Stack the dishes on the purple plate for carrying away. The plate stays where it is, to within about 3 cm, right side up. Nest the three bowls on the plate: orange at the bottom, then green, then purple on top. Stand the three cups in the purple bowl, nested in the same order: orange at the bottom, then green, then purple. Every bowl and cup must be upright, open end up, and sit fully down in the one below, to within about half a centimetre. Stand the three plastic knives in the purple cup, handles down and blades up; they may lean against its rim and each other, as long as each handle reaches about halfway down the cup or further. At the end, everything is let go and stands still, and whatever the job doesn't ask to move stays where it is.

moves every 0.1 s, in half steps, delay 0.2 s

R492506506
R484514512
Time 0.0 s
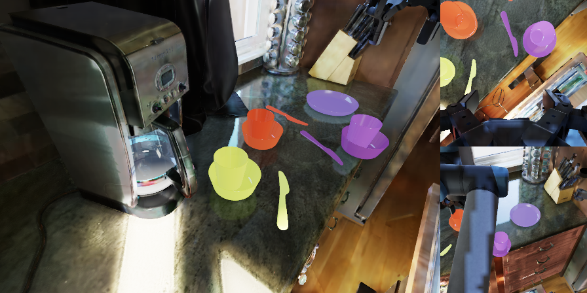C537 R579526362500600500600500508085

R461532527
R445548537
R421570556
R409582564
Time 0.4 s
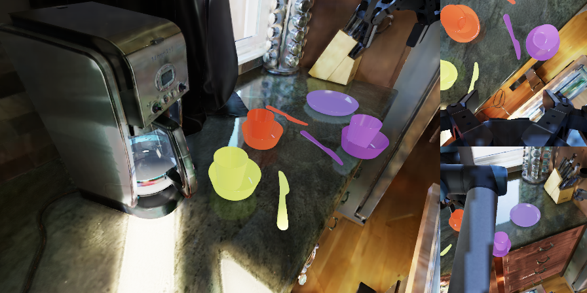C537 R572532367499600501600501508085

R400592570
R399594568
R402596570
R402596570
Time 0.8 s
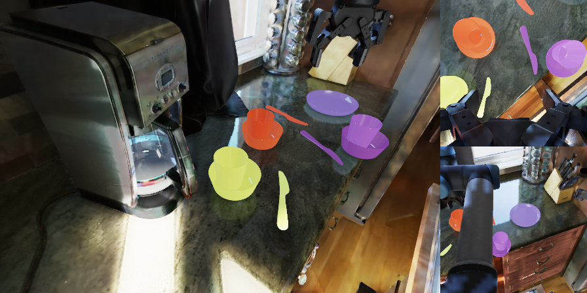C537 R557545378499600501600501508085

R403598568
R405598566
R421590554
R435582545
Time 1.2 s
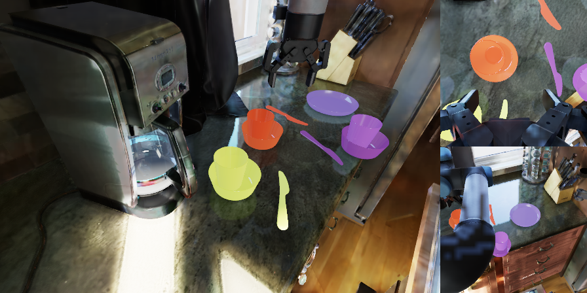C537 R539562391499600501600501508085

R461560525
R476544515
R494520502
R498512500
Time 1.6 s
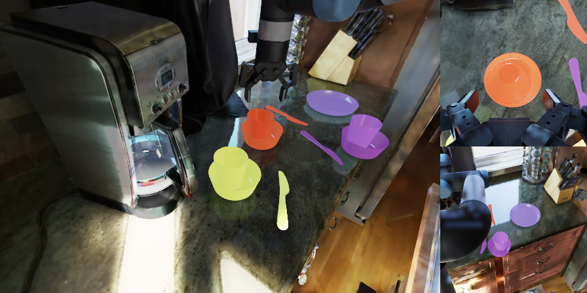C537 R530573397499600501600501508085

R502506498
R502506498
R502504498
R502504496
R502504498
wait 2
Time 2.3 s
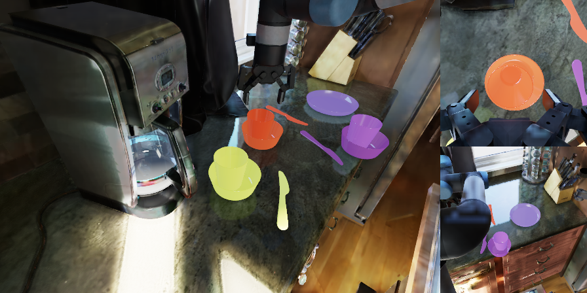C537 R530575397500600500600500508085

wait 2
R500512500
R498522500
R498544502
R496556502
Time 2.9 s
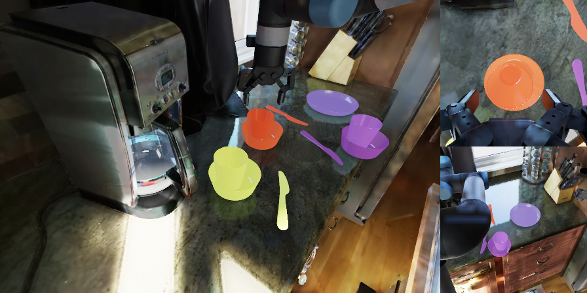C537 R530576397500600500600500508085

R498554500
R498538500
R500516500
R500506500
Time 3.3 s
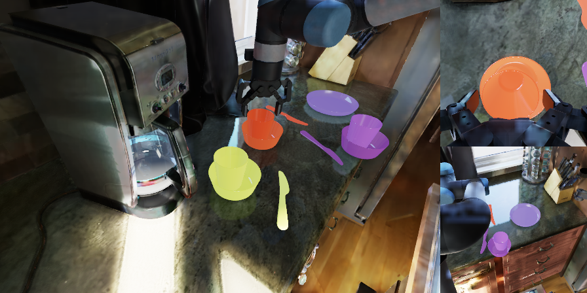C537 R530585398500600500600500508085

R500500500500500500460
R500500500500500500460
R500498500500500500460
R500498500500500500460
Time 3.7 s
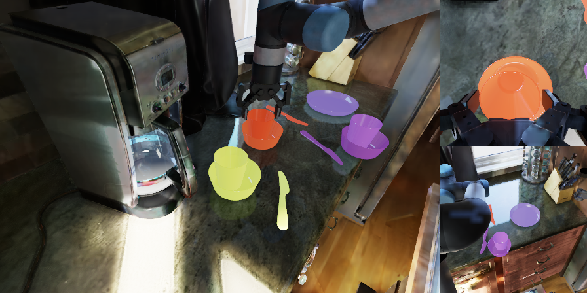C537 R530586398500600500600500508074

R498498500500500500460
R498498500500500500460
R498486500
R500476500
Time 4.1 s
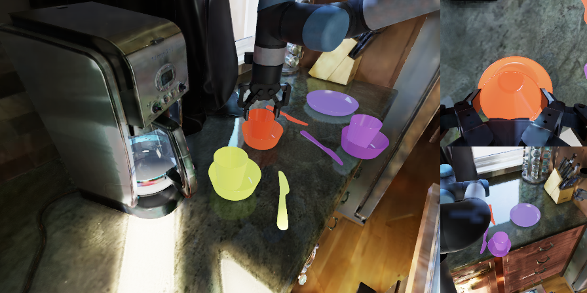C537 R530586398500600500600500508074

R500446502
R498424502
R514406492
R530408481
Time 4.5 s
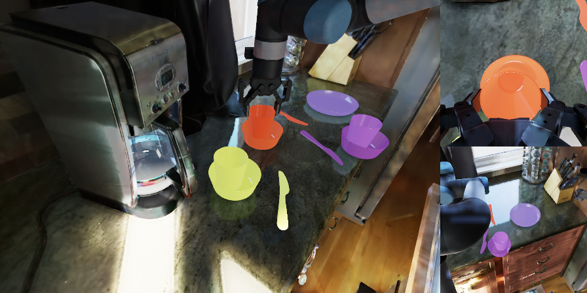C537 R530578398500600500600500508074

R571428456
R597448442
R618494427
R618526425
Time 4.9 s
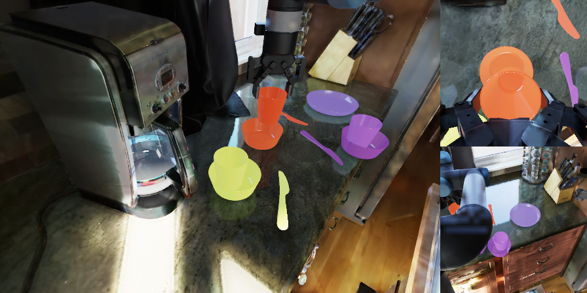C537 R540566391500600500600500508074

R607566432
R591582442
R555586465
R534576479
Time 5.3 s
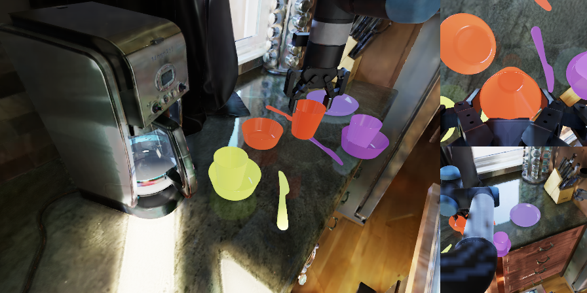C537 R559574378500600500600500508074

R510552494
R506536498
R500514502500500500514
R502506500500500500511
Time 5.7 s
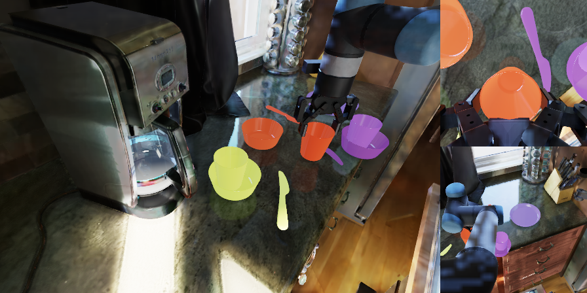C537 R563585376500600500600500508074

R500502500500500500511
R500502500500500500506
hold
hold
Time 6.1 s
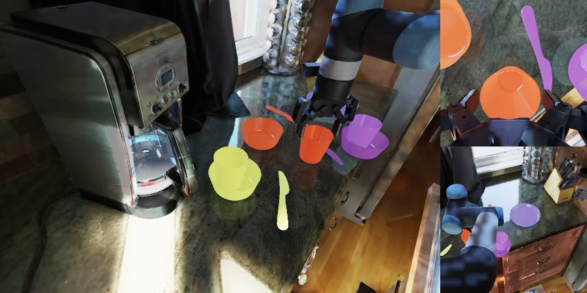C537 R563586376500600500600500508085

hold
R500488500
R500474500
R490454496500506500500
R480442492500510500500
R445436477500530500500
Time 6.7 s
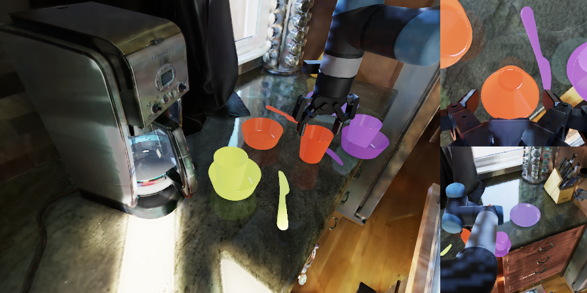C537 R562581375500600500600500507085

R417436464500544500500
R385446451500562500500
R373456445500566500500
R365472441500572500500
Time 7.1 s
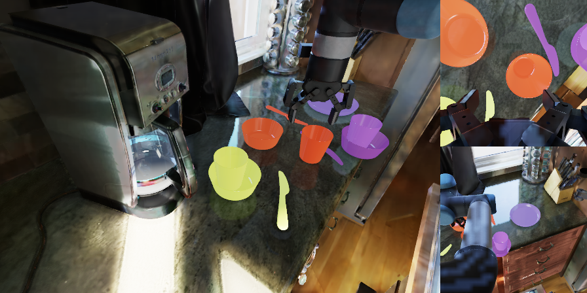C537 R550571370500600500599500484085

R365482439500572500500
R365500441500572500500
R365512441500570500500
R385528451500558500500
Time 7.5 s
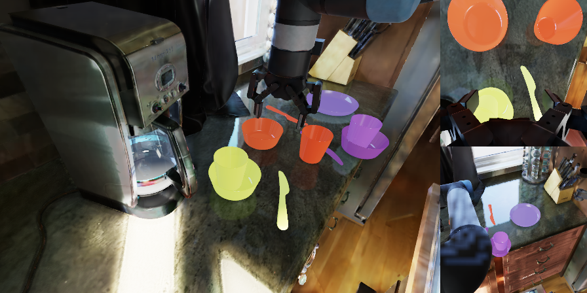C537 R526568360500600500582500442085

R403534456500548500500
R441534473500528500500
R462530483500518500500
R486518496
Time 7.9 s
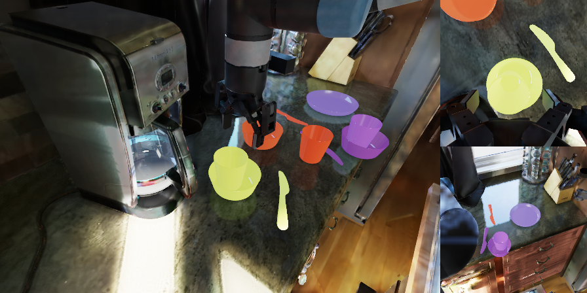C537 R508573352500600500559500419085

R494508496
R498500498
hold
hold
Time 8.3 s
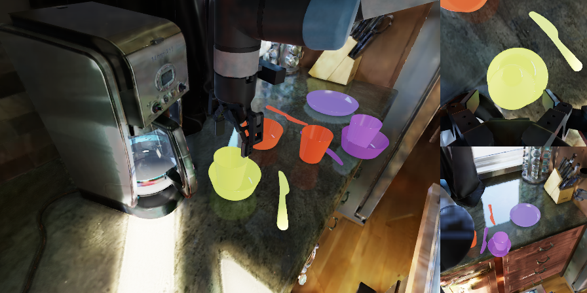C537 R506575351500600500557500418085

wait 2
R500510500
R502522500
R504542500
R506556500
R504552500
R504538500
R502518500
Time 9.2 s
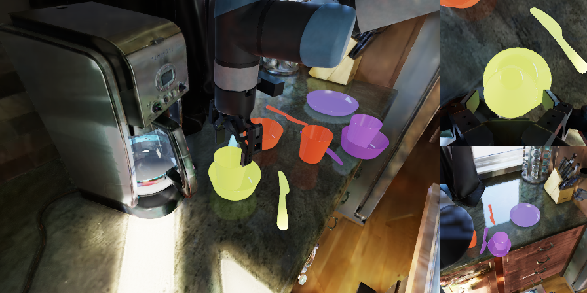C537 R507583351500600500557500418085

R502510500
R502504502500500500460
R502502502500500500460
R502502500500500500460
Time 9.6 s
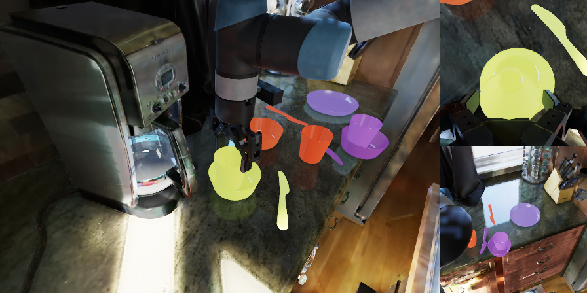C537 R507585351500600500557500418082

R500500500500500500460
R500500500500500500460
R500500500500500500460
R500486500
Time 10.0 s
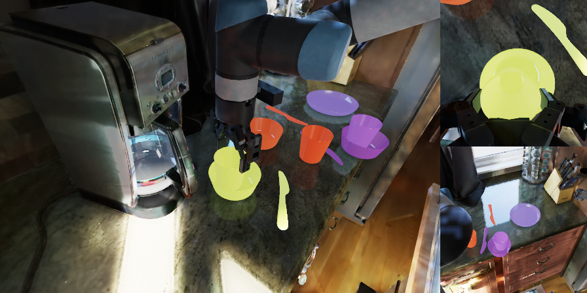C537 R507585351500600500557500418074

R500474500
R500438500
R500414500
R520396512
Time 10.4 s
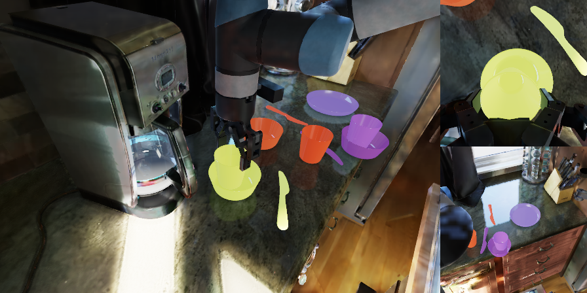C537 R507582351500600500557500418074

R542398521
R587412542
R615424553
R639448565
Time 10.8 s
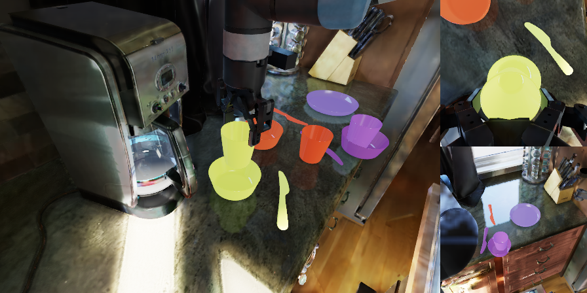C537 R514565354500600500557500418074

R643460565
R648480567
R648488567
R631502557
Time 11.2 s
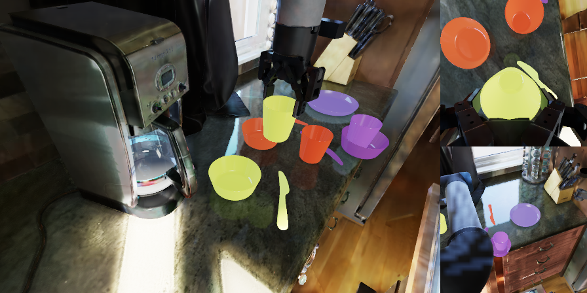C537 R540557366500600500557500418074

R615508549
R575516530
R546518521
R516512508
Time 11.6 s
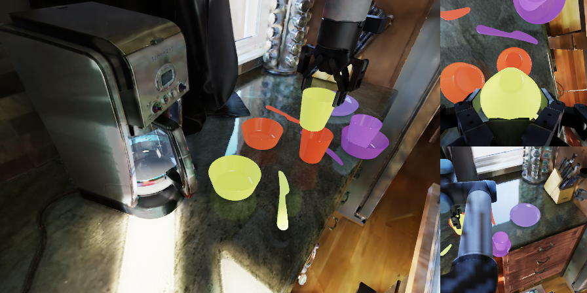C537 R561559375500600500557500418074

R508504504
hold
hold
hold
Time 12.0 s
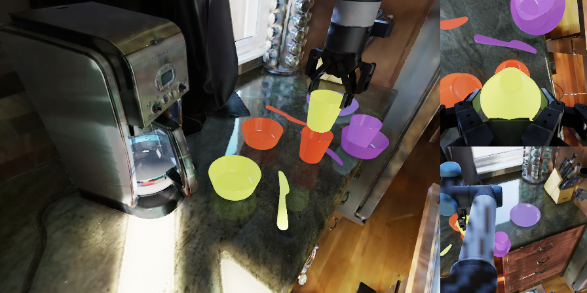C537 R563560376500600500557500418074

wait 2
R500514500
R502526500
R502558500
R502578500
R500588500
R500582500
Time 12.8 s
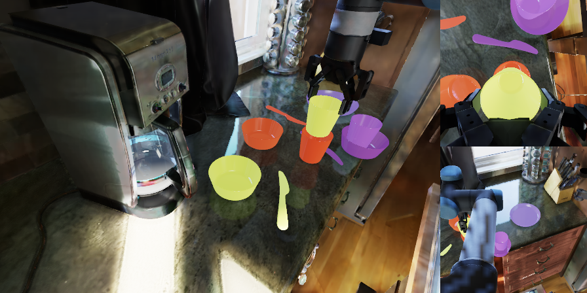C537 R563569376499600500557501418074

R500558500
R500540500
R500516500500500498514
R500508500500500498511
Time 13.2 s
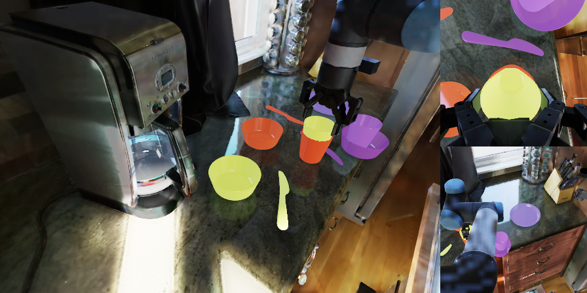C537 R563580376499600500557501418074

R500502500500500500511
R500502500498500500506
hold
hold
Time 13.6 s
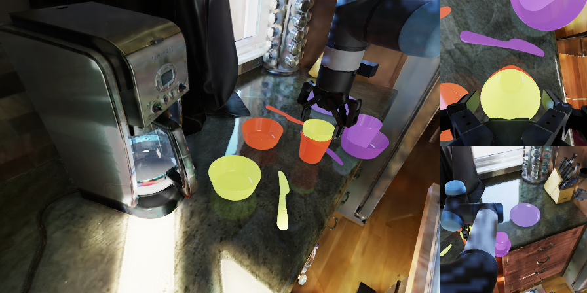C537 R563581376500600500557501418085

hold
hold
R498486500
R498472500
R512458506
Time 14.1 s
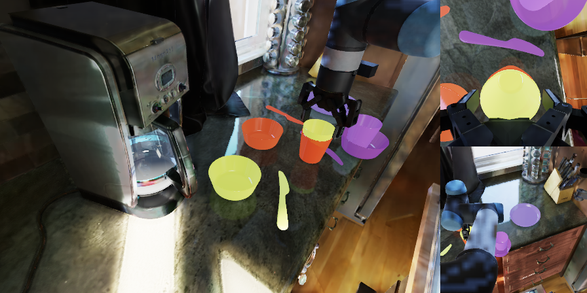C537 R563581376500600500557500418085

R526454509
R567460525
R597468536
R627484547
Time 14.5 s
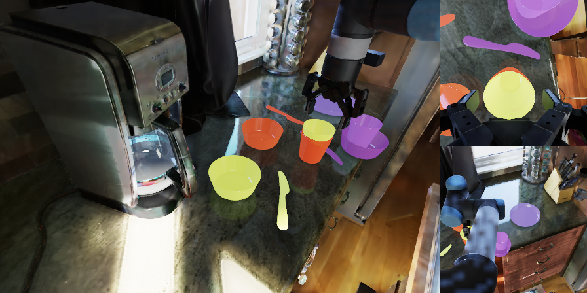C537 R568573377500600500557500418085

R631494547
R625510543
R615516539
R581520526
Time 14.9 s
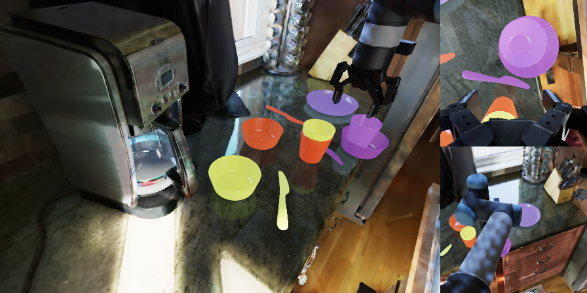C537 R593572387500600500557500418085

R552518517
R518512506
R508506502
hold
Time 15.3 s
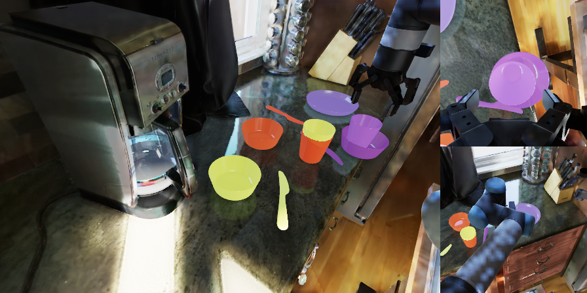C537 R601575390500600500557500418085

hold
R502512500
R502522498
R502544498
R502556498
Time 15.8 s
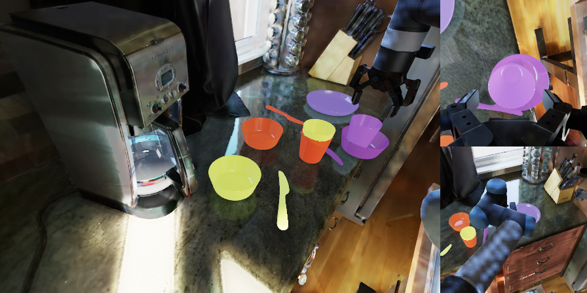C537 R602576390500600500557500418085

R502552500
R502536500
R502516500
R500508500
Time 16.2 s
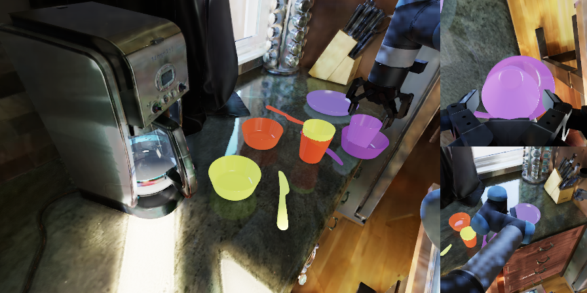C537 R602585390500600500557500418085

R500502500500500500460
R500500500500500500460
R500500500500500500460
R500500500500500500460
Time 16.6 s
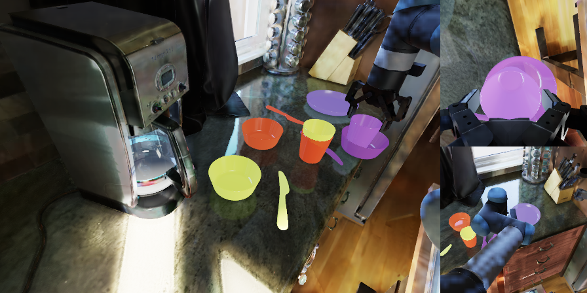C537 R602585390500600500557500418074

R500500500500500500460
R500500500500500500460
R500486500
R500474500
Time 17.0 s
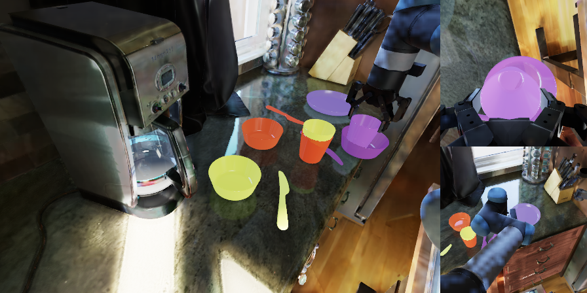C537 R602585390500600500557500418074

R500442500
R500420500
R482400494
R464398487
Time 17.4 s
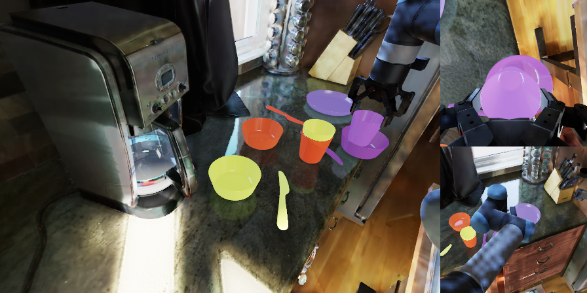C537 R602575389500600499557500418074

R423396474
R399396466
R373416455
R365436451
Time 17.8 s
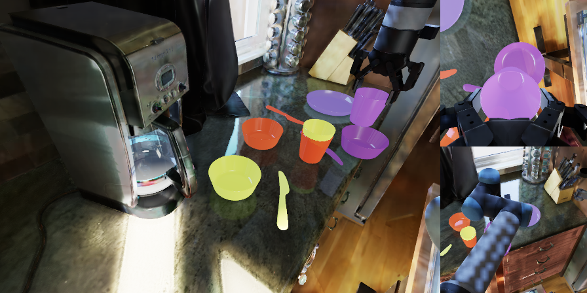C537 R591559386500600500557500418074

R373476453
R387500460
R429524476
R458524487
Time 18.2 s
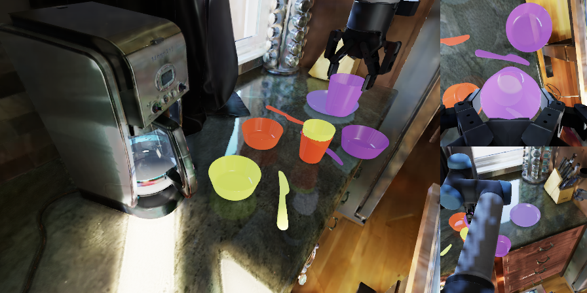C537 R569553377500600500557500418074

R486516496
R492506498
hold
hold
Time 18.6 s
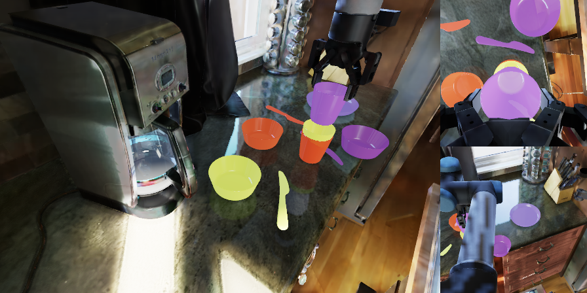C537 R563556376500600500557500418074

hold
R498514500
R498526500
R498558498
R498578498
R500588498
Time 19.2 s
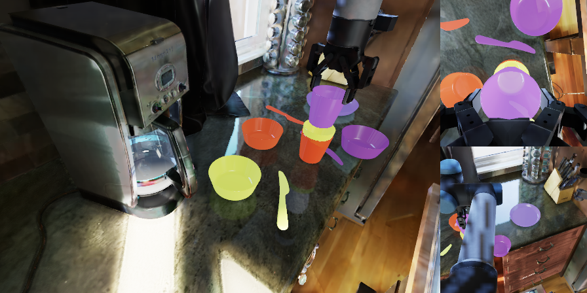C537 R563560376500600500557500418074

R500582500
R500558498
R500540498
R500516498500500500514
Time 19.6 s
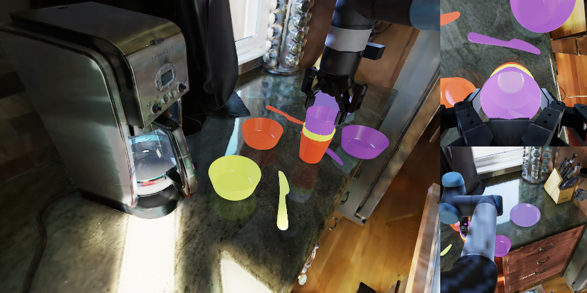C537 R563575376500600500557500418074

R500508500500500500511
R500502500500500500511
R500502498500500500506
hold
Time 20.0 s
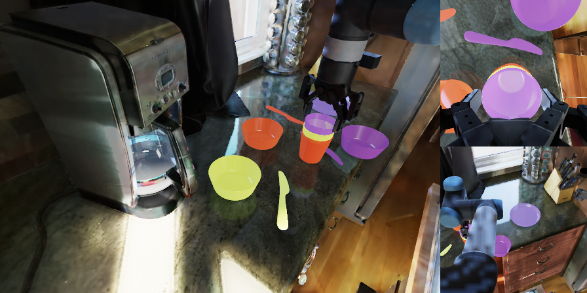C537 R563576376500600500557500418085

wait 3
R502488500
R502476500
R492458500502502500460
R480450500504504502460
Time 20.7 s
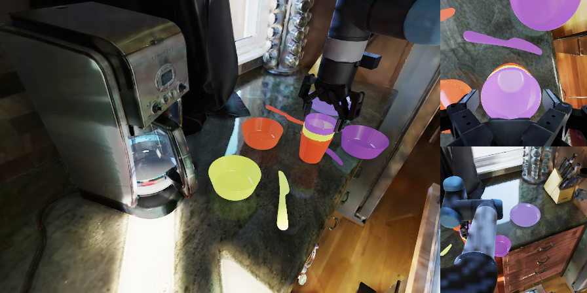C537 R563575375500600500557500418085

R442454499510514506460
R414464496516522512463
R398500502522524514478
R406528510526520513489
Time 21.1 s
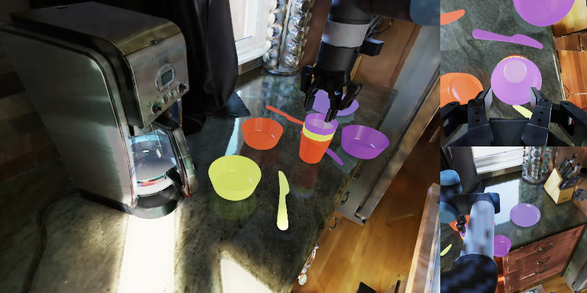C537 R555568375497600505551506414041

R430560522524512511500
R449572525520508510500
R474564523510502506500
R484546514
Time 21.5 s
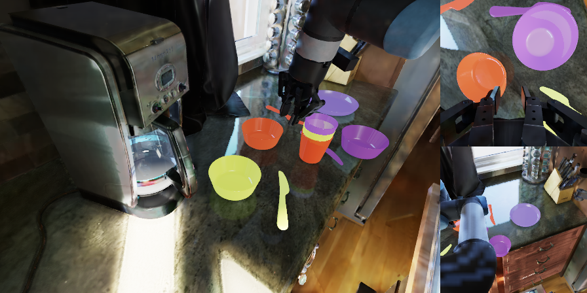C537 R540577379490597522541524412030

R496520506
R498510502
hold
hold
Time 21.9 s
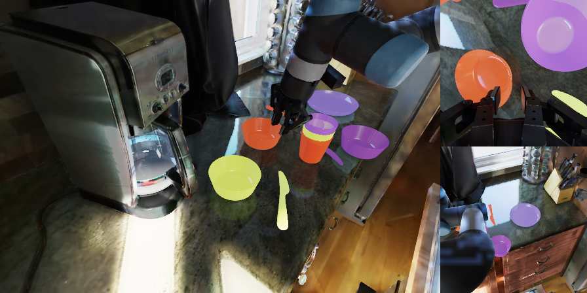C537 R539581380489597522541525412030

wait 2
R500512502
R498522504
R496544510
R494556514
R496552512
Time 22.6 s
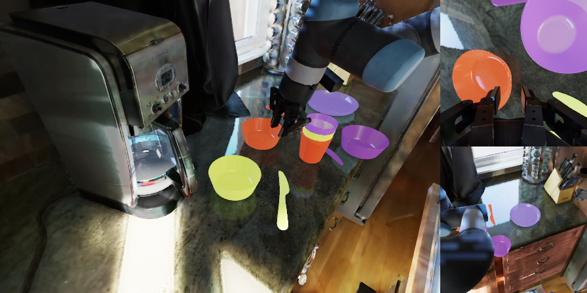C537 R539585380490597522541525412030

R496536508
R498516504502502500470
R500508504500502500470
R500500502500500500472
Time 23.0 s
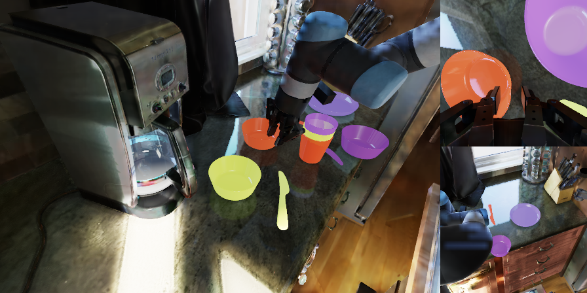C537 R538592382490597523541525412020

R500500500500500500488
hold
hold
hold
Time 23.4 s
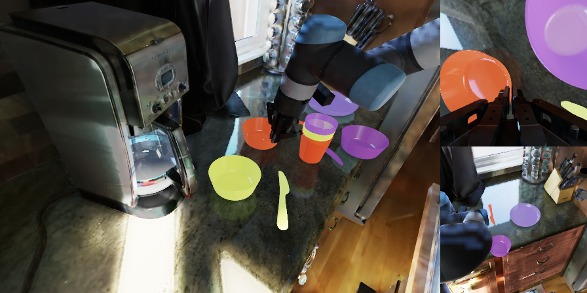C537 R538592382490597523540525412003

hold
R500484502
R500470502
R508446516498504500497
R515436530498510498497
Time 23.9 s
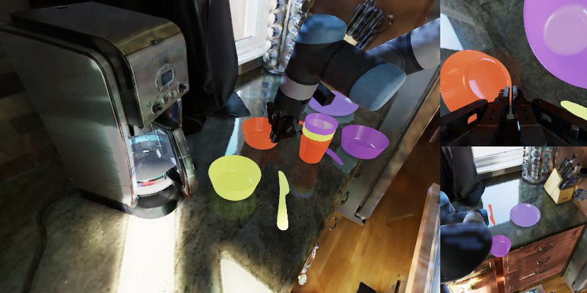C537 R538589382490597523540525412003

R541422565498524496497
R562420591498534496497
R600440610500534498497
R620464609502528502497
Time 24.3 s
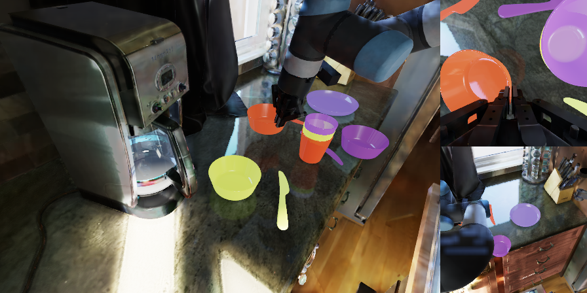C537 R546577394496598522527522406003

R638492603506518502497
R640502599506514504497
R642512595504510502497
R642514595502510502497
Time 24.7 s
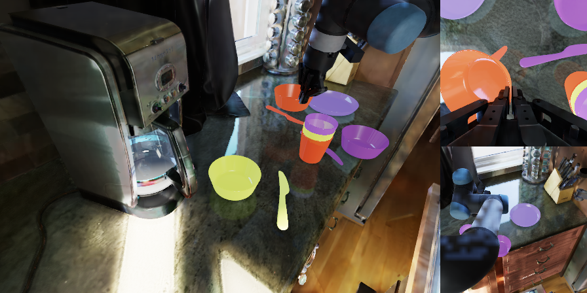C537 R567575410497597524517524405003

R640516595502508502497
R640520595502508502497
R626522585500508502497
R610524578498506500497
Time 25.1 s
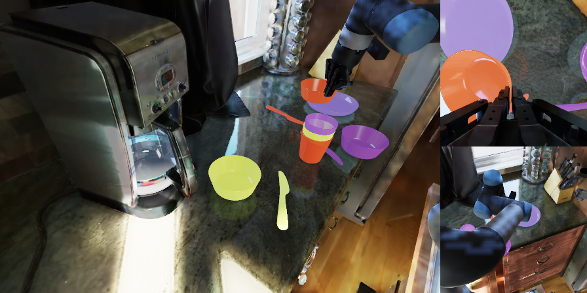C537 R595579429497597526511526404003

R573520552
R549518537
R520508516
R510504508
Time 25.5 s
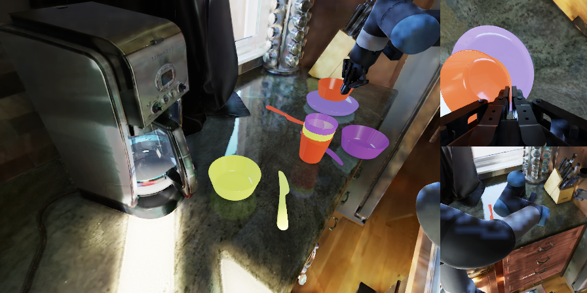C537 R607582438498597525509525404003

hold
hold
R500508502
R498518502
R498534502
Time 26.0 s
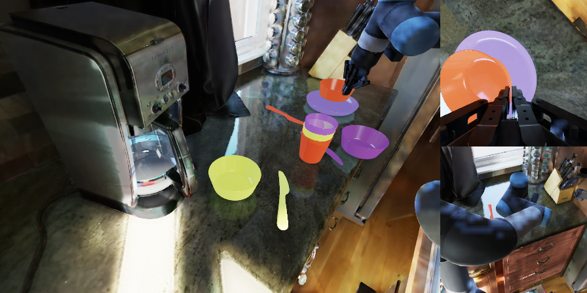C537 R608583439498597525509525404003

R498544500
R500540498
R500530498
R500514498500502500519
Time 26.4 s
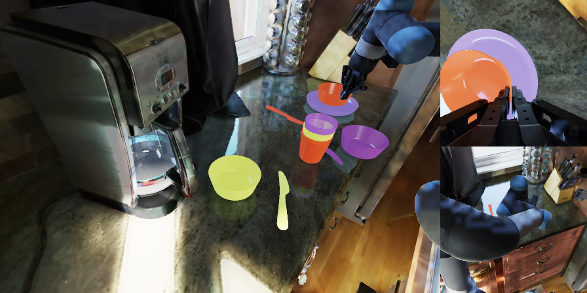C537 R608589439498597525509525404003

R500508498500502500519
R500502498500502500518
R498502498500500500506
hold
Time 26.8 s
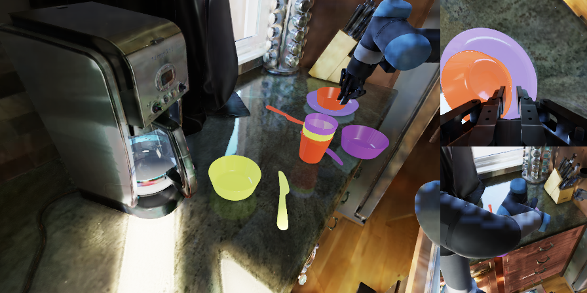C537 R608591439498597525508525404022

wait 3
R500486496
R502474492
R492464484498500500508
R482466480498502500508
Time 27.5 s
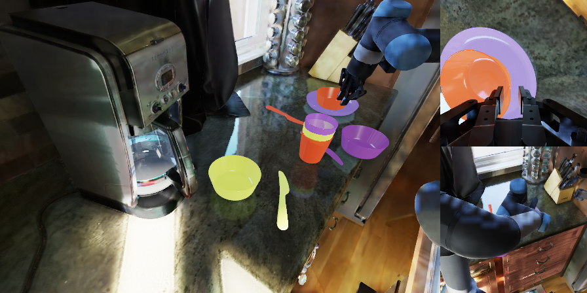C537 R608589438498597525508525404022

R445468461494506498507
R419472444490508498500
R384472425484510498500
R374474417482512498500
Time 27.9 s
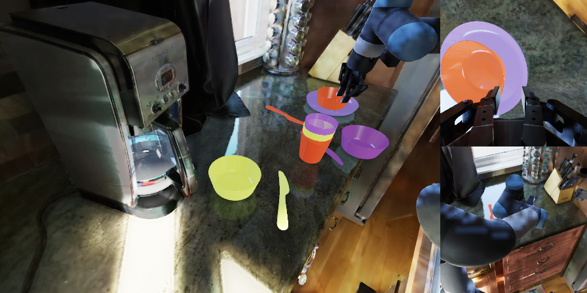C537 R600585432499598521505521402030

R362476411480516498500
R360478411480518498500
R358480411474520501500
R360482411470522501500
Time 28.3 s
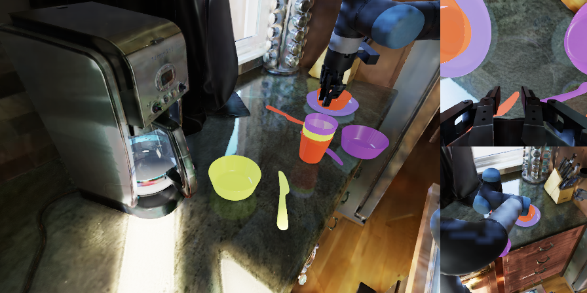C537 R577581416501600508497508400030

R364488405470522503500
R366494399474520505500
R370498393478516506500
R370498393482512504500
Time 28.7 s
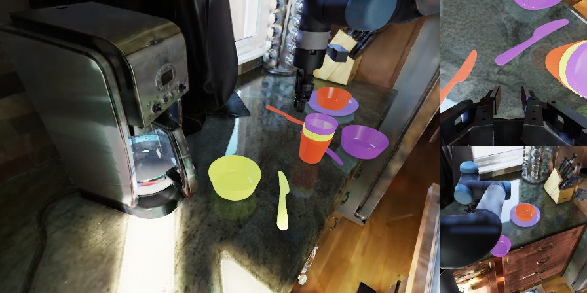C537 R552579399500600490484491402030

R372500393486510504500
R370502393488508504500
R384504405488508504500
R396504416490506504500
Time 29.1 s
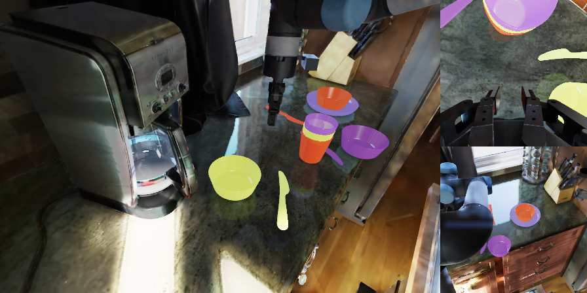C537 R526580377496598480477479405030

R431508444494504502500
R453510461496502502500
R480506486
R490500494
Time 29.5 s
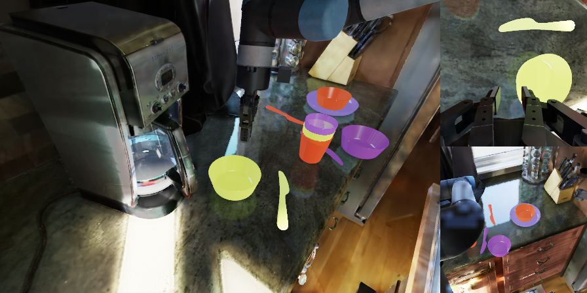C537 R515581367494597476475476406030

R496496502
R498496502
R498496502
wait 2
R498508498
R498520494
R498542486
R498558482
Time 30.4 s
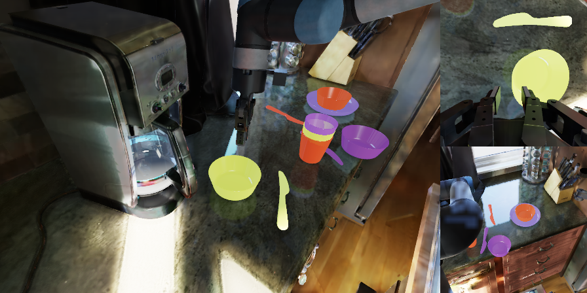C537 R513583366494597476475475407030

R498554484
R498540488
R500520494500500500470
R500512496500500500470
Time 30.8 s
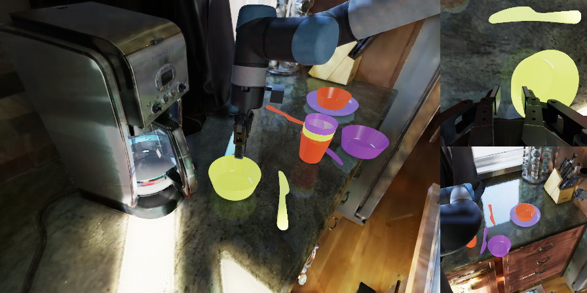C537 R513591364493597476475475406029

R500504498500500500472
R500504498500500500488
R502504498
R502502498
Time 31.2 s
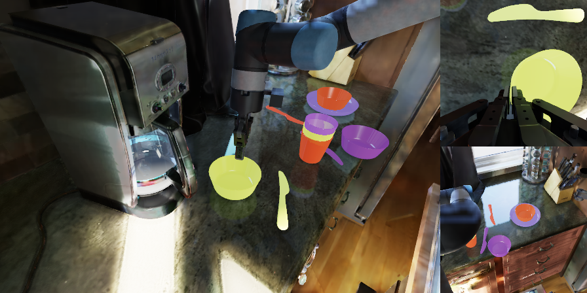C537 R513592364493597476475475406003

hold
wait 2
R502488498
R500476498
R506468508
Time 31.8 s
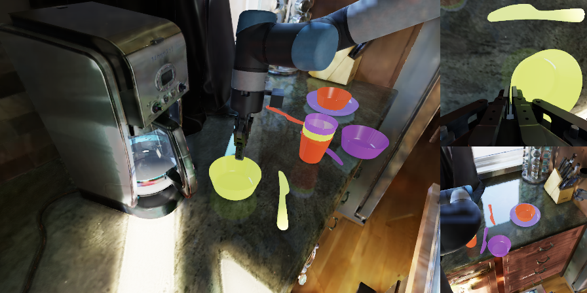C537 R513592363493597476475475406003

R510470520500502500497
R529476555502504500497
R544480583502508500497
R567484621504508500497
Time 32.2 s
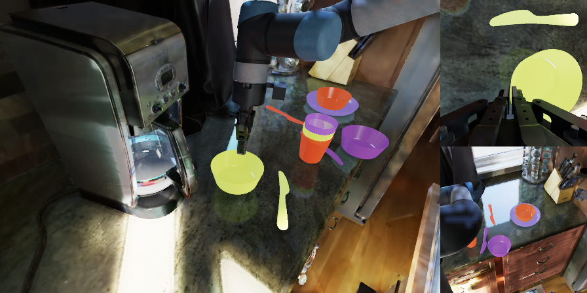C537 R515587366494597476474475407003

R577484636504510500497
R587484648504508498497
R589482646504508498497
R595480642504506496497
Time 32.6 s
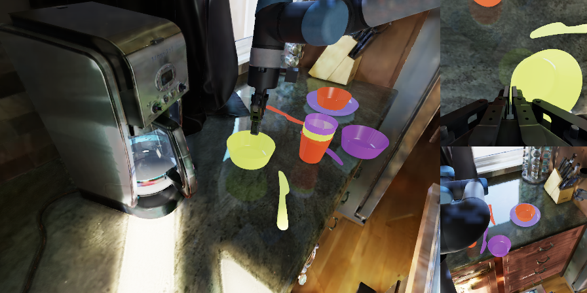C537 R530585392493597478468477408003

R599476638504506498497
R605470632502504496497
R611464626
R619458615502496496497
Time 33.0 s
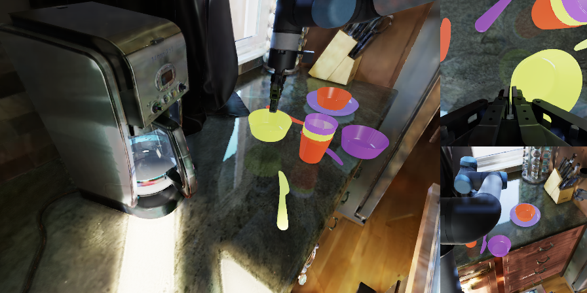C537 R547581416494598480465479409003

R626456607502494496497
R632458599500490498497
R638462595498490500497
R638472595498490502497
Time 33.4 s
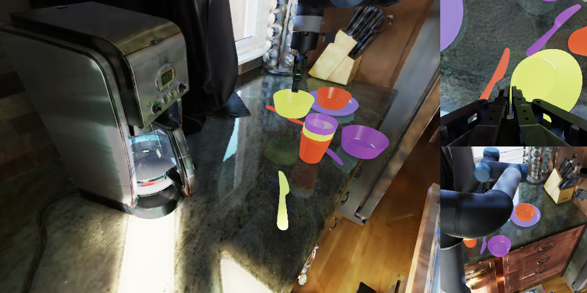C537 R567574432497598480467480408003

R638482597498492502497
R634496603496494504497
R632506607496496504497
R612516602
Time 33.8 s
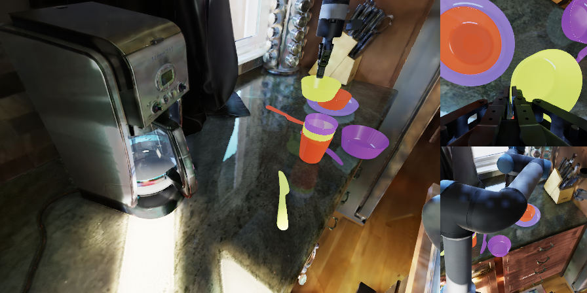C537 R591570449496597478473478406003

R596520592498498504497
R563520563
R543518543
R518512518
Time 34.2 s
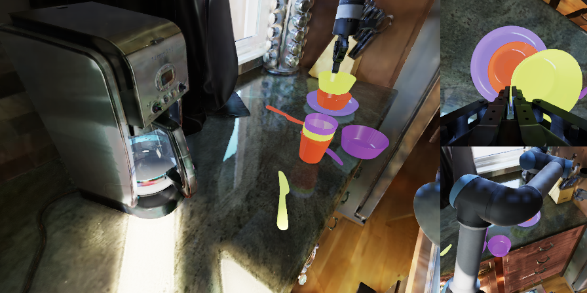C537 R609574465494597476475475406003

R510504510
R504500502
R504498502
R504498502
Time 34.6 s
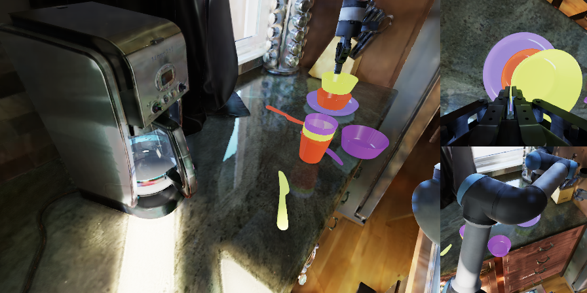C537 R611575467494597476475475406003

R504498502
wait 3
R500514502
R498528504
R498554502
R498572500
R498566498
R498546498
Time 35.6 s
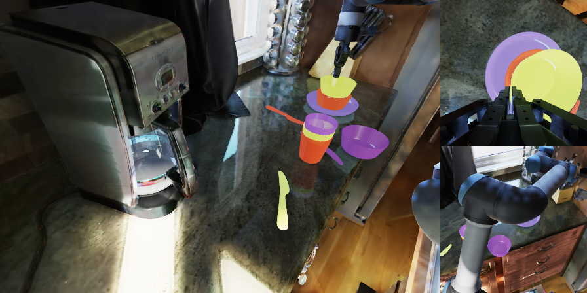C537 R611583468494597477475476406003

R498520498498502500519
R498512498498502500519
R498506498498500500519
R498504498500500500506
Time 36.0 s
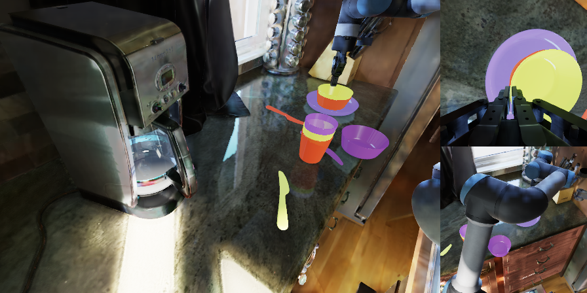C537 R611588468494597476474475407016

R498504498
hold
hold
hold
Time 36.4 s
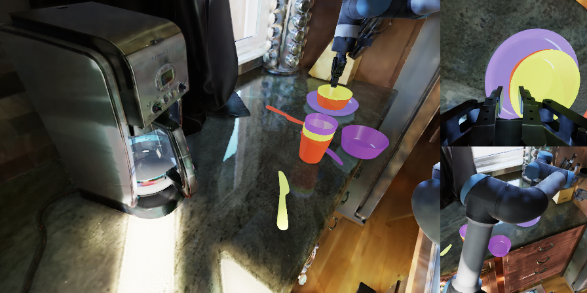C537 R611588468494597476474475407022

R500488502
R500476506
R500454498500498498508
R500442488500498498508
R491436442500496494508
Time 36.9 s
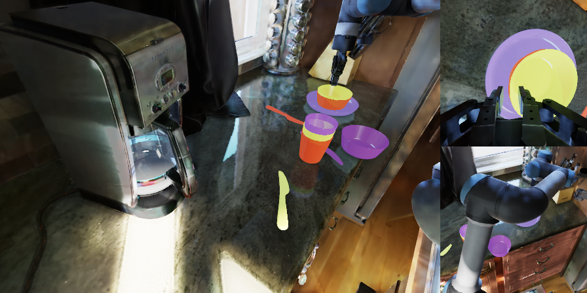C537 R611585468494597476474475407023

R480438408500496490500
R471452367500494490500
R471466357500496492500
R479488344
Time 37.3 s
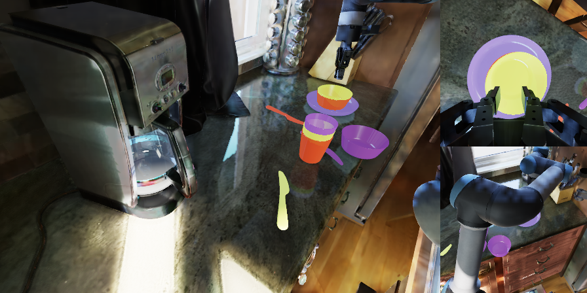C537 R608575454499597475475476406030

R485500344
R497514342502502504500
R501520344502504508500
R509526366502506510500
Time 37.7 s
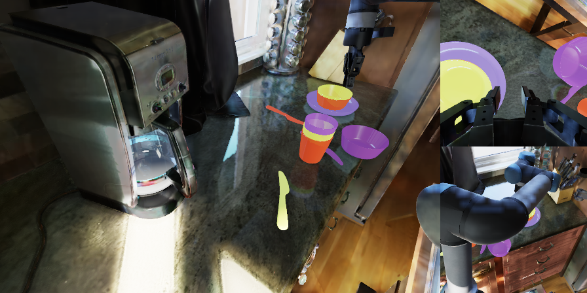C537 R605575426500597475476475406030

R511526386502504508500
R510524428502504506500
R507520452
R504512484
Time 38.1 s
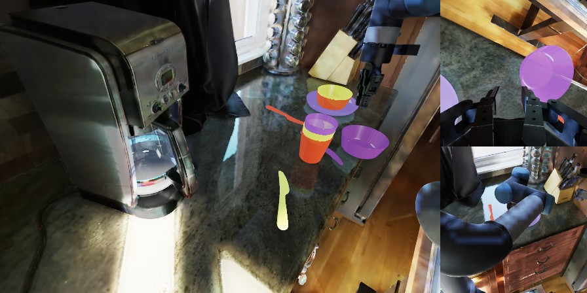C537 R606580404494597476475475407030

R504504492
hold
hold
R500510498
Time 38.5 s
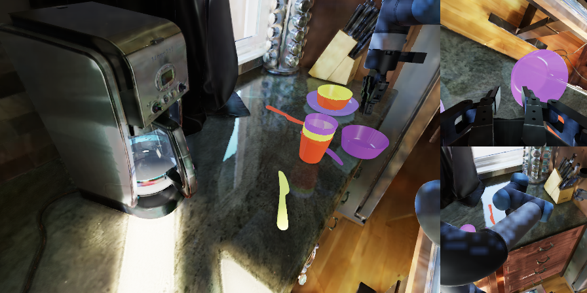C537 R607582402494597476474475407030

R500520494
R498542488
R498556484
R498554486
R498538490
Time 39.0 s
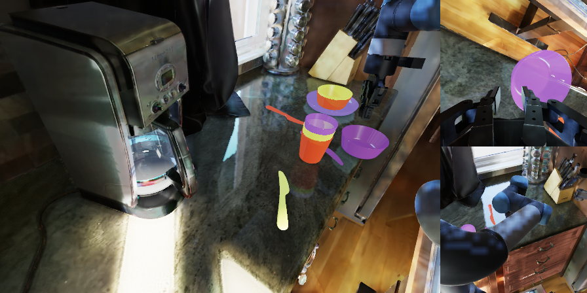C537 R606587400494597476474475407030

R498518496500500500470
R498508496500500500470
R498502498500500500472
R498502498500500500487
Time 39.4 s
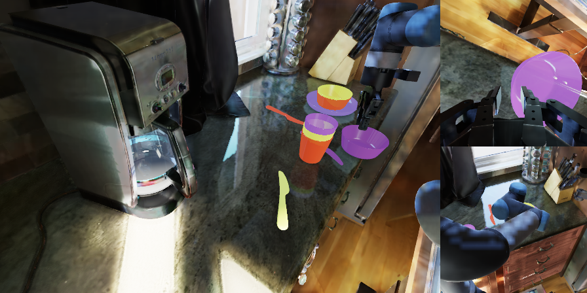C537 R606592399494597476474475407013

hold
hold
R498486498
R500474498
R500456514
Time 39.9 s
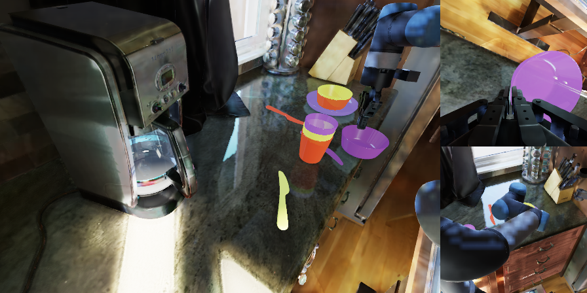C537 R606592399494597476474475407003

R503448528500502502497
R503434568
R506426596498500500497
R499424632498494494497
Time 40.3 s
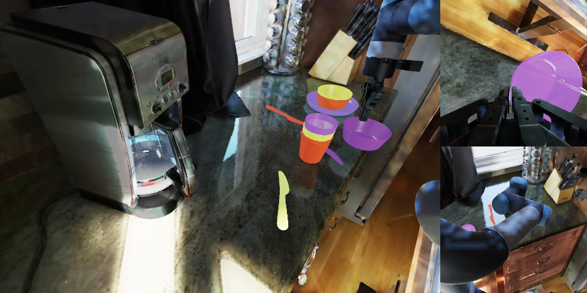C537 R606583403493597476474475407003

R493426642498490488497
R491444654498488486497
R497458658500488486497
R510486662500496496497
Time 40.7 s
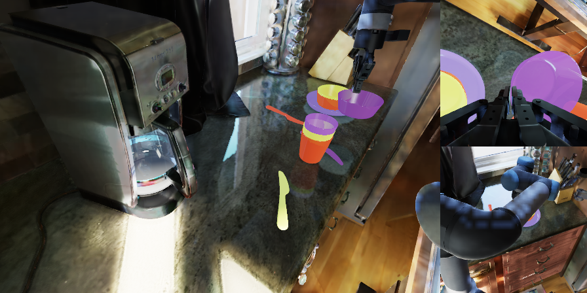C537 R605570428499597474477475406003

R520502660502502504497
R529518641502508510497
R529520623502510512497
R524522579502508510497
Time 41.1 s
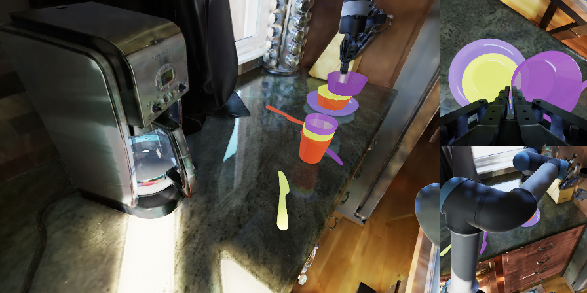C537 R608570459498597475477475406003

R517520552500506508497
R508512518
R506506510
R502500502
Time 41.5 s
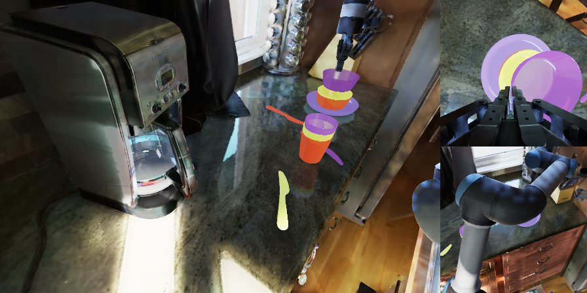C537 R611573467493597476475475407003

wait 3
R502514502
R502528504
R502556502
R502570502
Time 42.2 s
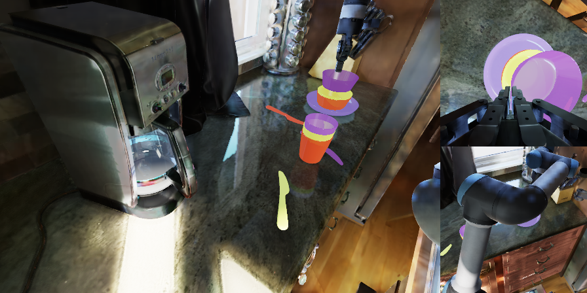C537 R611575467493597476475475407003

R502564500
R502542500
R502520500500500500519
R500510498500500500519
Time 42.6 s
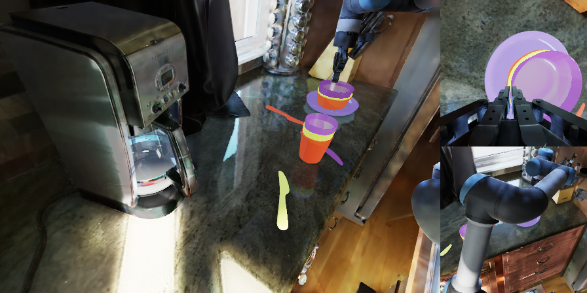C537 R611586468493597476475475407003

R500504500500500500518
R502502498500500500506
hold
hold
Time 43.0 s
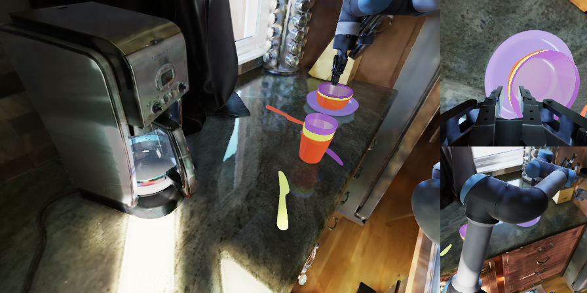C537 R611586468493597476475475407022

hold
hold
R500486504
R502474506
R498458500500500500540
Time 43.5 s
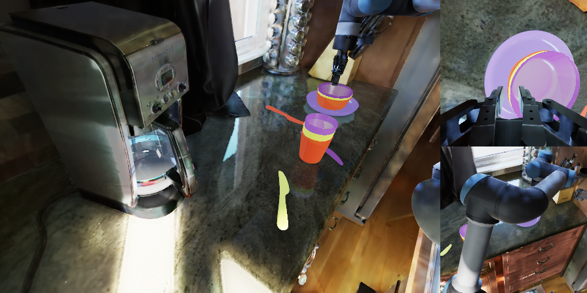C537 R611586468493597476475475407022

R492450490502500498540
R475440457504500498540
R460434429506500498540
R444434393508500498536
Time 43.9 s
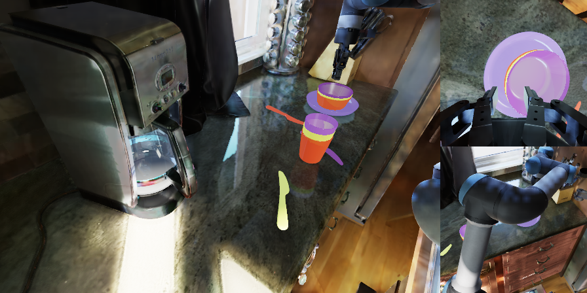C537 R610578466494597477475476406049

R435436381510500498524
R429442370512500498512
R429448368512500498500
R427458366512500498500
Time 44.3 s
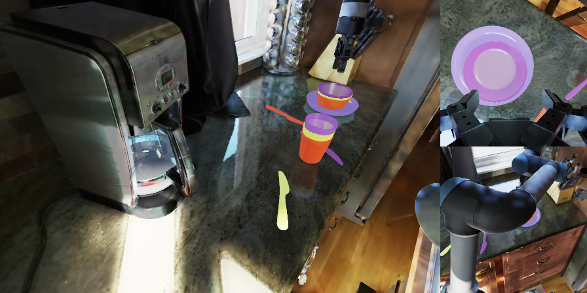C537 R598566443495598483474482405085

R427464364510500498500
R427472362510500498500
R427478362510500496500
R427488360512500496500
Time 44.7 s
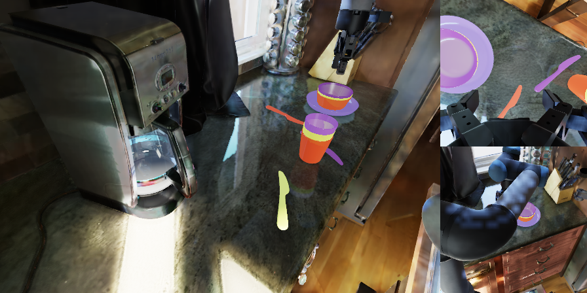C537 R587561421496599488474488404085

R427494360512500496500
R429504360510500498500
R429512362510500498500
R439522379508500498500
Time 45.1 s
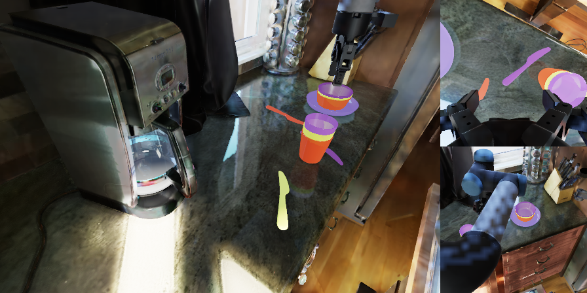C537 R574560396499600495473495404085

R448528397508500498500
R467528437
R479526458
R492514486
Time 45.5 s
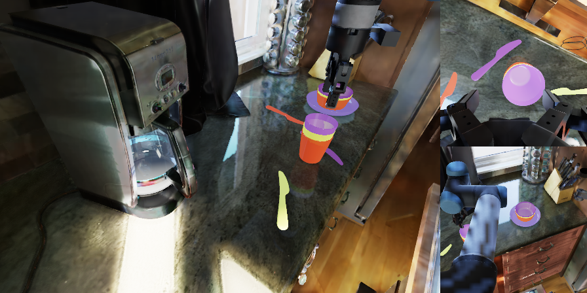C537 R564564377500600500473499404085

R496508492
hold
hold
hold
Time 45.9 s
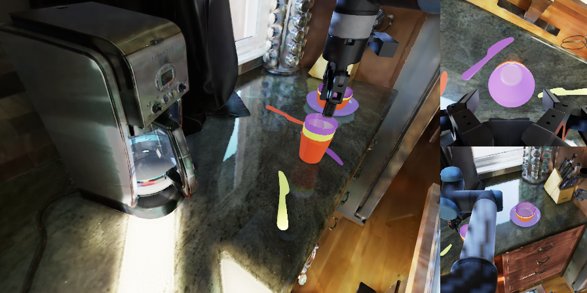C537 R563566376500600500473500404085

hold
R500512498
R500524498
R500552498
R500570500
R500584500
R500580500
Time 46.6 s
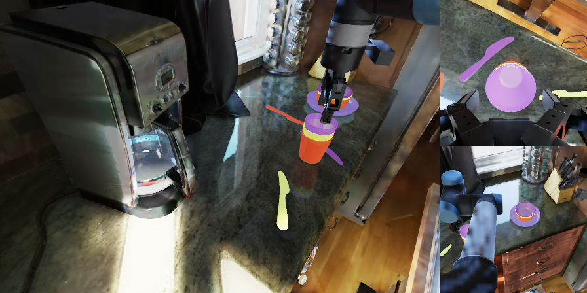C537 R563573375500600500473500404085

R500562498
R502542498
R502520500
R502510500
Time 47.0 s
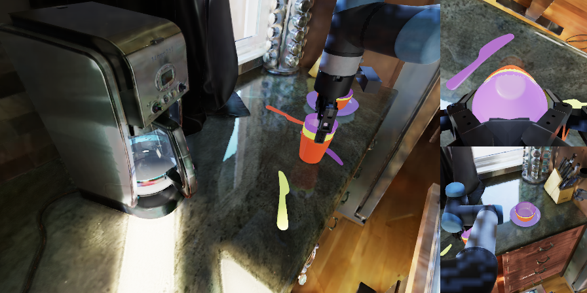C537 R563585375500600500473500404085

R500502500500500500460
R500500500500500500460
R500500500500500500460
R500500500500500500460
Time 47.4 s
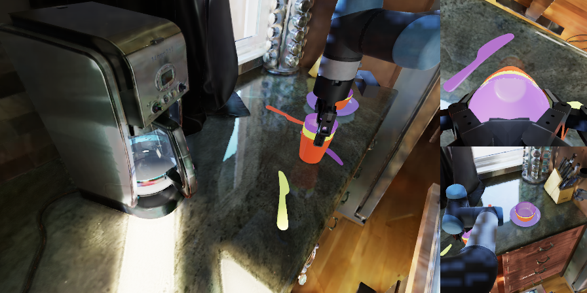C537 R563586375500600500473500404074

R500500500500500500460
R500500500500500500460
R500488500
R502474500
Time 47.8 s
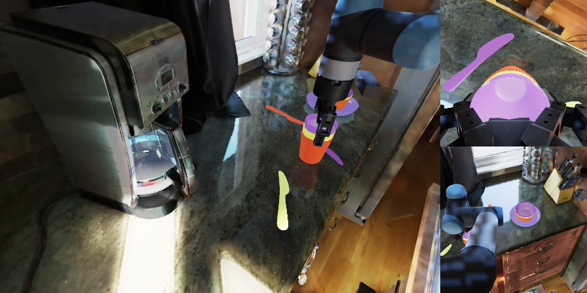C537 R563586375500600500473500404074

R502460504
R504456508
R519458536
R533464559
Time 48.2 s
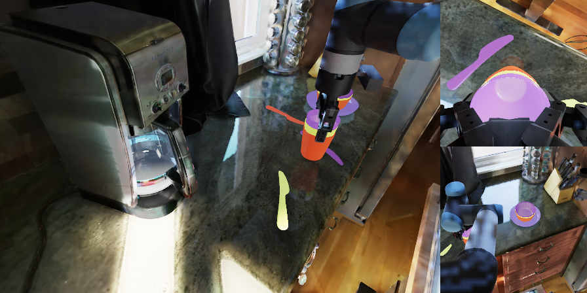C537 R563581376500600500473499404074

R554464599
R565462619
R575458634
R577456636
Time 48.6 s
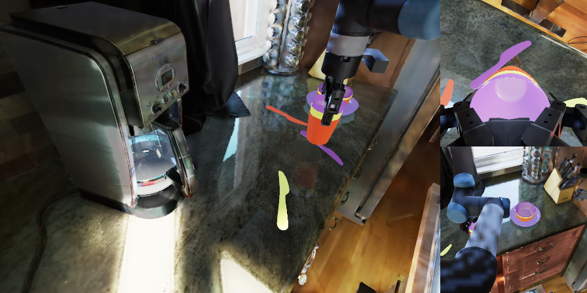C537 R571574390500600500473500404074

R577450634
R577444634
R575446630
R573452630
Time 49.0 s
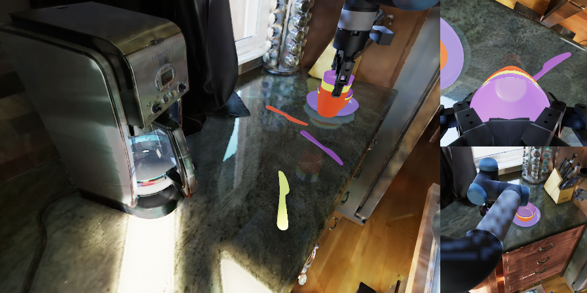C537 R585566414500600500473500404074

R573478632
R575498638
R569516625
R560516609
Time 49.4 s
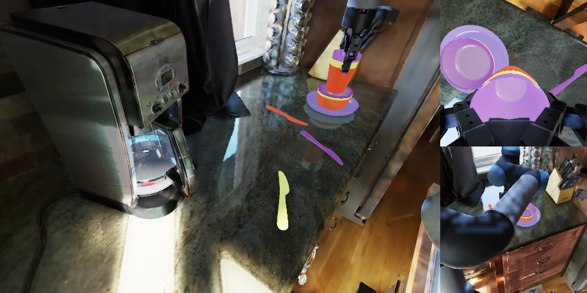C537 R598561437500600500473500404074

R540518571
R527516547
R510510520
R506502510
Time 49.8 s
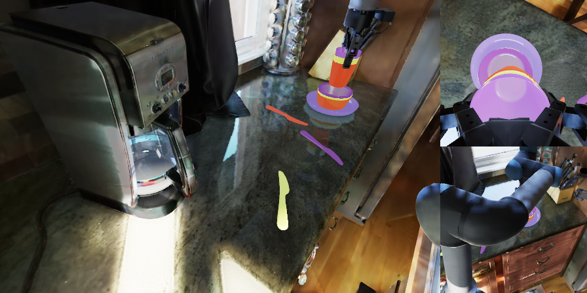C537 R606565452500600499473499404074

R502498504
R502496504
R502496504
R502496504
hold
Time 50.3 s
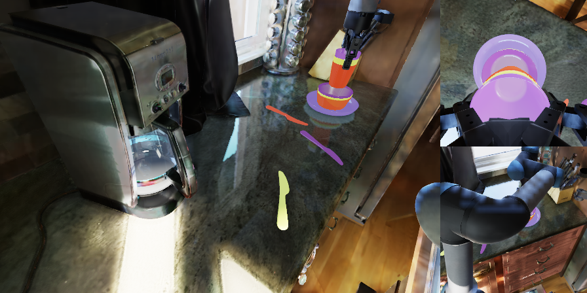C537 R607565453500600500473500404074

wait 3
R500518500
R500534502
R500564502
R500582500
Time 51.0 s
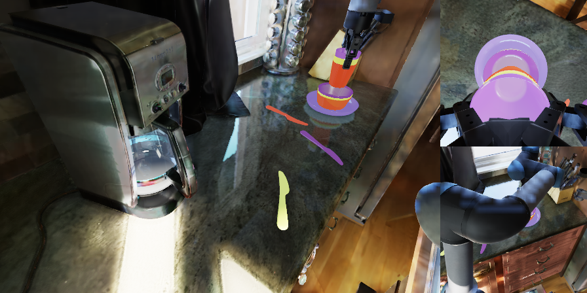C537 R607568454500600500473500404074

R500574498
R500552498
R500522498500500500514
R500512498500500500510
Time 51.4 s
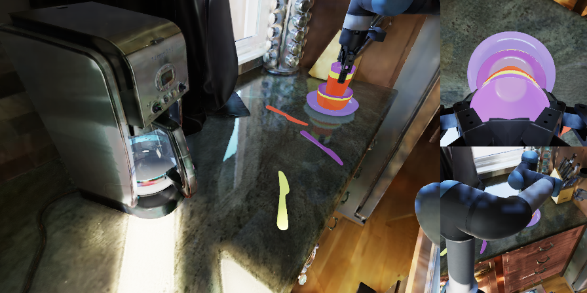C537 R607579454500600500473500404074

R500502498500500500510
R500502498500500500506
hold
hold
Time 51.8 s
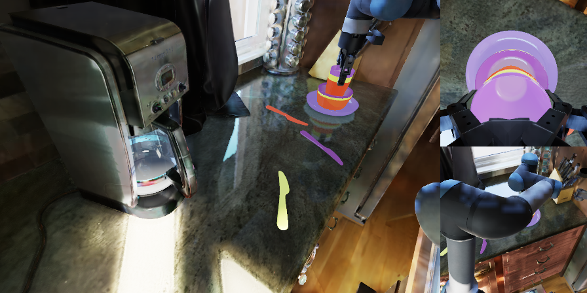C537 R607580454500600500473500404084

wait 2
R500486498
R500472498
R500440500
R500418500
R488416498500484500460
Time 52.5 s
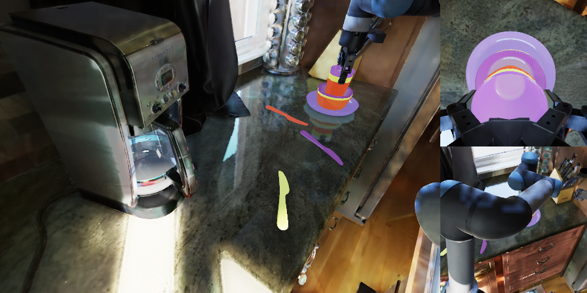C537 R607574453500600500473500404085

R478430496500468500460
R450454489500434500460
R432466485502412500462
R413488478502392500477
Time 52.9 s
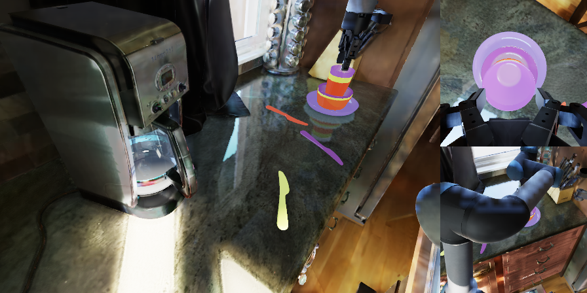C537 R602563452500600500499500400047

R411498478502388500488
R409516476502384500500
R409526476500384500500
R411540476500386500500
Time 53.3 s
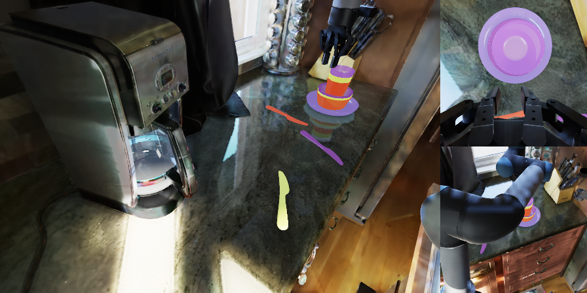C537 R589563449500600500556501417029

R411546476500388498500
R415556478500388500500
R417562478500386498500
R421568478498386500500
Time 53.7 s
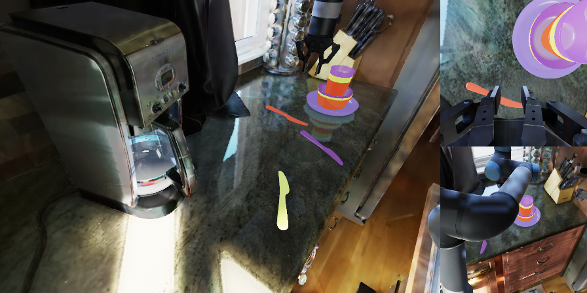C537 R573570445500600501596500474029

R423572476500386500500
R436572481498402500500
R446570483500414500500
R466554489500444498500
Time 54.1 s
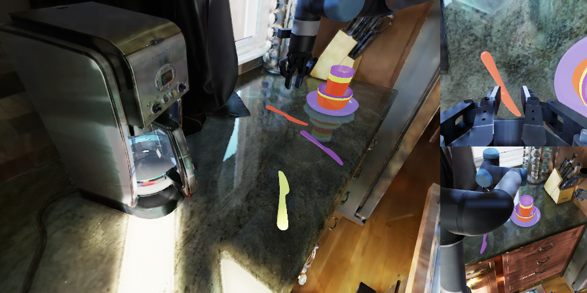C537 R560582441499600500591500542029

R478542490500464500500
R492524496500488500500
R494514498
R498504498
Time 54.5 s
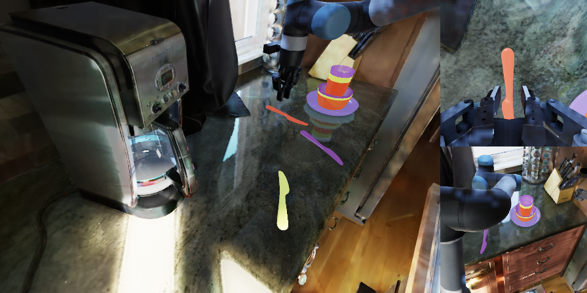C537 R556590440500600500576500565029

R498504498
R498502498
R498502498
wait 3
R498516498
R498530498
R498550498
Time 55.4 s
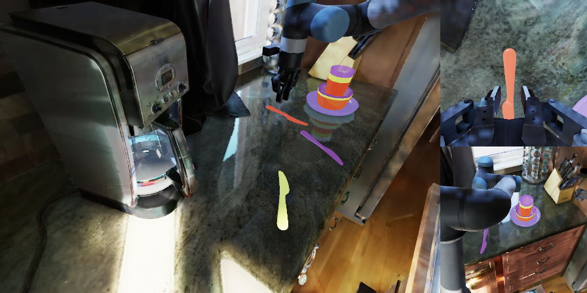C537 R556591440500600500576500565029

R498560500
R498550498
R498534498
R500512498
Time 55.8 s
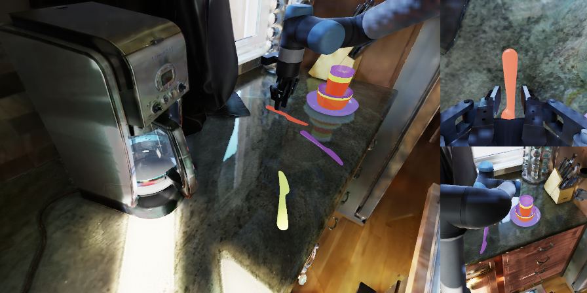C537 R555600440500600500576500565029

R500506500
hold
hold
R500500500500500500471
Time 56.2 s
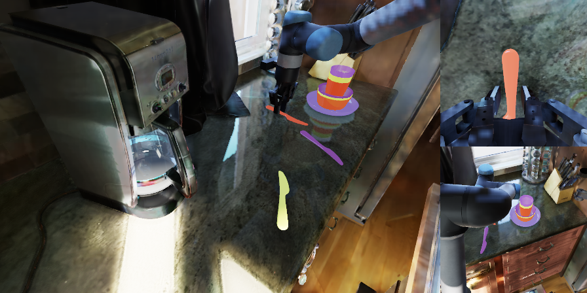C537 R555602440500600500576500565029

R500500500500500500471
R500500500500500500473
R500500500500500500484
R500500500500500500484
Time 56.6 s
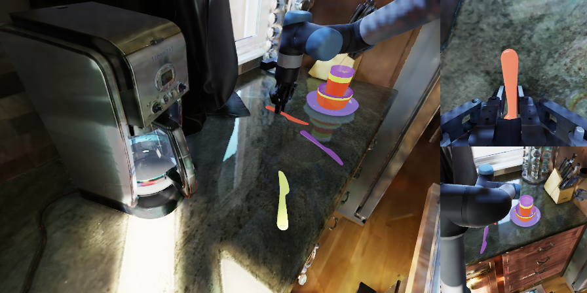C537 R555602440500600500576500565016

R500500500500500500484
R502488500498498498490
R504474500
R524442507490492490490
R544420513482488482490
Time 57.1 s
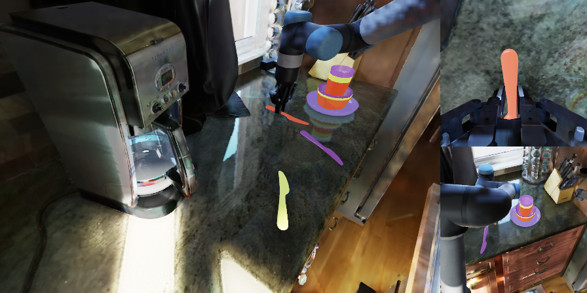C537 R556599439501600498576500566016

R575394524471478471490
R591386528467474465490
R603382534465472459490
R605386534465472457490
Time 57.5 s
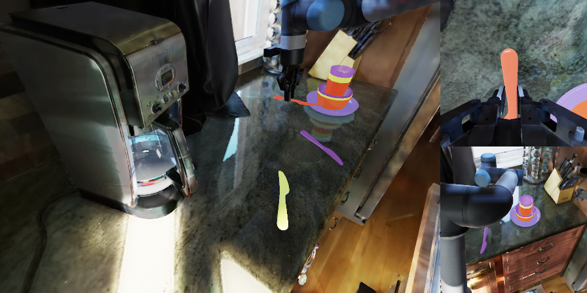C537 R566584442517597485568500573016

R607388534467472455490
R609388534469472455490
R611390534471472453490
R611394534473474453490
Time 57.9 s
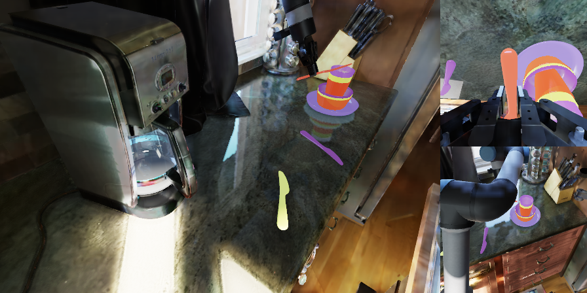C537 R585564447546584471554500584016

R605428526477476458490
R598460520483480462490
R574496508489488476490
R552506503496494484490
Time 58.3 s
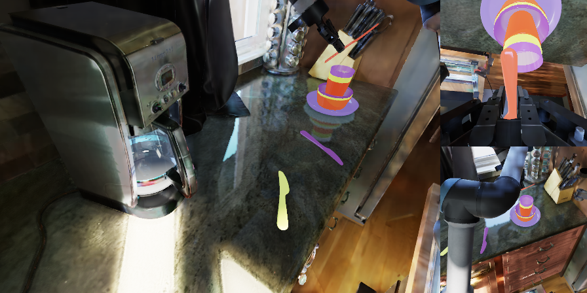C537 R604550452571563469540500592016

R524510497
R512502498
R504496500
R504496500
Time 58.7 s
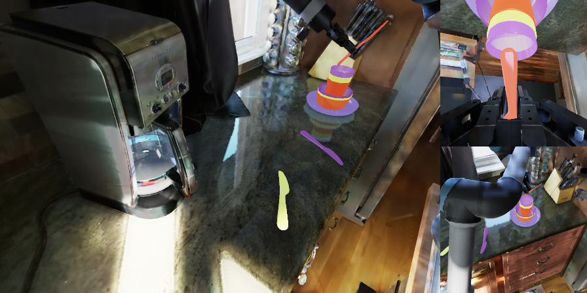C537 R610551452576557469537500593016

R504496500
R502496500
R502496500
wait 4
R502510498
R504520498
R504548496
R502568498
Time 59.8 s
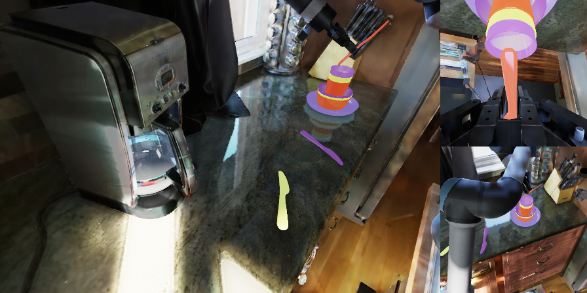C537 R610552452576557469538499593016

R500574498
R500566500
R500548500
R500538500
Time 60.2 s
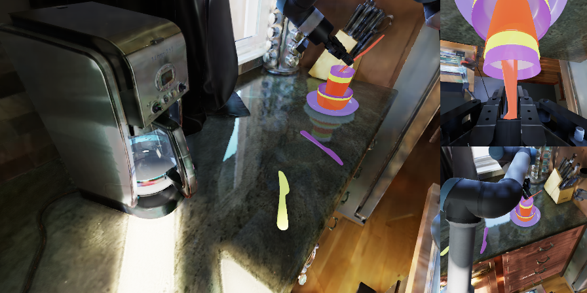C537 R611563452576557470538499593016

R500520500498500500514
R500512500498500500513
R500506500498500500513
R500508500498500500505
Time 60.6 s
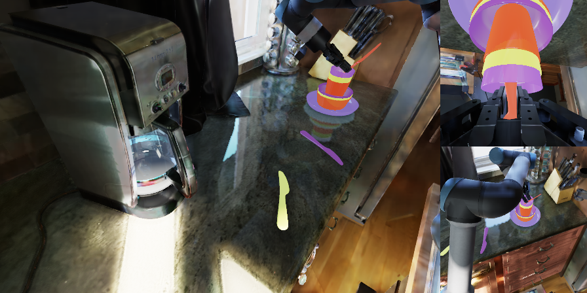C537 R611567452576557470538499593026

R500508500
R500504500
hold
hold
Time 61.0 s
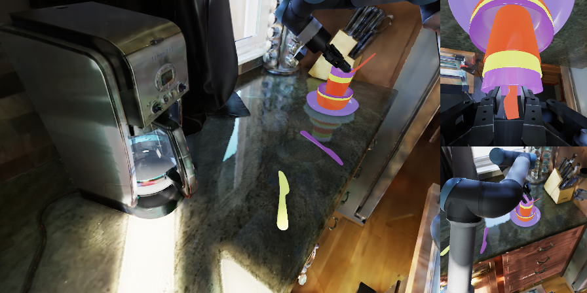C537 R611568452576557469538500593029

hold
R490494504
R478486508
R460472517
R450464519
R446466501502492504500
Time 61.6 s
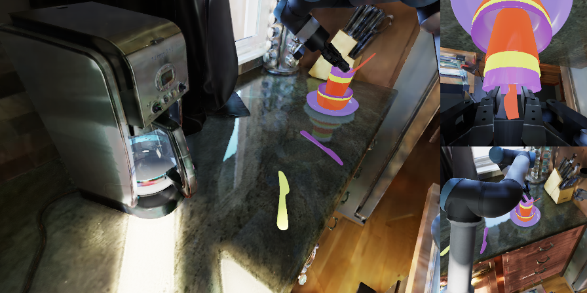C537 R608565453576557469538500593029

R449474477504484508500
R443478435506468516500
R434476409508458520500
R425484380507448526500
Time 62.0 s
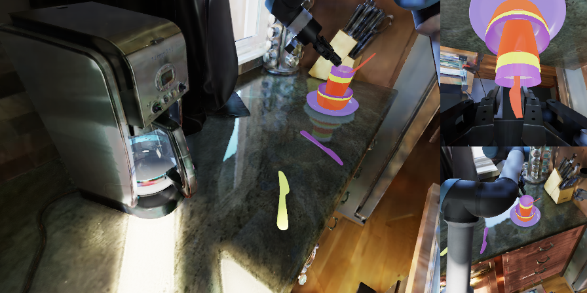C537 R597560448575562479526500596029

R423492372507444528500
R425508364503442532500
R427518364501440532500
R431534363495442532500
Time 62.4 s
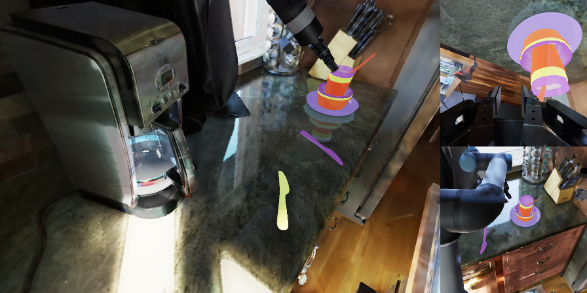C537 R585560428568574503497499600029

R433542365493442530500
R435552365491444528500
R435556367489446528500
R433560365487446526500
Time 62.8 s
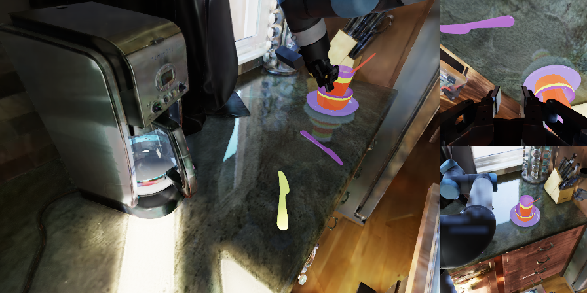C537 R574568405548586520462499593029

R431558367483446526500
R429554364480446522500
R429548366478446522500
R425542362478446518500
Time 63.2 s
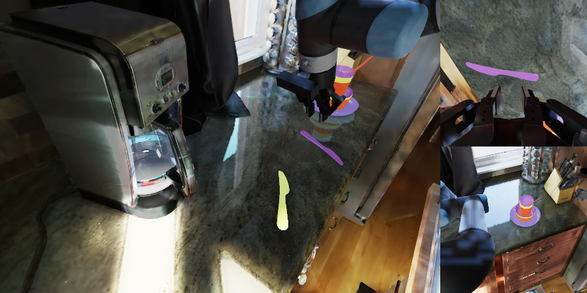C537 R561579381526594523434500575029

R425538362476446519500
R421530360474446515500
R423526362474446515500
R429520378476452511500
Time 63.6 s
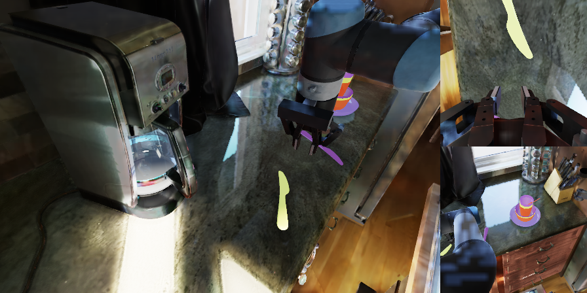C537 R548586356508599514413500549029

R440518391478458508500
R458514427486472504500
R473512451490482502500
R488506480496492502500
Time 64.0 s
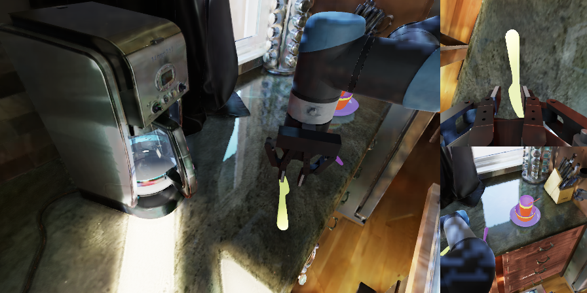C537 R537590337501600501403500524029

R494502490
hold
hold
hold
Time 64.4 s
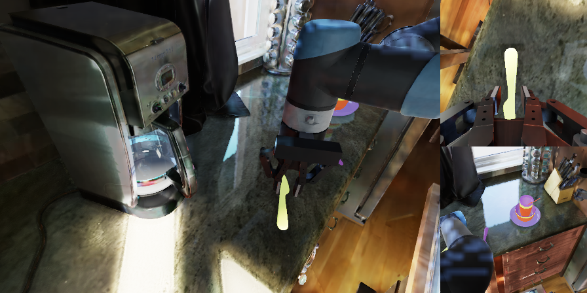C537 R535591334500600500402500521029

R500514498
R500528498
R500550498
R500560498
R500552498
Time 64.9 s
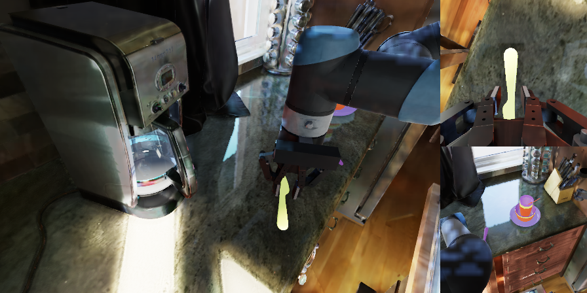C537 R535595334500600500402500521029

R500534498
R500512498
R502506498
hold
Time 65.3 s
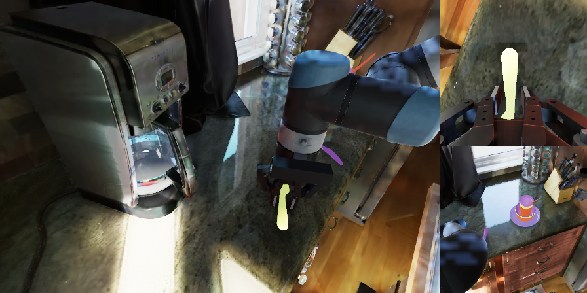C537 R535602334500600500402500521029

hold
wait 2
R500500498500500498471
R500500500500500500471
R500500500500500500473
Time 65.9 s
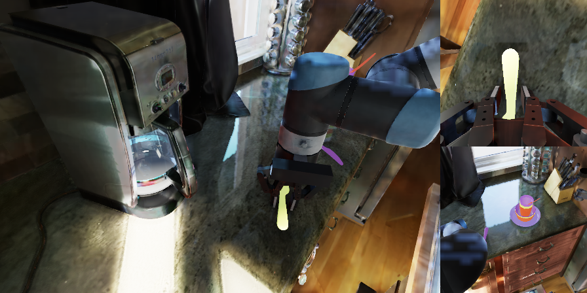C537 R535602334500600500402500521027

R500500500500500500484
R500500500500500498484
R500500500500500500484
hold
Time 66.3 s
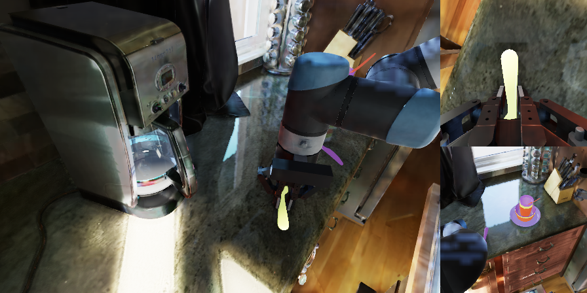C537 R535602334500600500402500521016

hold
hold
hold
R502488502502502500490
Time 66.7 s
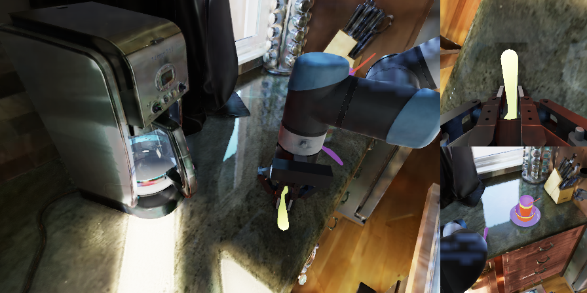C537 R535602334500600500402500521016

R502476504
R517456532506514498490
R529444559512524496490
R550434599518540494490
R561430617522546492490
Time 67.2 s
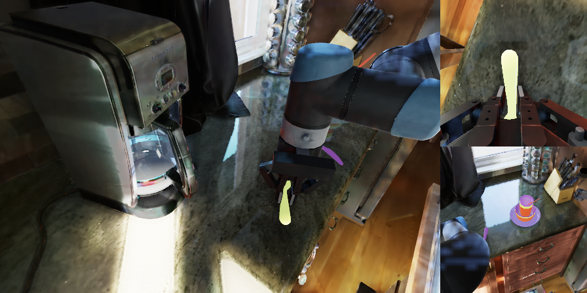C537 R538596338502600503404501528016

R569428631524552489490
R571428630524552487490
R571428630524552485490
R571428628522552484490
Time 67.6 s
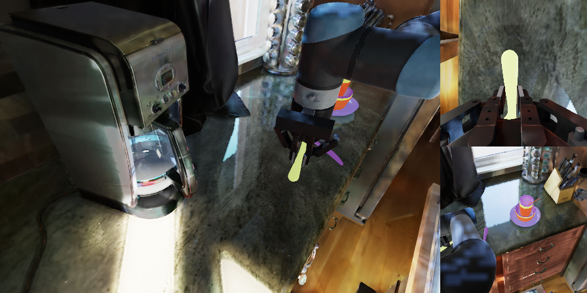C537 R551582363513598516419501558016

R571428628520552482490
R573430628518552482490
R575432628518552480490
R575432628515552476490
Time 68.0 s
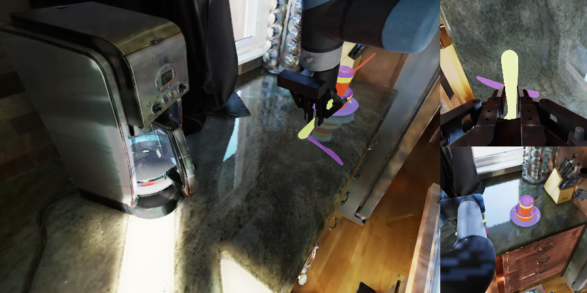C537 R562571383528594520439501579016

R575436628513552474490
R575438628511552474490
R579442628509552472490
R581444628507554470490
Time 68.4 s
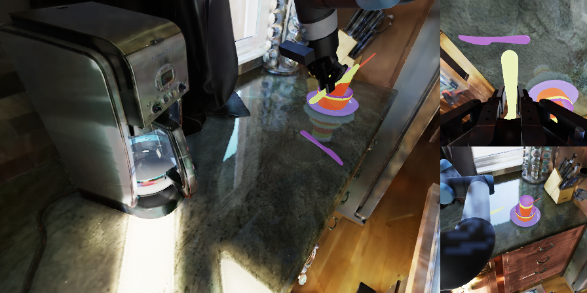C537 R576560405548586516467501594016

R583452628505554468490
R583458628503554468490
R585472628499554468490
R587480626497554468490
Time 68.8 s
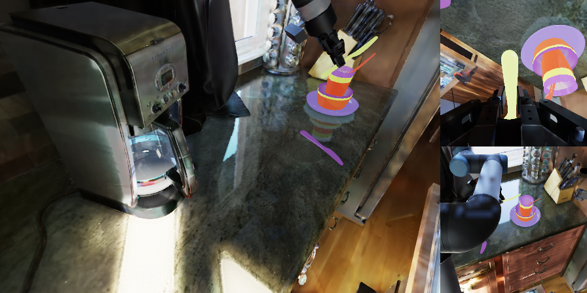C537 R590551428567575499500501600016

R582496610497548472490
R574506594495542474490
R553516559496528484490
R539518537498518490490
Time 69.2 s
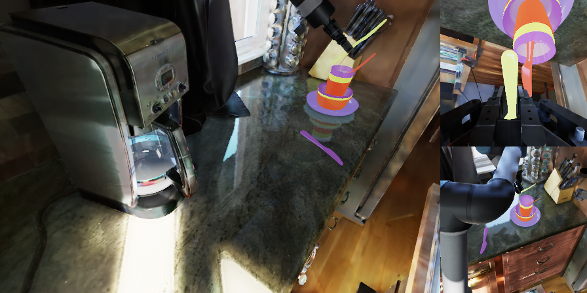C537 R605549448575561476530500595016

R518512512500506496490
R508506508
R500500502
hold
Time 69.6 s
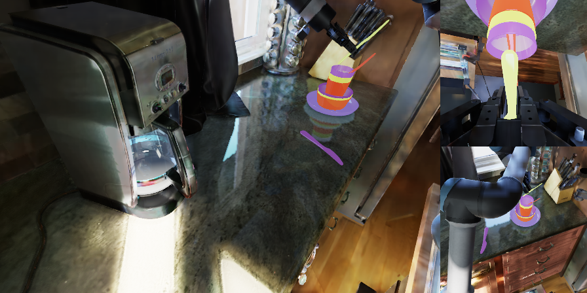C537 R610551452576557469538500593016

hold
R500510500
R500522498
R500550498
R500568498
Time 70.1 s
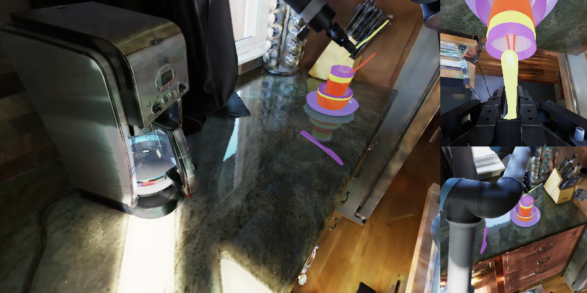C537 R610553452576557469538500593016

R500572498
R500564498
R500544498
R500534500
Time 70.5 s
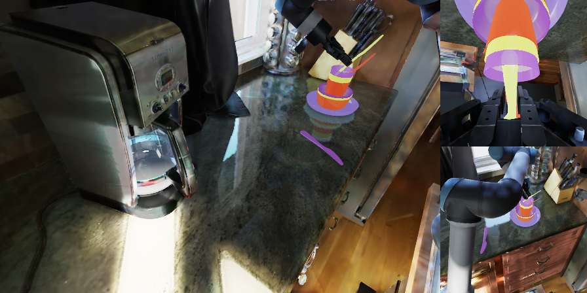C537 R610564452576557469538500593016

R500516500500500500514
R500510500500500500513
R500502498500500500513
R500502498498500500505
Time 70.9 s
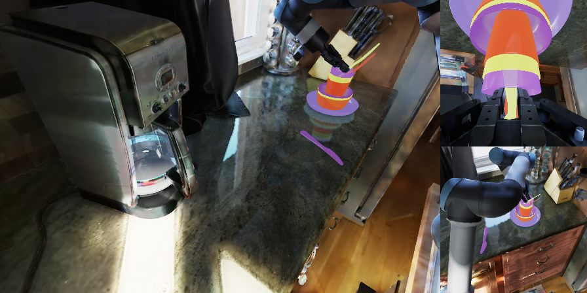C537 R610568452576557469538500593027

hold
hold
hold
hold
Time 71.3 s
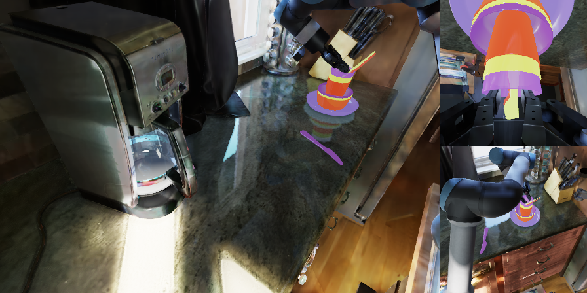C537 R610568452576557469538500593029

R490492504
R478484508
R456468517
R442460519
R426464496506510512500
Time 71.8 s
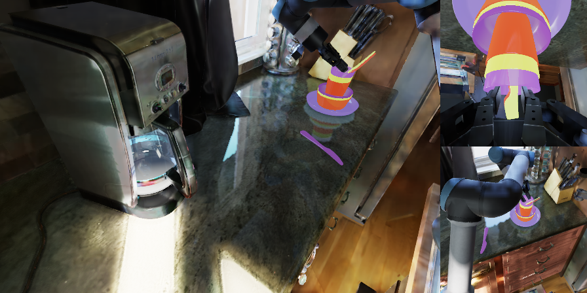C537 R607565453576557469538500593029

R419476466510518522500
R414500420521532536500
R416514396525538543500
R427534374533546547500
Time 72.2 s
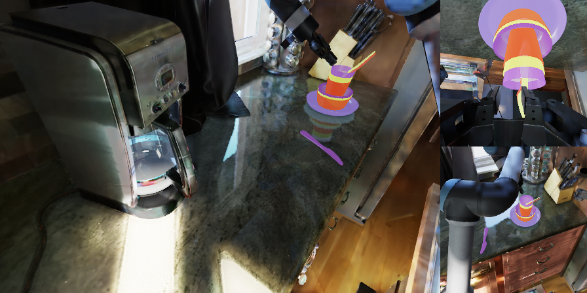C537 R593561449566567465546500589029

R437542371535546547500
R453558369539546541500
R459562371541544539500
R467570373543544535500
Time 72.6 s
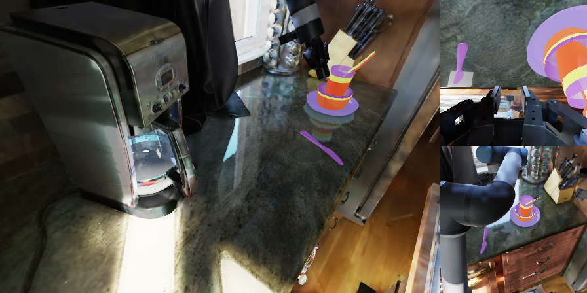C537 R580571423530591470572500569029

R467572377545544535500
R474572393543540527500
R474568409539534523500
R483550442524522513500
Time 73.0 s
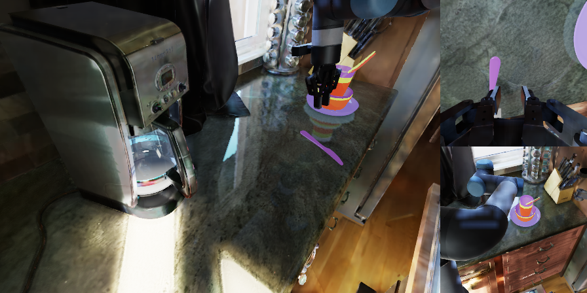C537 R575583404507599488586500550029

R487538464516514510500
R496516488506506502500
R498508492
R498498500
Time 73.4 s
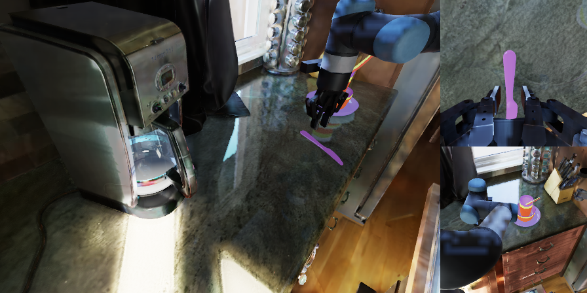C537 R573591396500600500592500540029

hold
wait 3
R500512500
R500526500
R500550500
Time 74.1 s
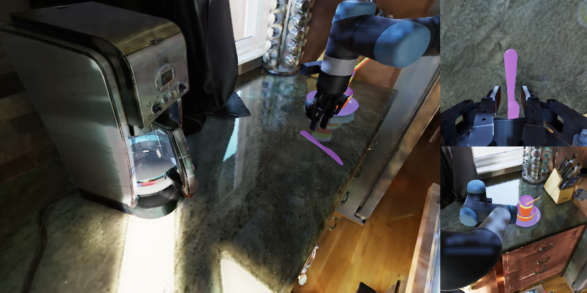C537 R573591396500600500592500540029

R498560500
R500552498
R500534498
R502514498
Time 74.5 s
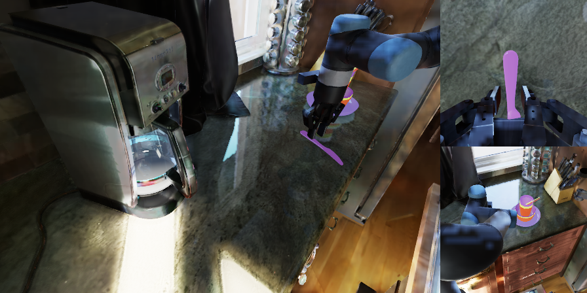C537 R572600396500600500592500540029

R500508498
hold
hold
hold
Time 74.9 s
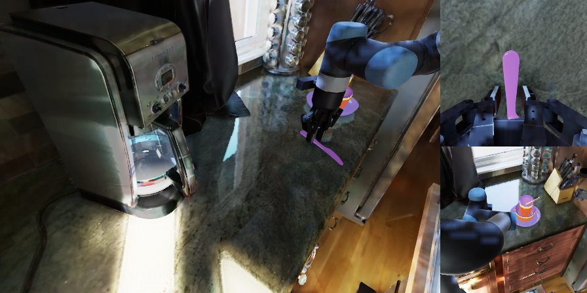C537 R572601396500600500592500540029

hold
R502502500500500500471
R502502500500500500471
R502500500500500500473
R500500500500500500484
R500500500500500500484
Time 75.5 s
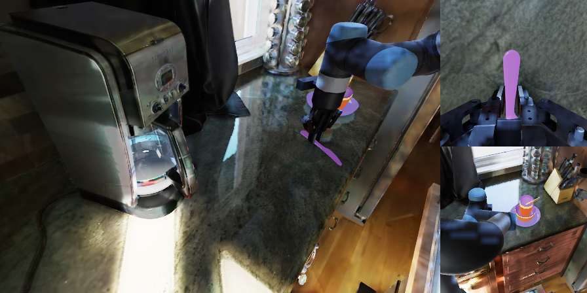C537 R572602396500600500592500540016

R500500500500500500484
R500488500
R500476502498498500490
R513448524490490494490
R525430543480482490490
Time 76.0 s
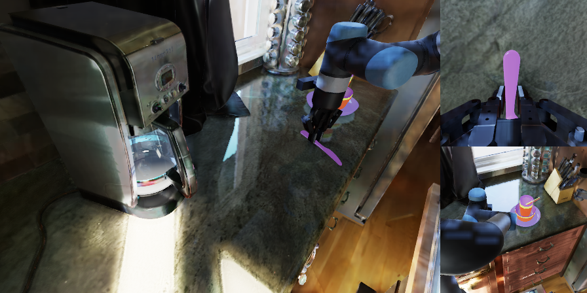C537 R572600395500600500591500541016

R542410573470472483490
R548404587464466479490
R550396601463462475490
R548396603463462473490
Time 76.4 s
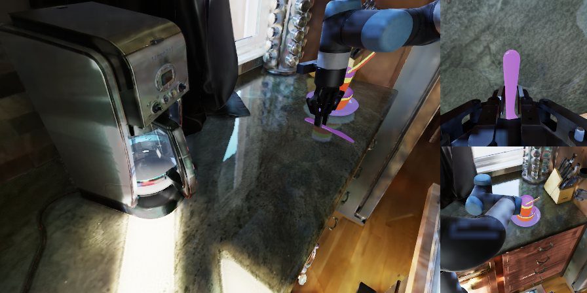C537 R579586405511598484584500554016

R546396603465462469490
R546394605467462467490
R548396603469464465490
R548400605469464465490
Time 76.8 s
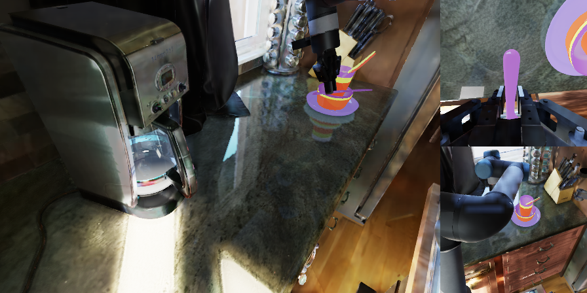C537 R587568423535588468569500572016

R556414607471464459490
R562424609471462457490
R570456590477466458490
R568480577481470464490
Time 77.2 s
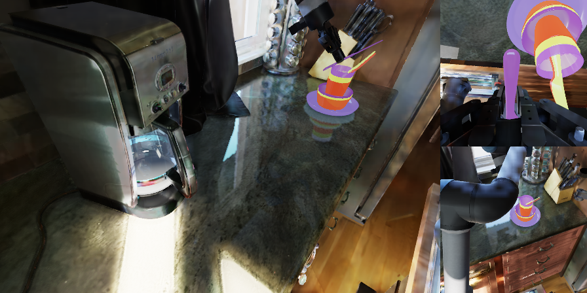C537 R598551442562569463551500586016

R555506543489480476490
R539510525494488486490
R518510506498496494490
R508502504
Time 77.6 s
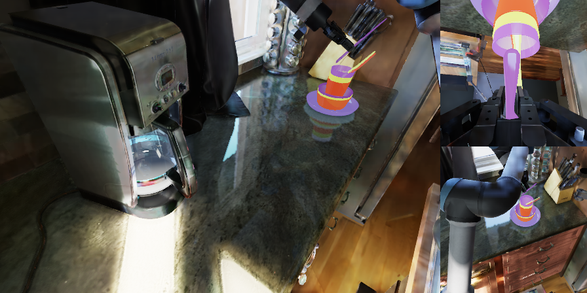C537 R608550452578554468538500593016

hold
hold
hold
R500508504
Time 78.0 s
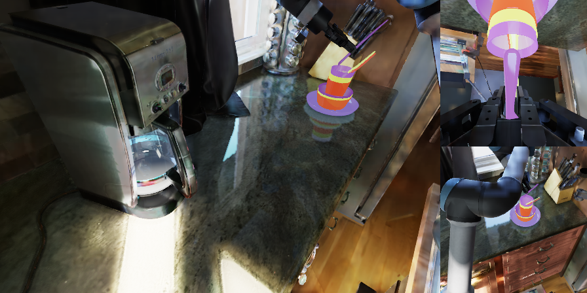C537 R609551452579553468537500593016

R500520506
R500548506
R500570504
R502574502
R502566500
R502546500
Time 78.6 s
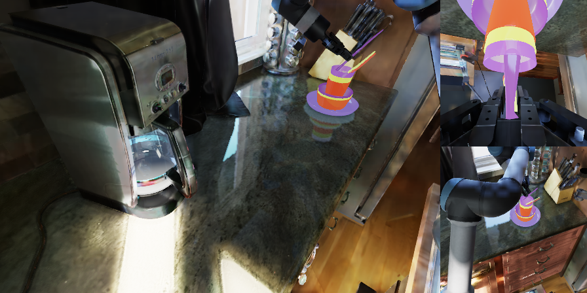C537 R609561453579553468537500593016

R500536500
R500518500500500500514
R500510498500500500513
R500502498500500500513
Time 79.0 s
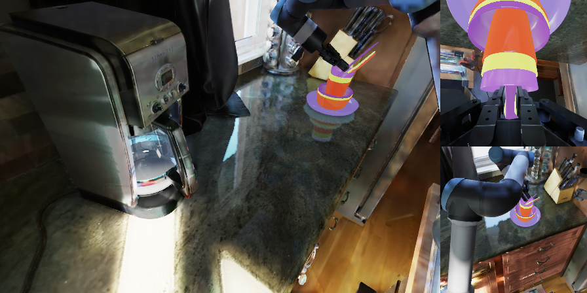C537 R609567453579553469537500593020

R500500500500500500505
hold
hold
R490494504
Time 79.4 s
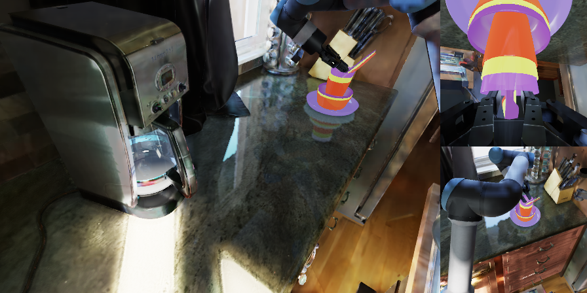C537 R609568453579553469537500593029

R480486508
R454466517500500500540
R436450523500500500540
R431430528500500500540
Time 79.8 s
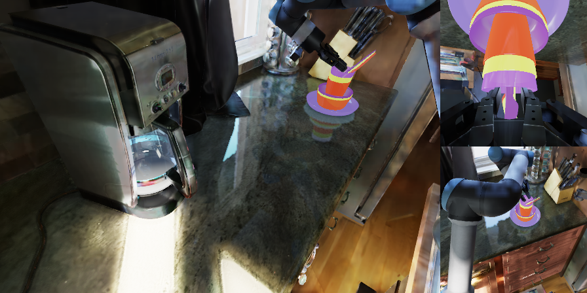C537 R606565455579553468537500593031

R439422525500500500540
R456436517500500500529
R468458511500500500517
R484484504
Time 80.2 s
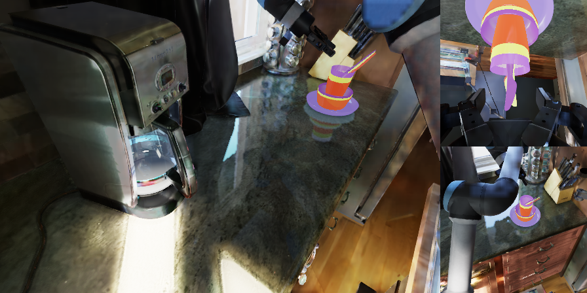C537 R595551459579553469537499593080

R492494502
R496502500
hold
hold
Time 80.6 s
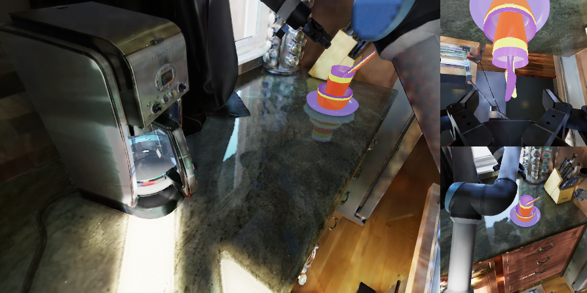C537 R594549460579553468537500593085

hold
hold
hold
hold
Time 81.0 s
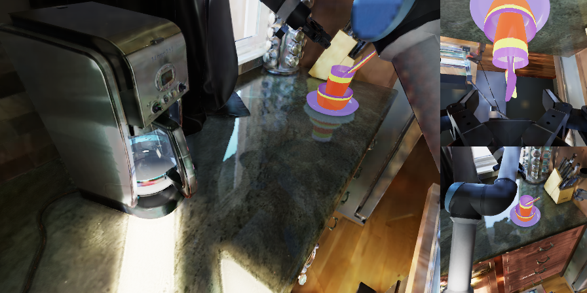C537 R593549460579553468537500593085

hold
hold
hold
hold
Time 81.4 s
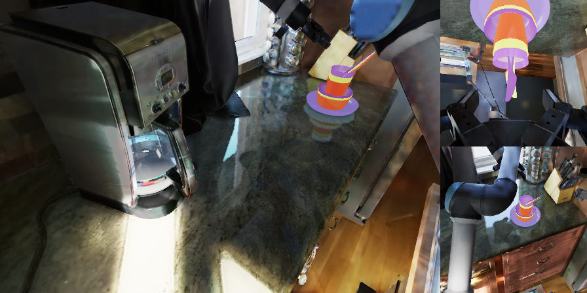C537 R593549460579553468537500593085

hold
hold
hold
hold
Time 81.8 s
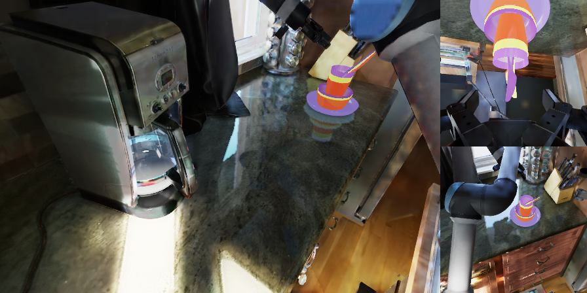C537 R593549460579553468537500593085

hold
hold
hold
hold
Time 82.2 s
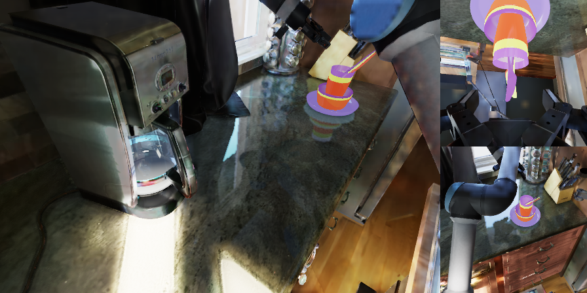C537 R593549460579553468537500593085

done
